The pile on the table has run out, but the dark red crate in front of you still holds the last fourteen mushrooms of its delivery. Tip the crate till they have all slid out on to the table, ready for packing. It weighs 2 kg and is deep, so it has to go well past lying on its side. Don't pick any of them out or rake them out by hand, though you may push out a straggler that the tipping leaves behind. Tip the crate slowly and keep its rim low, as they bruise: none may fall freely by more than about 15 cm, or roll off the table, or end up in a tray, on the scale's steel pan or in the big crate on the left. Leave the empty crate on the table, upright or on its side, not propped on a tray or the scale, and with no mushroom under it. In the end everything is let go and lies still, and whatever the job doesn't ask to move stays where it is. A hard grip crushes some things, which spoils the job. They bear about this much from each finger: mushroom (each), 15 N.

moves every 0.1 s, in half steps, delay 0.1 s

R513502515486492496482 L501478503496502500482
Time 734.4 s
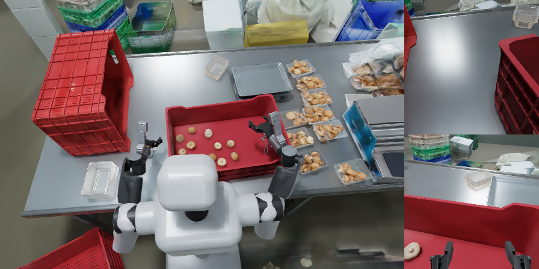C560 R559748415467530589594501535071e558772293 L426778408508559581599501490071e411769281

R528504530475484493482 L500456504492504499482
R542494543473484486489 L501430513496504500489
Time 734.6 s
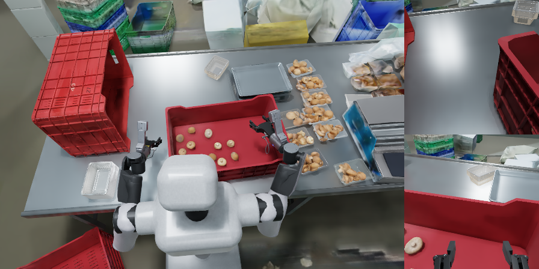C560 R560750416463537585592503539060e564770297 L427777407509562578599500488059e409769283

R546496545472484485500 L495426515494504504500
R549498548470486484500 L501424518491504505500e381426589
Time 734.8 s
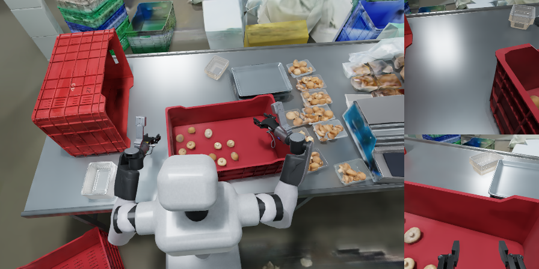C560 R564750421460548578590504544053e576764305 L427771408511563577599498487054e403766289

R552500550471490482500 L504418521489500506500e408426603
R550500549472498483500 L512420532493494506500e457446610
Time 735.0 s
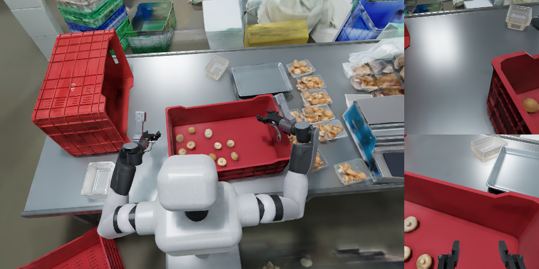C560 R568751425459558570587504548053e586756312 L428765409512565575599498486054e394761296

R550502549472508483500e562404558 L521422540498488505500e488460611
R550502551486520487500e527446543 L538444548503488503500e510472596
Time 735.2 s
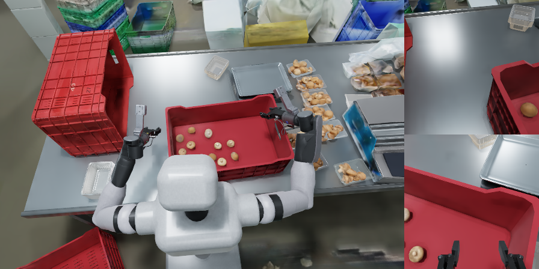C560 R572752429461565565587505548053e592749317 L429760411510567573599498488054e391757303

R554502546497528492500 L549472546504492502500
R521504527500518500500 L538492528
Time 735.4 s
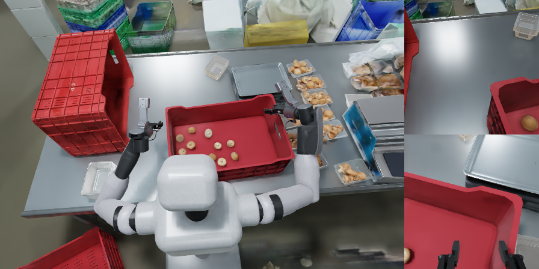C560 R579752435471571564592502539053e595742322 L433754417504567574600500495054e392754315

R514504522504514502500 L534498522503498499500e497480531
R522506525506518501500 L529504524503494499500e491476529
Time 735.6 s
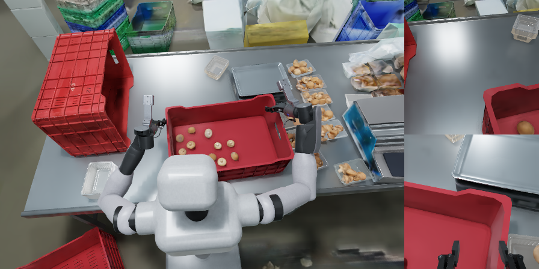C560 R581753438475571566594502534053e593744324 L437753420504566575600499496054e394753319

R520506524506516501500 L525506522
R512508516504512502500 L519504515501496503500
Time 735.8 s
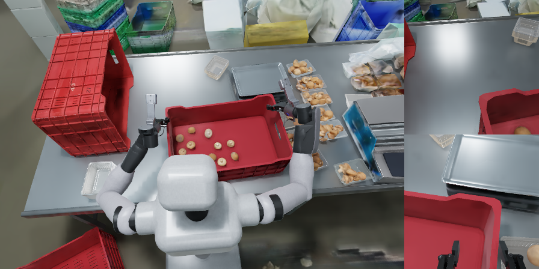C560 R584753440479569569596501528053e591746325 L440754422502566575600499498054e393751322

R511504514504512502500 L518504513
R512502512504512502500 L517504512502498501500e487478518
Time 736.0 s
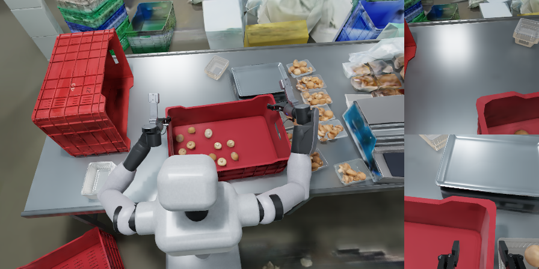C560 R585754442482568571597501524053e589748326 L441754423501566576600500499054e394750324

R508504508504510502500 L514504508e484474517
R506504507504508502500 L506502507501498503500
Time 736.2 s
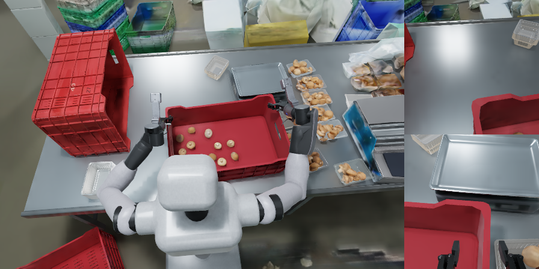C560 R587754443485567573598500520053e587749326 L443754424500565576600499500054e394749326

R506504507502508501500 L510502507
R508502508503508499500 L512502508502496501500
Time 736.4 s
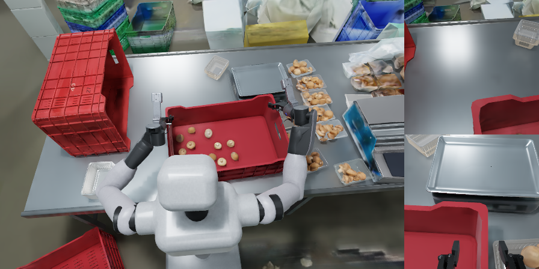C560 R587755444487566574598500517053e585751327 L444755425499565576600500501054e393748327

R508500508504508500500 L510504507e496486514
R502498505 L509504504e489480510
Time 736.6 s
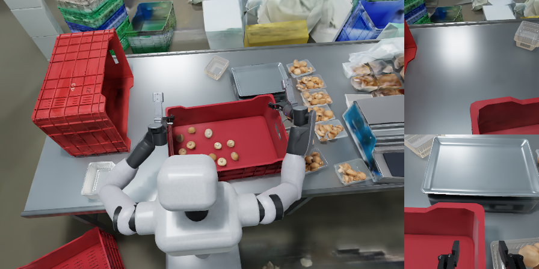C560 R588755445489565575599500515053e584751327 L445755426498564577600500502054e394748327

hold
hold
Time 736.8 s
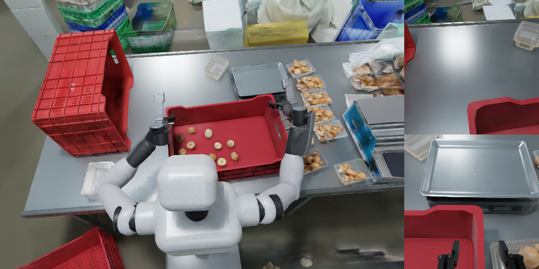C560 R588755445490564576599500514053e582752327 L446755426498564577600500502054e393746329

hold
hold
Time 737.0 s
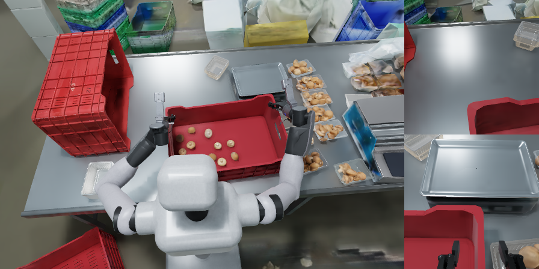C560 R588755445490564576599500514053e582752327 L446755426498564577600500502054e393745329

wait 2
Re525486489
Re549472478
R508504497e558460473
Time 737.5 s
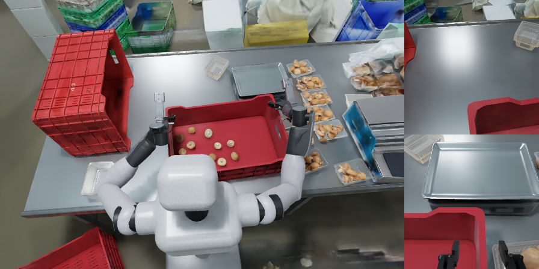C560 R587754446488563577599502514053e585751326 L446755426498564577600500502054e393745329

R510506498e558456473
R515510496496502494500e561446472
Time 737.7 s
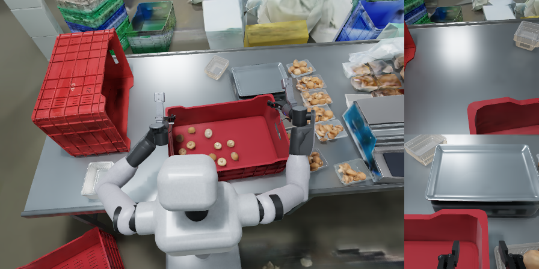C560 R586753446487562577599503515053e590748324 L446755426498564577600500502054e393745329

R523512493495504491500e564438469
R529514493495506491500e550448476
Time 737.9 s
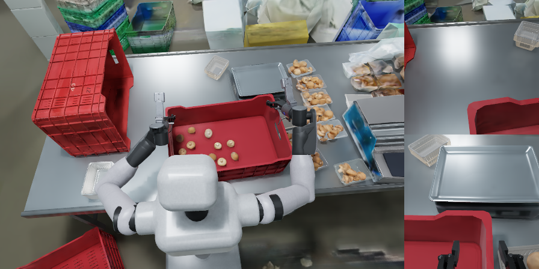C560 R585753446485562577599504516053e594744322 L446755426498564577600500502054e393745329

R527512494497506492500
R512508497
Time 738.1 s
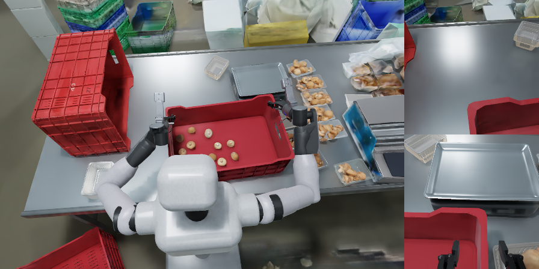C560 R587754446488563576599501515053e596742321 L446755426498564577600500502054e393745329

R507504499
hold
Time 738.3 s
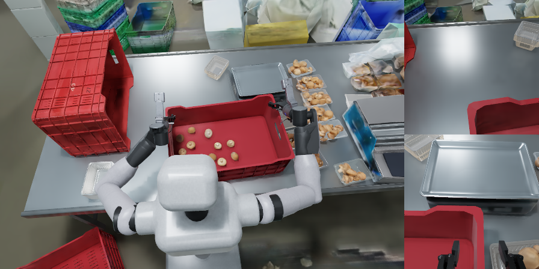C560 R588755445490564576599499514053e597741320 L446755426498564577600500502054e393745329

hold
R494500499
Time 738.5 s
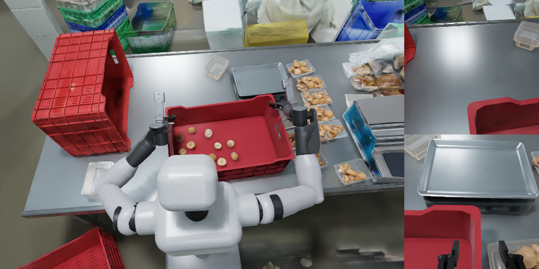C560 R589755445491564576599498513053e598740320 L446755426498564577600500502054e393745329

R496500498
hold
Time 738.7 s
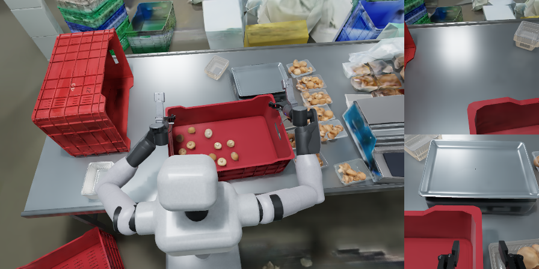C560 R589755445490564576599499514053e599739320 L446755426498564577600500502054e393745329

hold
hold
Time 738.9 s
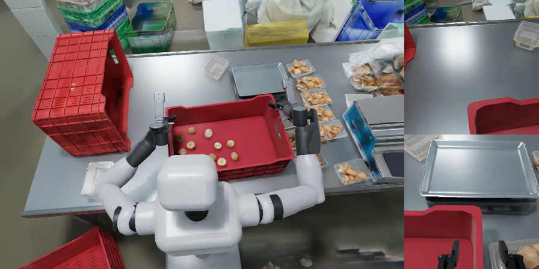C560 R589755445490564576599500514053e599739320 L446755426498564577600500502054e393745329

hold
R500518509496500500500 L500518509496496498500
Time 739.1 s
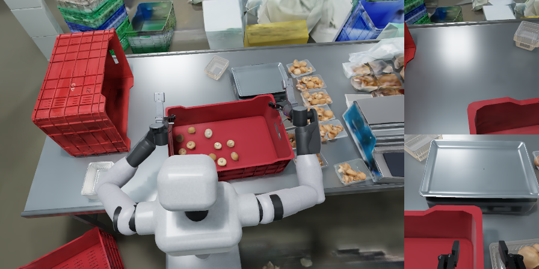C560 R589755445490564576599500514053e599739320 L446755426498564577600500502054e393745329

R501534518491500500500 L500532515492490499500
R500524515494500499500 L504524511494494499500
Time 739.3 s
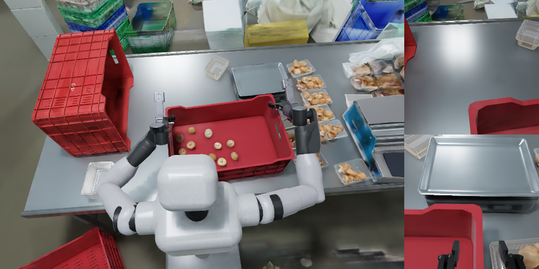C560 R589756446490565575599500514053e599739320 L445757427497565576600500504054e393746329

R498516514496500500500 L500516511495496502500
R498520514496500500500e507480514 L498522510494494499500
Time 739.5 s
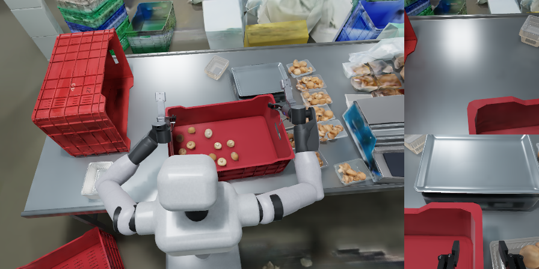C560 R589760447490567573599500513053e598738322 L446760428496567574600500506054e393743331

R496520514496498500500e508478512 L498522510496494500500
R505514509 L501518507496496500500
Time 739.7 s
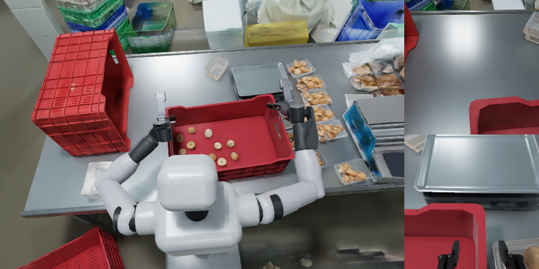C560 R588763449489569572599501514053e599737324 L445763429494569572600499509054e394742333

R502508510496500498500 L502514505497496501500e497484512
R499510508 L499508506497496501500
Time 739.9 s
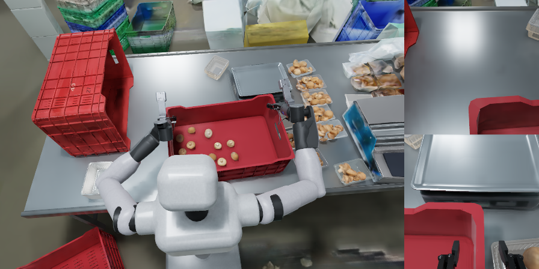C560 R589764450490570571599500514053e599735325 L446765430493570571599499511053e394742334

R496508509 L498510505
R497510507497500501500e506484507 L497508507500496500500
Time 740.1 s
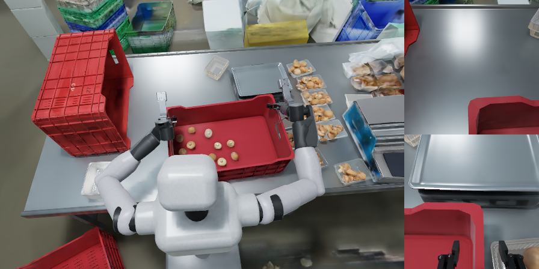C560 R589765450490571570599500514053e598735326 L446766430492571570599500512053e394740335

R497510507e508480508 L498510505498496499500
R506504507 L501510503e496484509
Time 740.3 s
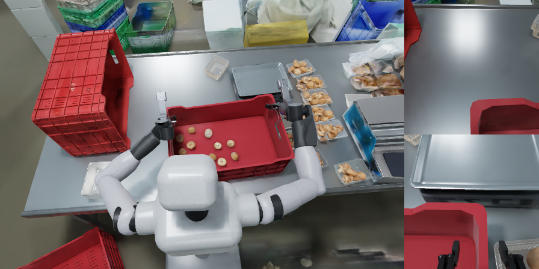C560 R588767451489571569599501514053e599734326 L445766431491571570599499513053e394740335

R503500503498500499460 L502506501497500501460e494484508
R500498500498500499460 L497498501499500502460
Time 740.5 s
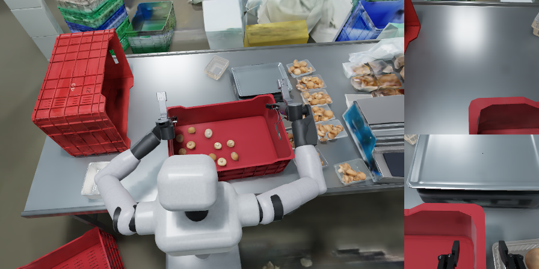C560 R588767451490572569599501514047e599733327 L446768431491572569599499514047e393739336

R499496502501500498460 L500498500500500500460
R499498502500500500479 L500500500500500500479
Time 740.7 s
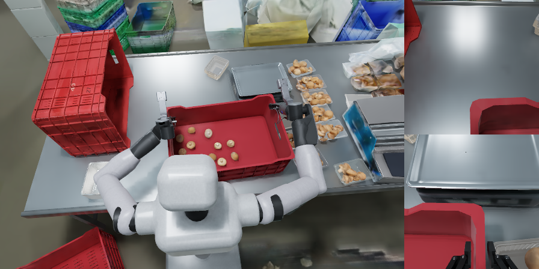C560 R588767451490572568599500514016e599733327 L445768431491572569599500514016e393738336

R502498501500500500490 L502500501500500500490
R502498501500500500490 L502500501500500500490
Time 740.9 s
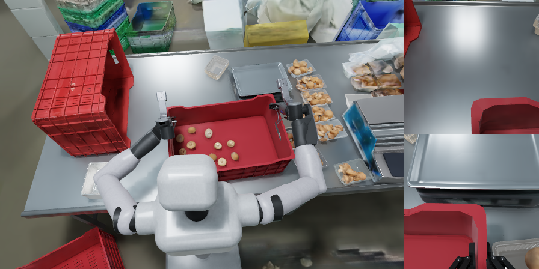C560 R588767451490572568599500514011e599733327 L445768431491572569599500514011e393738336

R500498500500500500490 L502500501500500500490
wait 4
R500484496504500500490 L501484494504500502490
R502470490508500501490 L503470488508500501490
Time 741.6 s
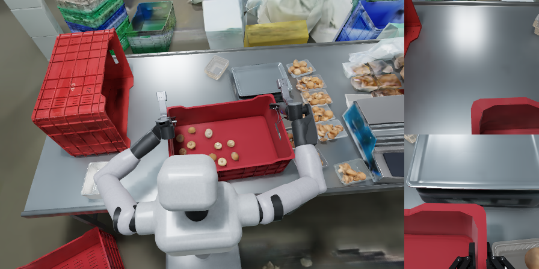C560 R588767451490572568599500514011e599733327 L445767431491572569599500514011e393737336

R501454483514500502490 L501454483514500502490
R500446480516500503490 L502446481516500503490
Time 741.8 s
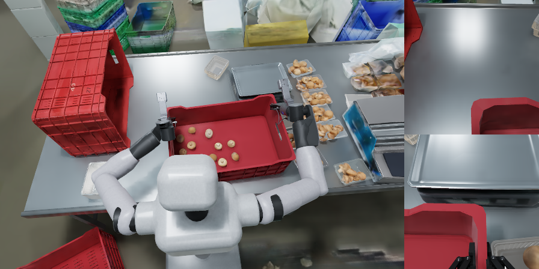C560 R589765450490571570599500514011e600733324 L446765429490570571599500514011e391734336

R497440477519500502490e532480448 L497440481518502504490
R496436474523500503490e533474445 L495434482522502505490
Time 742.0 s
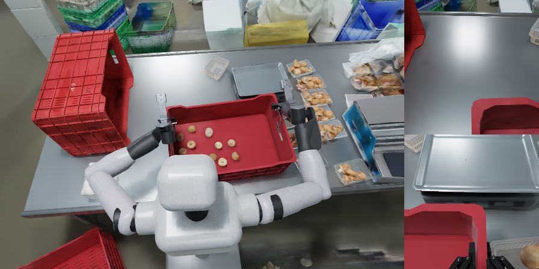C560 R589761448490568573599500513011e602733321 L446762427490568573599499514011e388729337

R493436482522500501490 L492434494523502503490
R491438491521500503490 L489434506521504503490
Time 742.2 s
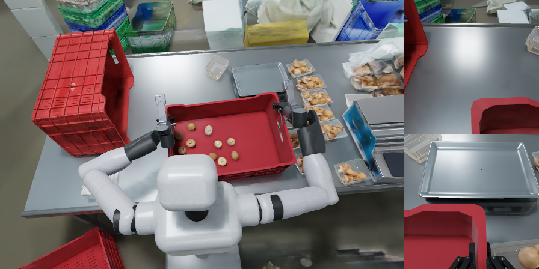C560 R589755445490561578599500513011e606730315 L446755425490561578599500513011e384723337

R484438506523500503490 L484434521521502503490
R485438515521502503490 L482436531523502503490
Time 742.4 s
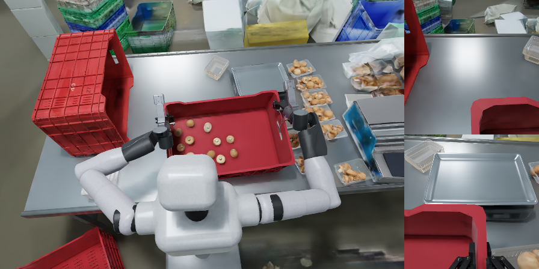C560 R588749444490556582599500513011e606730312 L444750426490556582599500512011e382720336

R480438524521502503490 L477436542523502503490
R475438531523502503490 L474436548522502501490
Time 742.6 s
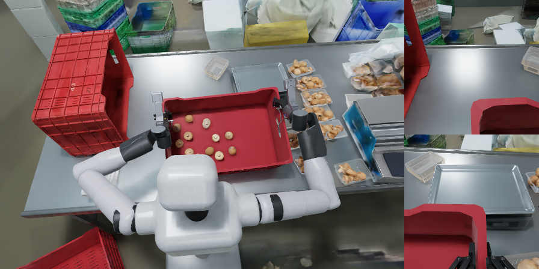C560 R587745446490551586599500511011e606731312 L443745429491550586599500511011e381719335

R474440539523502503490 L473438556522502501490
R473442541523502503490 L471440559522502501490
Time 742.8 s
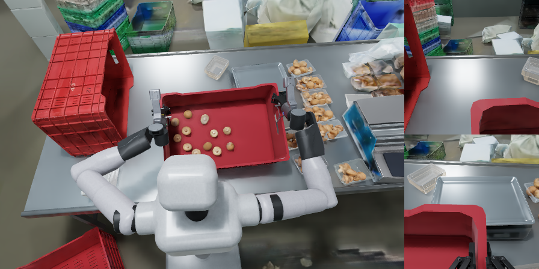C560 R585740449491545589599500510011e605733314 L441741434492545589600500509011e380718334

R472442542523504503490 L471440559522502501490
R472444544521504503490 L470442561522502501490
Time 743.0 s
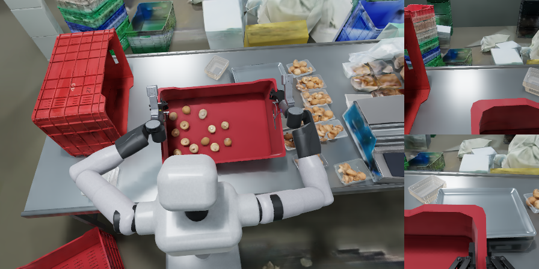C560 R582736453492539592600500509011e603735317 L438737440493539592600500508011e379718334

R472446544521502503490 L470442561522502501490
R473446545523502502490 L473444560522502501490
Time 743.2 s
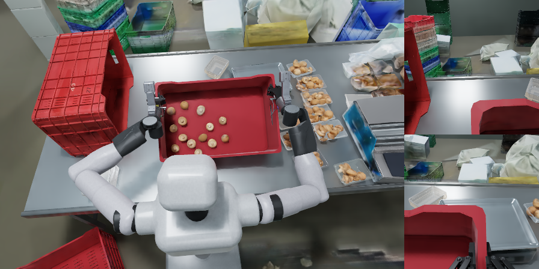C560 R580733456493535593600500508011e601736320 L436734444493535594600500507011e379717334

R472448542523502503490 L474446558522502501490
R474450539521504503490 L473448556522502501490
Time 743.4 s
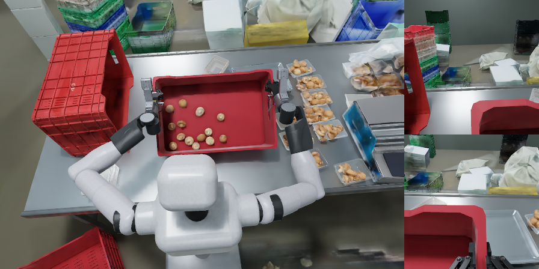C560 R577728461494527596600500507011e598738324 L433729452494527596600500506011e379717334

R474452534521502503490 L474450550522502501490
R475452531522502501490 L476450544520502500490
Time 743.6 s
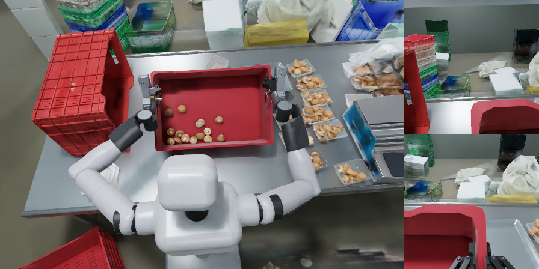C560 R575725465495521598600500505011e595739327 L430726457495521598600500505011e380716335

R479456523519502502490 L480454535520502500490
R481458518519502502490 L482454529522500501490
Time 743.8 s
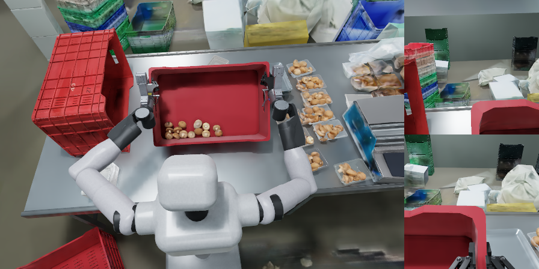C560 R573723467495517599600500505011e593740328 L429724461496517598600500504011e380716335

R484460511521502503490 L484458521520500500490
R485466504519502502490 L485464513518502499490
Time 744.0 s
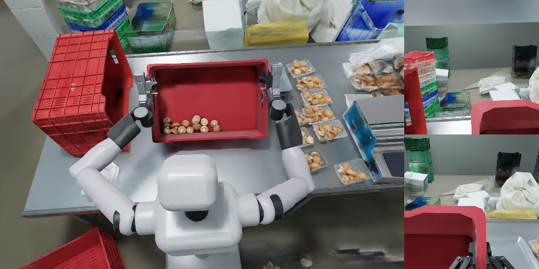C560 R571720470496510599600500504011e591741330 L426720464497509599600500503011e380717335

R487472494519500502490 L488468503518502499490
R490474489520500500490 L491472496519500502490
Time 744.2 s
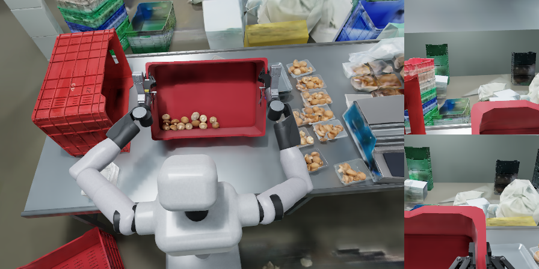C560 R570718470497506600600500503011e591742330 L425719465497506600600500503011e380717335

R494486480518500499490 L494484484519500502490
R495498472517500501490 L496494474518500499490
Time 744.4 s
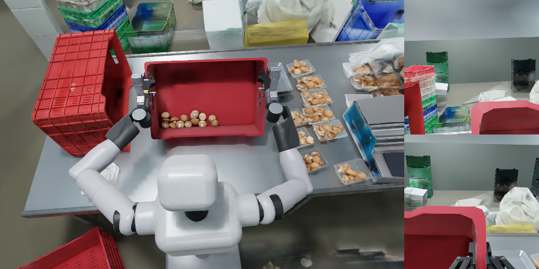C560 R569717469497498600600500503011e591744328 L425717465497498600600500503011e380718334

R496506455517500501490 L499504458518500499490
R497514444517500501490 L498512445517500501490
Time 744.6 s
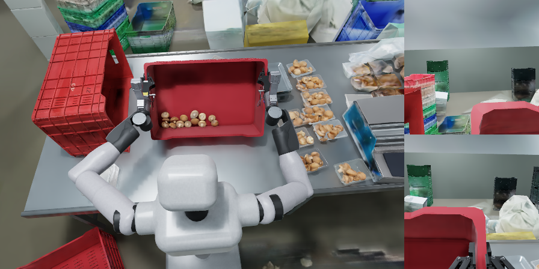C560 R569716465497491600600500503011e591746325 L424716461498491600600500502011e378719332

R497514437515498500490 L499512438515500500490
R498516436513498499490 L501512435513500501490
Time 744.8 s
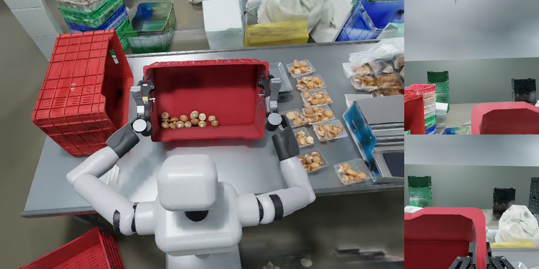C560 R569715461498485599600500502011e592747321 L425715457498485599600500502011e377720330

R500520432 L500516432e478516457
R499524429 L501520430e475510452
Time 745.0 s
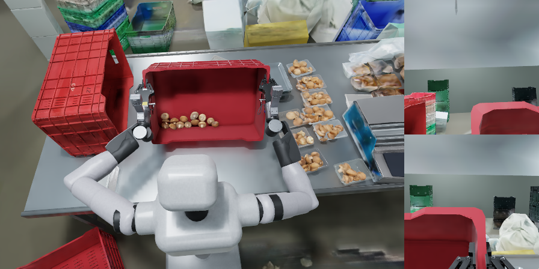C560 R569713452497477597600500503011e595748313 L425714449498477597600500502011e374722326

R499526428 L499522428
R499526428 L500522426
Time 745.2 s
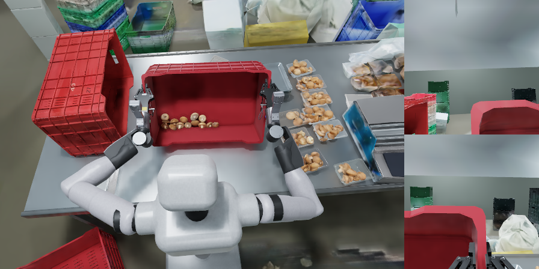C560 R569713445497477597600500503011e597747307 L425714441498477597600500502011e372722321

R498524455 L500518456
R498526455e504498451 L500520456
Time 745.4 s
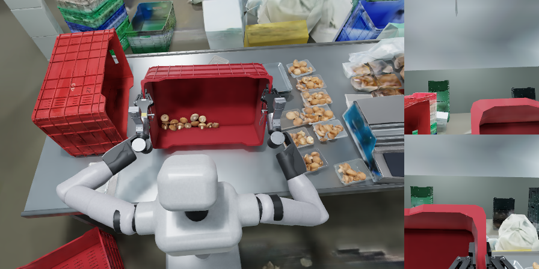C560 R570714439497477597600500503011e599745300 L425715435498477597600500502011e370721317

R498526440e503496435 L501520439
R498524455 L501518454
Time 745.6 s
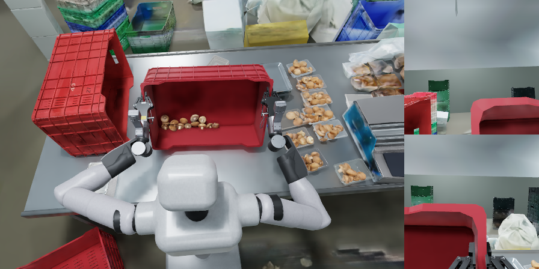C560 R570714436497477597600500503011e600745297 L425715432498477597600500502011e369721315

R499526453 L499520453
R499528438 L499522438
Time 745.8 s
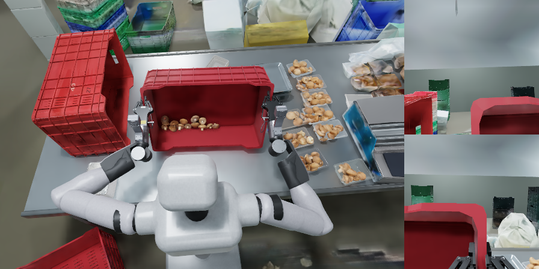C560 R570716429497477597600500503011e600744290 L425716425498478597600500502011e367720311

R499526453 L501520454
R499526453499500502490 L501520454500500500490
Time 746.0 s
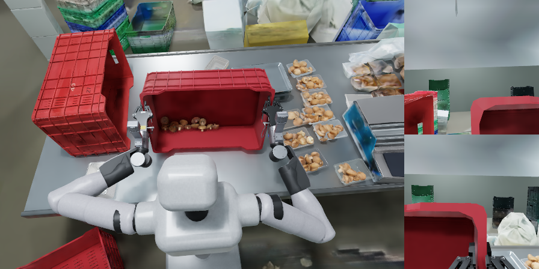C560 R570717424497477597600500503011e600744284 L425718420498478598600500502011e366719308

R500528441504500502490 L500524441504500500490
R501526454 L501520454e495510472
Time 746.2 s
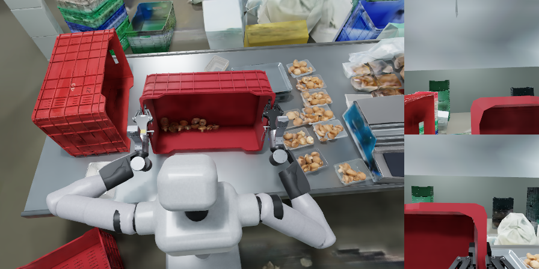C560 R570718419497476597600500503011e599744279 L425719415498476597600500502011e365719306

R500526461504500500490 L501520463504500500490e499516478
R500526461508500501490 L500520461509500500490
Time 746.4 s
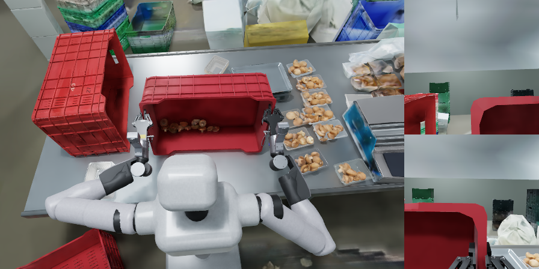C560 R570720414497474596600500503011e597744274 L426720410498474597600500502011e365720303

R501526463506500501490 L501522463506500501490
R500522476 L500516476504500500490
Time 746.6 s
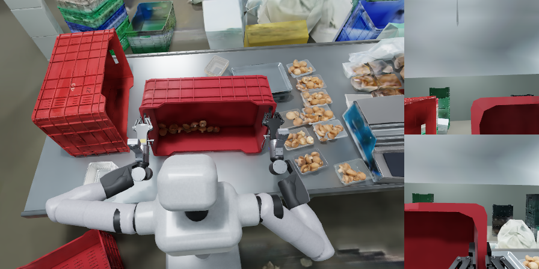C560 R570721411497471596600500503011e595744271 L426721407498471596600500502011e365721302

R500520480502500501490 L500516480
R499520482 L501514483502500501490
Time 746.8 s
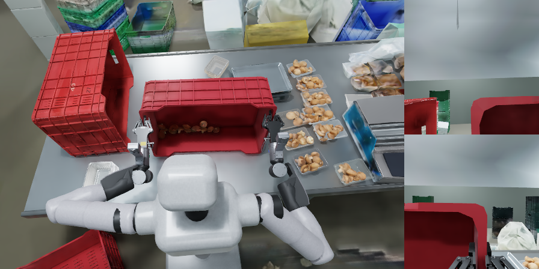C560 R570722408497468595600500503011e594744268 L426723404498469595600500502011e365721301

R500520485502500501490 L500514485502500501490
R499518487 L499514487502500501490e504516486
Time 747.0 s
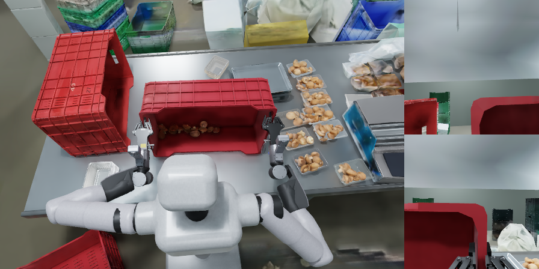C560 R570723406497467594600500503011e593744266 L426723402498467594600500502011e365722300

R500518489500500500490 L500512489502500501490e504518486
R500518489 L500512489
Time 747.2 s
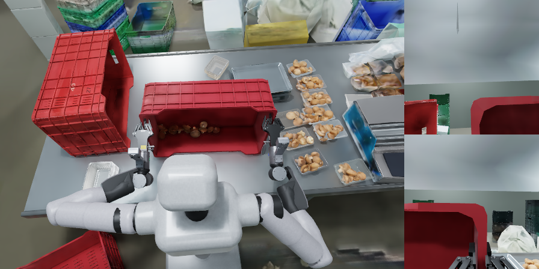C560 R570723405497465594600500503011e592744265 L426724401498466594600500502011e365723299

R500518489500500500490 L500512489502500501490
R500518489 L500512489
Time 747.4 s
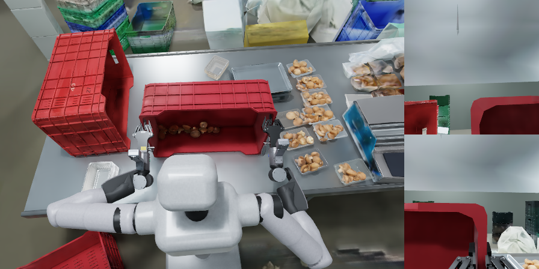C560 R570724404497464593600500503011e592744264 L426725400498465594600500502011e365724298

R500516496 L500510496
R499514497 L501508498
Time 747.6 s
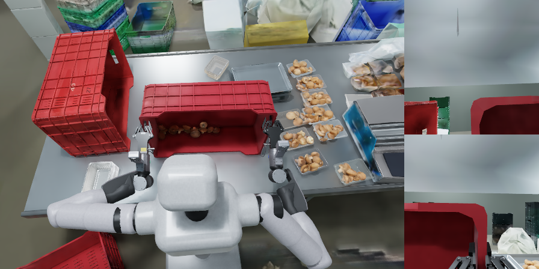C560 R570724403497464593600500503011e591744264 L426725399498464593600500502011e365724298

R500512500 L500506500
R500512500 L500506500
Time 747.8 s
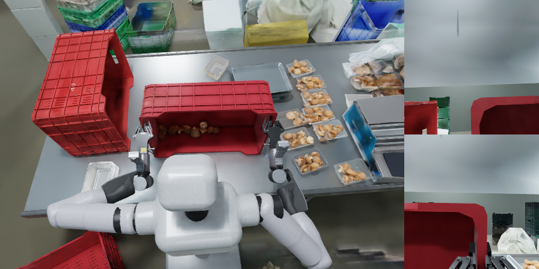C560 R570724403497464593600500503011e591744263 L426725399498464593600500502011e365724298

R500512500 L500506500e502508495
R500512500 L500506500e502508495
R500512500 L500508500
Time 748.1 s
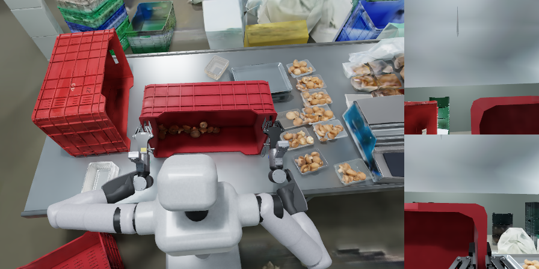C560 R570724403497464593600500503011e591744263 L426725399498464593600500502011e365724298

R500512500 L500506500
R500512500 L500506500
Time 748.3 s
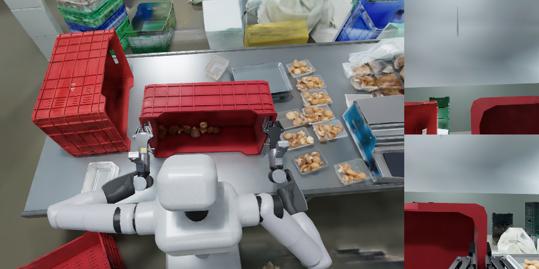C560 R570724403497464593600500503011e591744263 L426725399498464593600500502011e365725297

R500524491 L500518491
R501534483 L501528483
R500532470502500501490 L500526470503498499490
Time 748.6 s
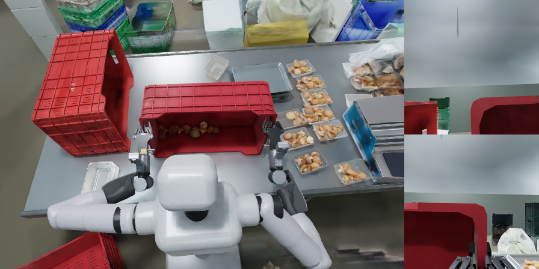C560 R570725402497463593600500503011e591744263 L426725398498463593600501502011e365725297

R501526459506500501490 L501520459507500499490
R502524451508500501490 L502518451509500500490e506520468
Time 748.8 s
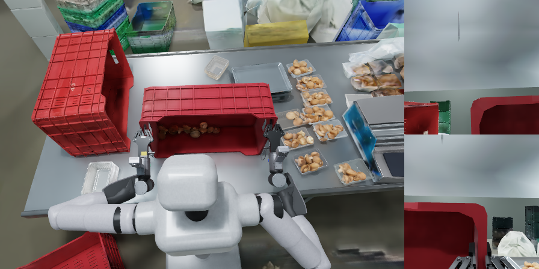C560 R570726398497459591600500503011e589744260 L426726394498460592600500503011e366726296

R502526446508500501490 L502520446511500500490e506524461
R501528448508500501490 L502522446509500500490
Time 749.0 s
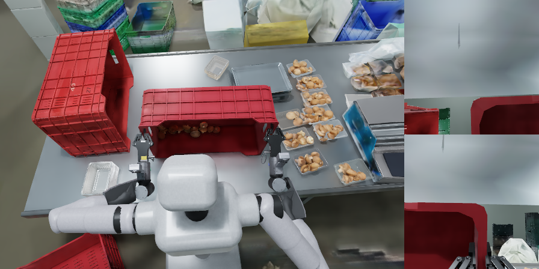C560 R571726392497454589600500503011e586743256 L426726389498454589600500502011e366728293

R500530450508500501490 L500524450508500501490
R501530452508500501490 L501522452508500501490
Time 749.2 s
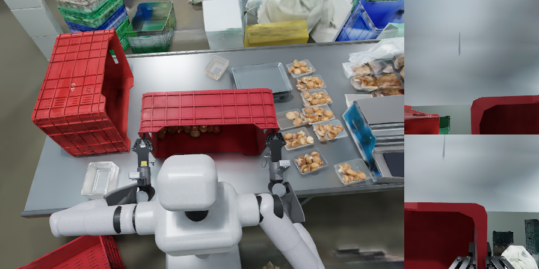C560 R571726387497449586600500503011e584743253 L426727383498450586600500502011e367729290

R502528457506500501490 L500522456509500500490
R501530459 L501522459
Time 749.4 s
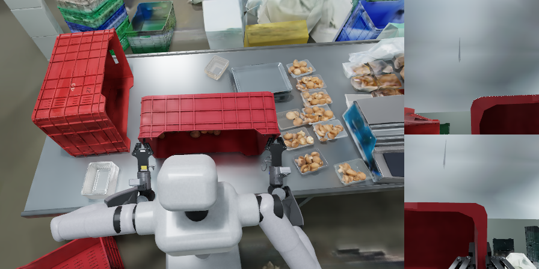C560 R571727382497445583600500503011e582743251 L426728378498445584600500502011e368732287

R501530459e472482464 L501522459496498500490
R500528461492500499490e471478461 L501522459491500500490
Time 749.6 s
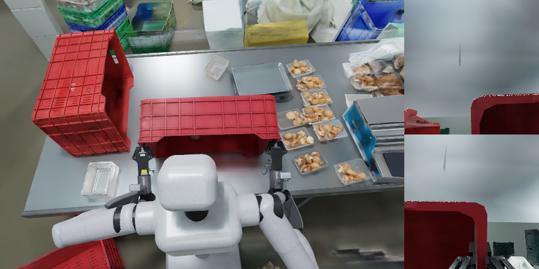C560 R571728378497444583600500503011e580741248 L427729374498444583600500502011e369733282

R502526461491500500490 L500518461494500499490
R502522461493500501490 L500516461e509498451
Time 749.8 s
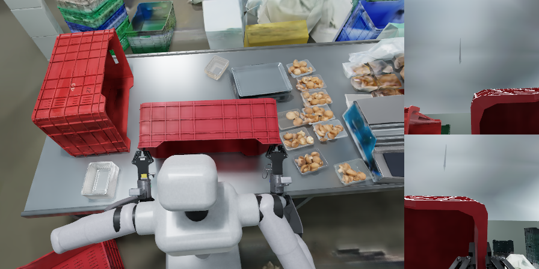C560 R571730374497445583600500503011e577739245 L427730370498446584600500502011e369733278

R499520462 L499516462496500500490
R501520463e472480470 L501516463
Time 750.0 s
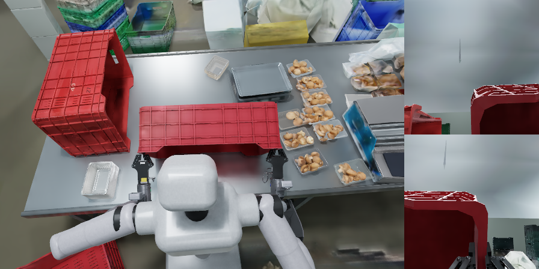C560 R571731370497446584600500503011e576736242 L427732366498446584600500502011e370733273

R502520461496500500490e467480470 L501516463496500500490
R502522461494500499490 L501518463
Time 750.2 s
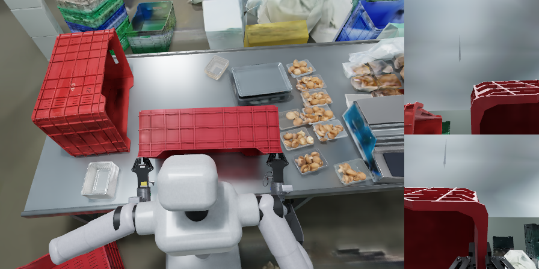C560 R571733366497447585600500503011e574735239 L427733362498447585600500502011e371732270

R502522461494500499490 L501518463496500500490e517494448
R502522461 L499520462
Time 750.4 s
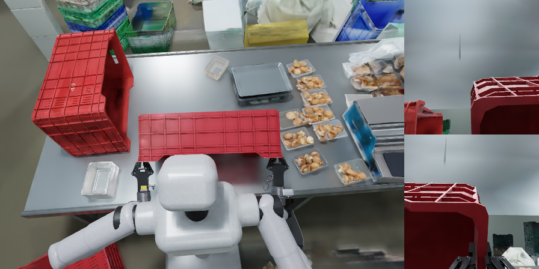C560 R571734363497448585600500503011e572733237 L427734360498448585600500502011e371732267

R502524461496502500490e469482477 L500520461496500500490
R501526463494502499490e462484477 L501522463494500499490
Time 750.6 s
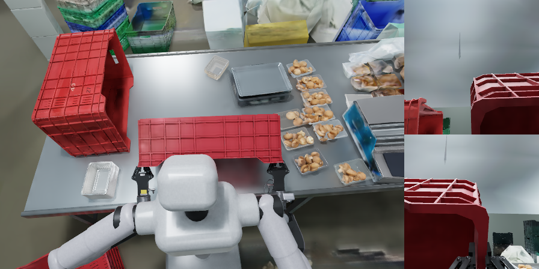C560 R572736359497449586600500503011e571730235 L427737355498449586600500502011e373731261

R501526463494500499490 L500522465494498499490
R501526463494500499490 L500524465e525492450
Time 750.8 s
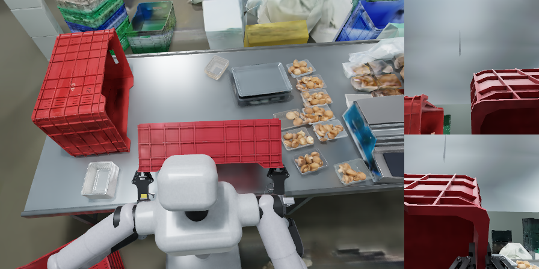C560 R572739355497450587600500503011e568728233 L427739351498451587600500502011e375731257

R499528462e466488483 L499524462496500500490e527490449
R499526467496500500490e449498482 L499524467
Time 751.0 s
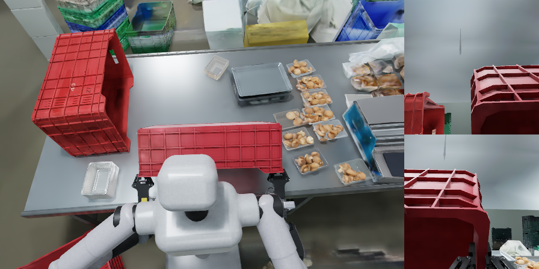C560 R572741351497452588600500503011e566726232 L428741348498452588600500503011e377730253

R500522471 L499520473495500502490
R499518478496500500490 L499516478e527492459
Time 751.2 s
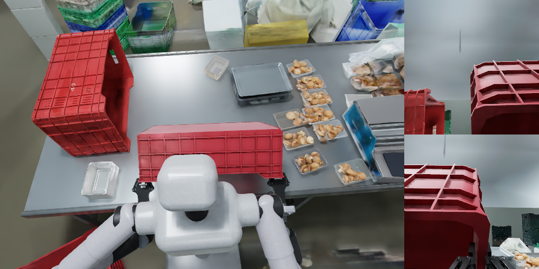C560 R572743348497453588600500503011e562726230 L428744344498453588600500503011e379729249

R499512487 L499510487e533496456
R500510489e472504494 L499508488
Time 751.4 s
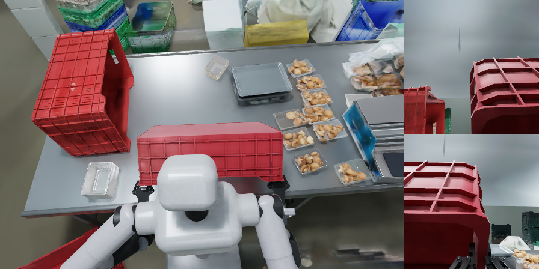C560 R572745346497454589600500503011e559726229 L428745343498454589600500502011e381729246

R500510489e465508495 L499508488
R500510489 L498508490e531494466
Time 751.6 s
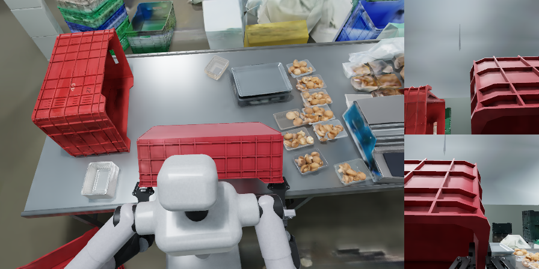C560 R572746345497454589600500503011e557726229 L428746342498455589600500502011e384729243

R500508491498500499490 L500506491497500501490e538494460
R500510491e476502496 L499508488
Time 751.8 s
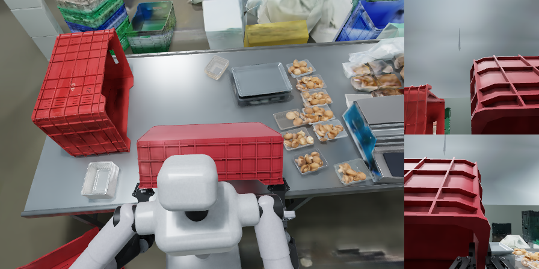C560 R572747344497454589600500503011e555727229 L428747341498455589600500502011e386728241

R499510488e469506497 L499508488
R500506491 L499506493e529496474
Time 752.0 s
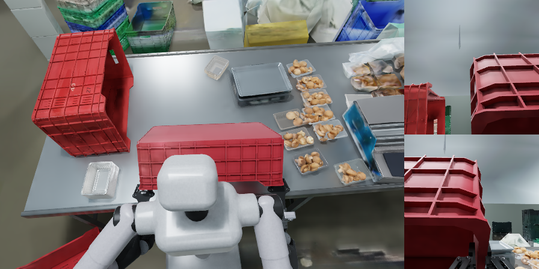C560 R572747344497455589600500503011e554727229 L428748340498456590600500502011e388728238

R500504496 L497502497e526496476
R498502499
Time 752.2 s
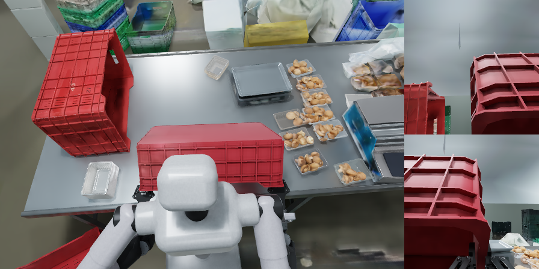C560 R572748343497455589600500503011e552727229 L428748339498456590600500502011e391728236

Re490500498
hold
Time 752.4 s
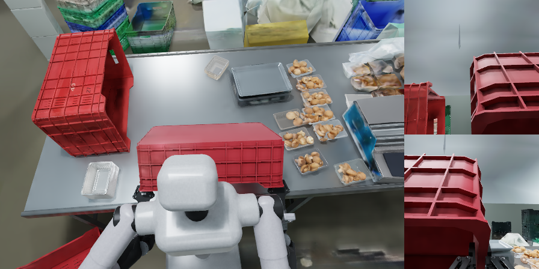C560 R572748342497455589600500503011e552728229 L428749339498456590600500502011e392728235

hold
hold
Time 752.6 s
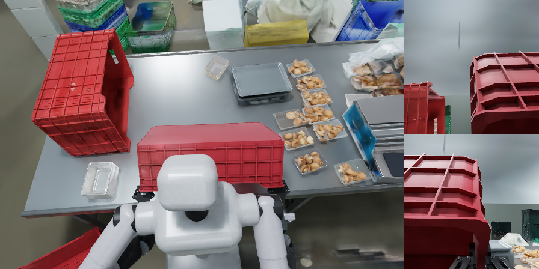C560 R572748342497455589600500503011e551728229 L428749339498456590600500502011e392728235

hold
hold
R499504508 L499502508
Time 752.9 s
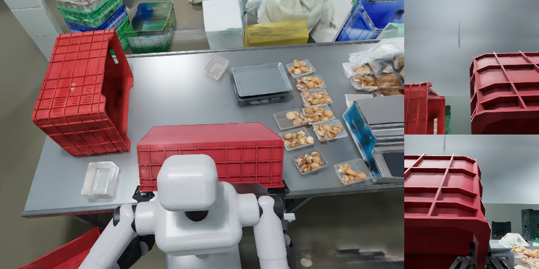C560 R572748342497455589600500503011e551728229 L428749339498456590600500502011e392728235

R499508517 L499506517
R501506522 L500506524
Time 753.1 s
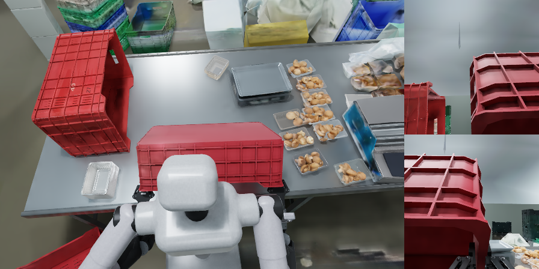C560 R572749344497455589600500503011e551729229 L427749340498456590600500502011e392728236

R502504525e479524508 L502502525e507516503
R500504529e480526511 L500502529e506518505
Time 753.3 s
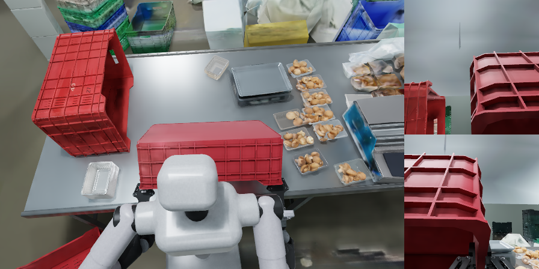C560 R572749346497455589600500504011e550732230 L427749342498456590600500502011e392730237

R500502530 L499500532
R501500533 L501498538
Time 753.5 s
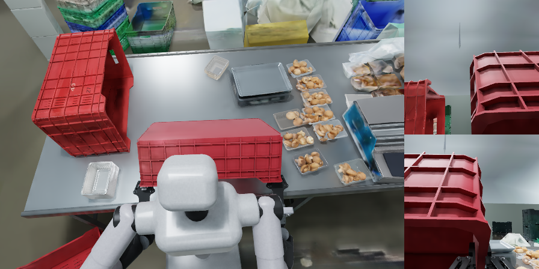C560 R572749349497455589600500503011e548735231 L427750345498456590600500503011e392732237

R502500536 L501498538
R501500538 L500498539
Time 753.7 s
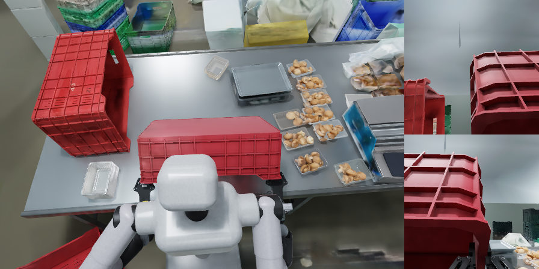C560 R572749353497455589600500504011e548737233 L427750349498456590600500503011e391734240

R501500538e513520515 L500498539
R501496538e520518513 L502496540
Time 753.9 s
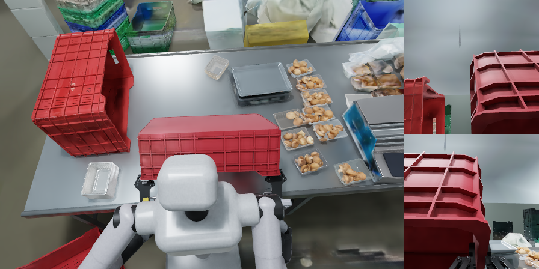C560 R571749356497455589600500504011e547740234 L427750352498456590600500503011e391736241

R500494539498500499490 L501492542
R501488533 L500486535500500500490
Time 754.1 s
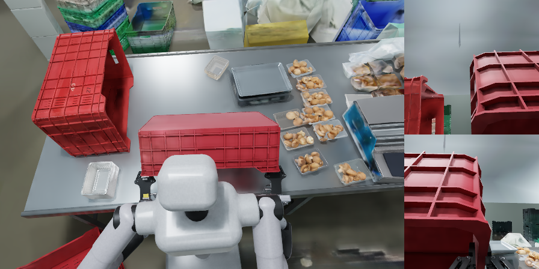C560 R571749361497456590600500503011e550742236 L427750357498456590600500503011e390738244

R501480527498500499490 L500480529498500499490
R501470533497502501490e529498504 L502470536497500501490
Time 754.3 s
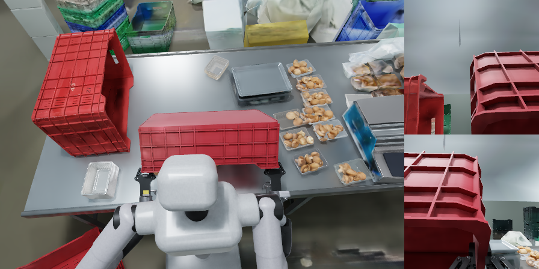C560 R571749364497457590600500503011e550744237 L427749360497457590600500503011e389739246

R500462539498502499490e541498505 L500460544497500501490
R499458548498500499490 L500456550498502499490
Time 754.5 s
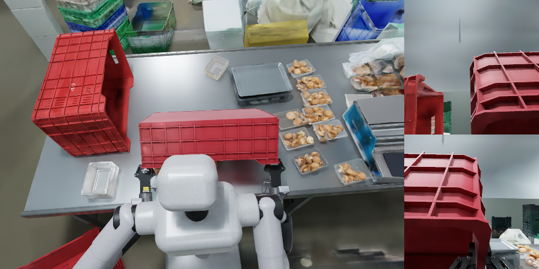C560 R571747367498459591600500503011e552744237 L427747363497459591600500503011e387739248

R498456554497500501490 L499454556498502499490
R500454559498500499490 L501454562497500501490
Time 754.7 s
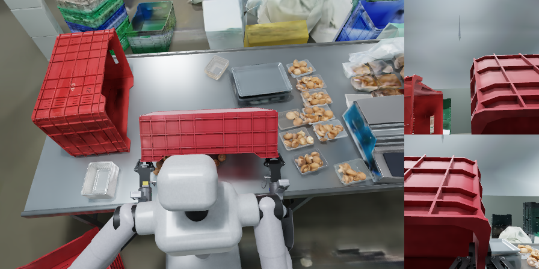C560 R571743374497462592600500503011e555745239 L427743370497461592600500503011e385740252

R501454562498500499490e540526533 L500454564
R502470536e534512522 L503468538502502501490
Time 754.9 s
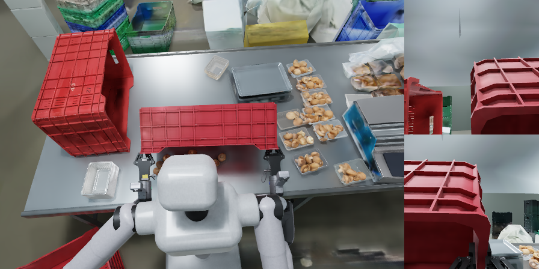C560 R571740380497464593600500503011e558747242 L426740376497463593600500503011e383741255

R499474537 L500474539499502502490
R499472556499500502490 L501470557496500500490
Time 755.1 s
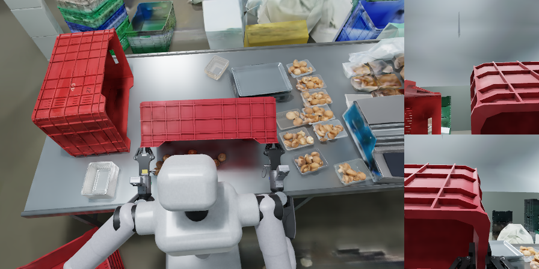C560 R571737384497464593600500503011e561749244 L426737380498464593600500503011e383743258

R500476544 L501476542
R498484543498500499490 L500482544
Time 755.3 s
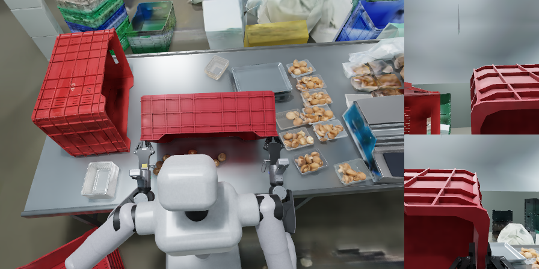C560 R571735389497465594600500503011e563752248 L426735385497465594600500503011e382745261

R498484558497500501490 L499484561497500501490
R500486555 L499486556
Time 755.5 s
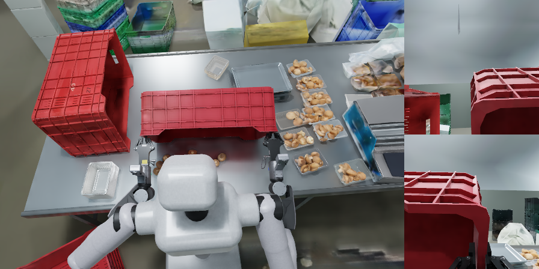C560 R571733394497466594600500503011e565754252 L426733390497466594600500503011e383747264

R499492556496500500490 L499492556496500500490
R498494567 L498494567
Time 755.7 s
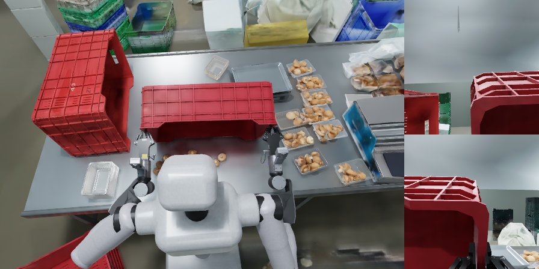C560 R570732400497467594600500503011e567758258 L426732396497467594600500503011e384750269

R499498556 L499498556496500500490
R498500549496500500490 L500502550
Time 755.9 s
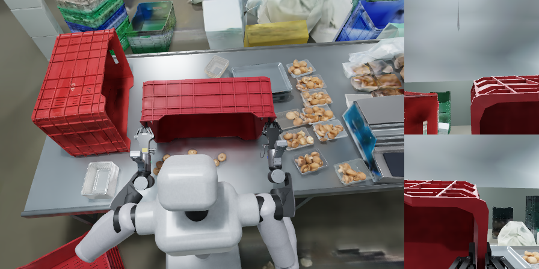C560 R570731405497468595600500503011e569760262 L426731401497467594600500503011e385752273

R499502546 L499502548494500499490
R499502541 L500504544494500499490
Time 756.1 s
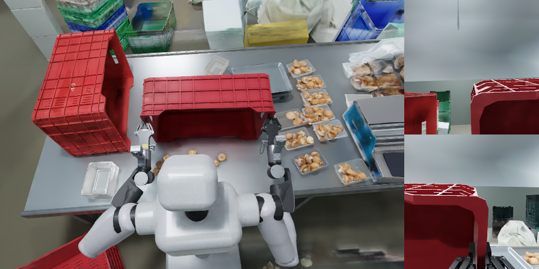C560 R570730411497469595600500503011e571762268 L426730407497468595600500503011e386754277

R500504529497500501490 L500504529
R500506524 L501506522
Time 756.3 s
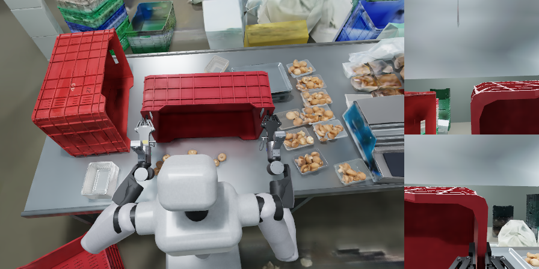C560 R570729415497469595600500503011e572763272 L426729411497470595600500503011e387756280

R501506522496500500490 L501506522
R500506520 L500506520496500500490
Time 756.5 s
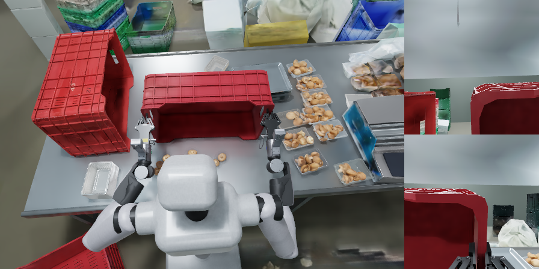C560 R570729417497470595600500503011e572764274 L425729413497470595600500503011e387756282

R500506515 L502506516
R501506513 L501506513
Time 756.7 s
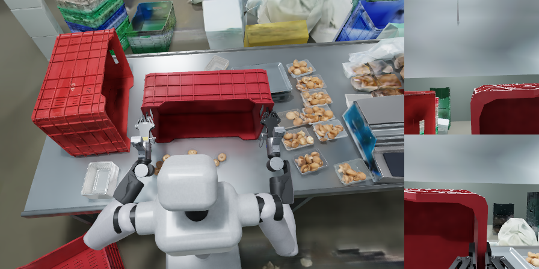C560 R570729419497471596600500503011e573764276 L425729415497471596600500503011e388757283

R501506513 L501506513
R501506513 L501506513
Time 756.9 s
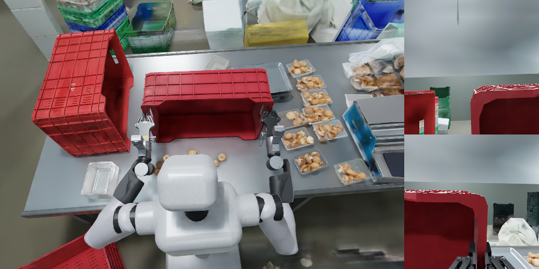C560 R570729420497471596600500503011e573764278 L425729416497471596600500503011e388757284

R501506513 L501506513
R500504509497500501490 L501506512
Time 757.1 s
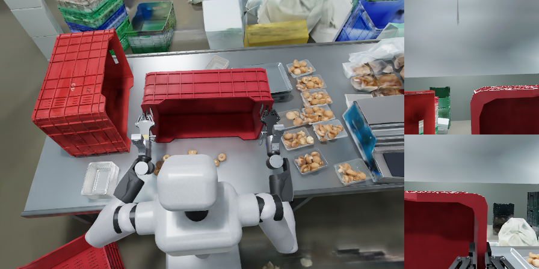C560 R570729421497471596600500503011e573765279 L425729417497471596600500503011e388758285

R500504504 L502504505
R502504501 L501506503
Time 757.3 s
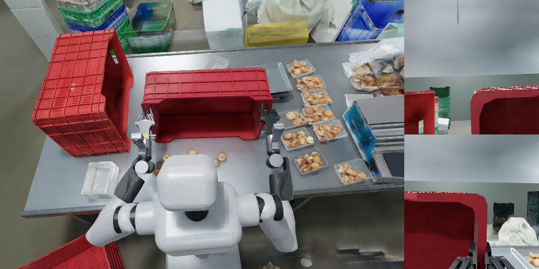C560 R570729422497471596600500503011e573765280 L425729418497471596600500503011e389758286

R500506500 L502506501
R500506500 L502504501
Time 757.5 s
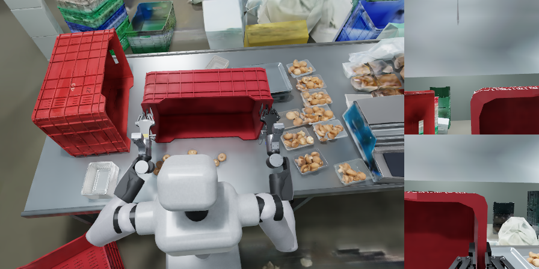C560 R570729422497472596600500503011e573765280 L425729418497471596600500503011e389758286

R500504500 L502504501
R500504500 L502504501
R500506500 L502504501
R500506500 L500504500
R500504500498500499518 L500504500497500501518
R500504500498500499518 L500504500497500501518
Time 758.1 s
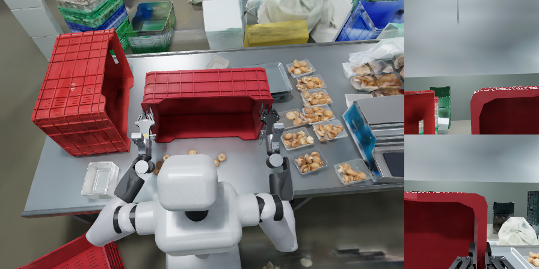C560 R570729422497472596600500503012e573765280 L425730419497472596600500503012e389758286

R501502498499500502515 L501500498500500500514
L501496498
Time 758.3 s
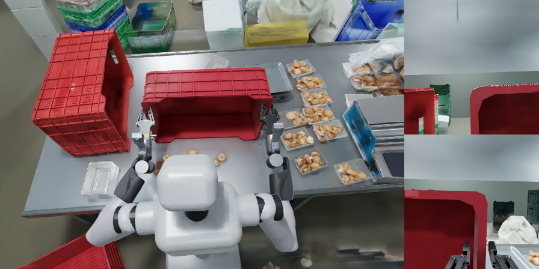C560 R570730422497473596600500503026e573765280 L425731419497473596600500503026e389758286

L500496500
hold
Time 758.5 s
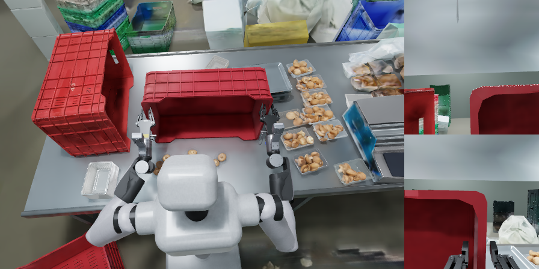C560 R570730422497473596600500503028e573765280 L425730419497472596600500503027e389758286

hold
R501498478500500500518 L501494478500500500518
R502494457500500500518 L500492456500500500518
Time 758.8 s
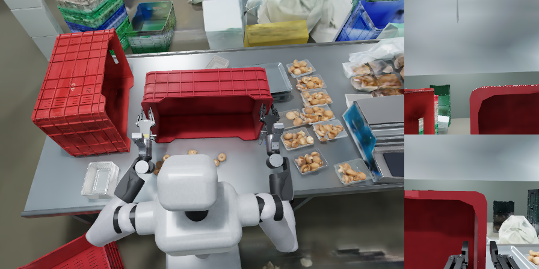C560 R570730422497473596600500503028e573765280 L426730418497472596600500503027e389758286

R505498439500500500528 L495498438500504500529
R505502430500500500519 L487500431500506500520
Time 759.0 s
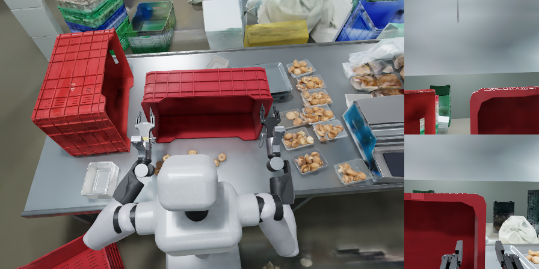C560 R570729416497472596600500503048e573763274 L426729413498472596600500502047e386755281

R505506441498502499511 L485504441497506501511
R503504449498502499509 L473506448497512501509
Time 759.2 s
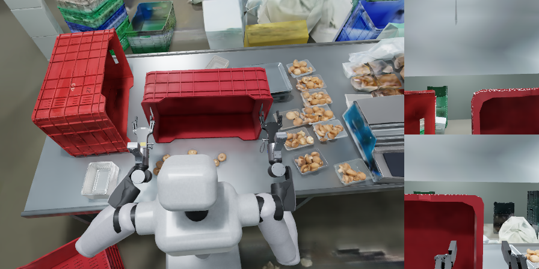C560 R570729410497472596600500503062e572761267 L424729406500472596600499500062e382751275

R502502455500500500508 L464504453499516502508
R505504460498500499505 L465506460498512505505
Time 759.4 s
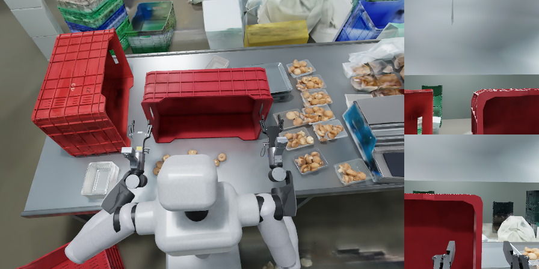C560 R570729405497472596600500503067e570759262 L421729401504471596600498495067e378743270

R505504469 L474506469498510504500
R501500483 L486504483499506502500
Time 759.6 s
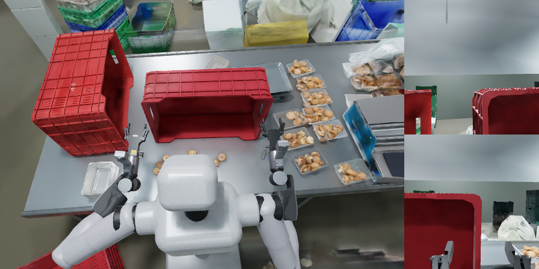C560 R570729401497472596600500503070e569757258 L418729397509472596600499491069e373735267

R500500489 L484506491499506502500
R502500490 L480502491499508502500
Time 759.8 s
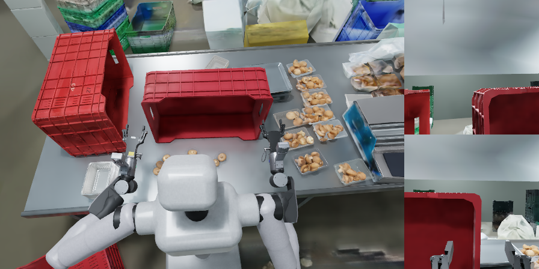C560 R570729400497473596600500503070e569756256 L417729395511472595599499488069e371731265

R502500490 L479504493498506504500
R501500492 L484504493499506502500e497480488
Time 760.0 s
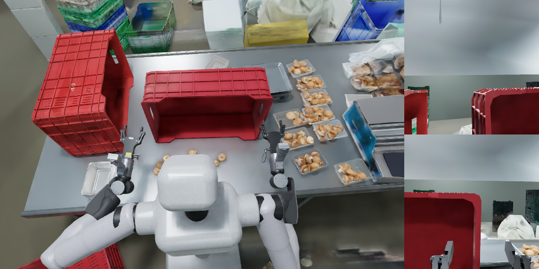C560 R570729399497473596600500503070e568755255 L415729394514472595599500485069e370727264

R501498494 L485504493
R502498495 L483504494500502500500
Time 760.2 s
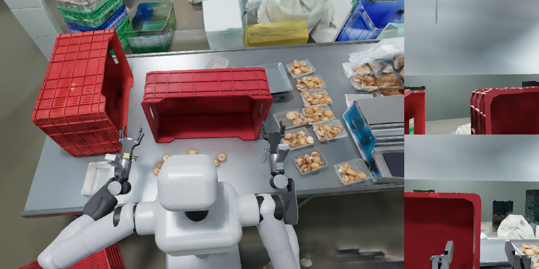C560 R570729398497473596600500503070e568755254 L414729394516472595599500483069e370725263

R502498495 L486504496500504500500
R502500495 L486504496499504502500
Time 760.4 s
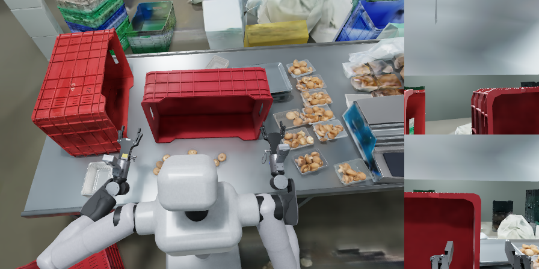C560 R570729397497473596600500503070e568755254 L412729393517472594598500482069e370724262

R502500496 L489502495
L493502497
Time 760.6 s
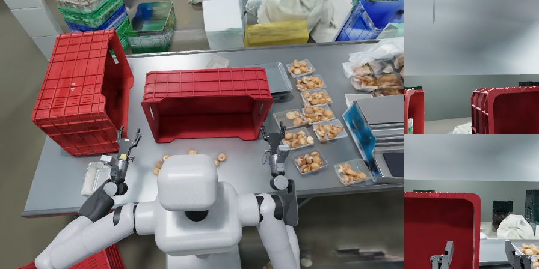C560 R570729397497473596600500503070e568754253 L411729393519472594598500481069e370723262

L496500500
hold
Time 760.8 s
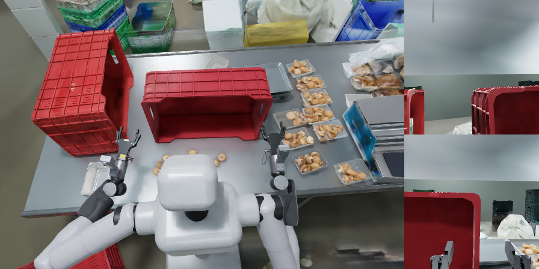C560 R571729397497473596600500503070e568754253 L411729392519472594598500480069e370722261

hold
hold
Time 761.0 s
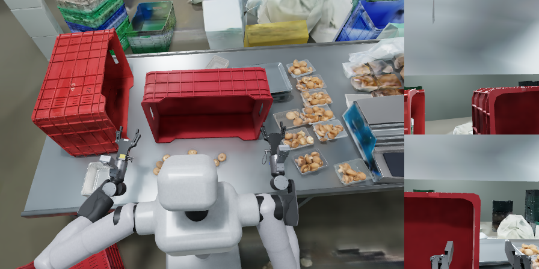C560 R571729397497473596600500503070e568754253 L411729392519472594598500481069e370722261

hold
hold
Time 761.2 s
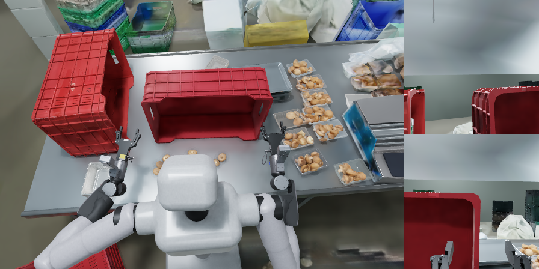C560 R571729397497473596600500503070e568754253 L411729392519472594598500481069e370722261

hold
hold
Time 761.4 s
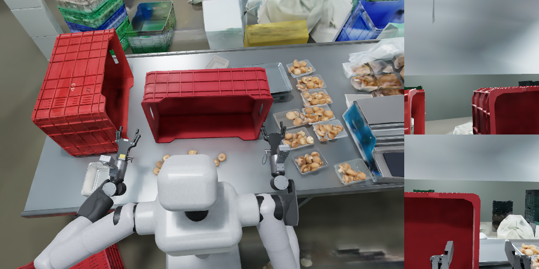C560 R571729397497473596600500503070e568754253 L410729392519472594598500481069e370722261

hold
hold
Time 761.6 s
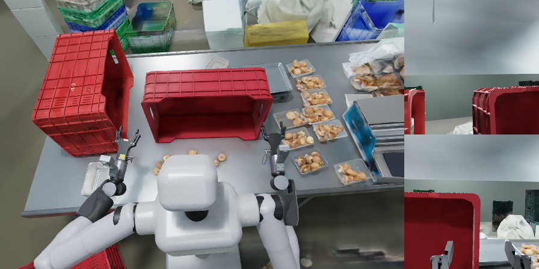C560 R571729397497473596600500503070e568754253 L410729392519472594598500481069e370722261

hold
hold
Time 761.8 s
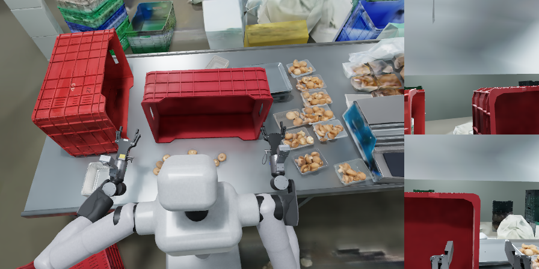C560 R571729397497473596600500503070e568754253 L410729392519472594598500481069e370722261

hold
hold
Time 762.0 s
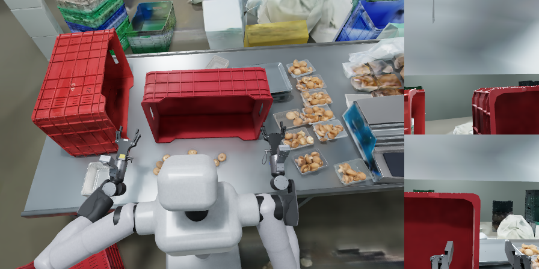C560 R571729397497473596600500503070e568754253 L410729392519472594598500481069e370722261

done
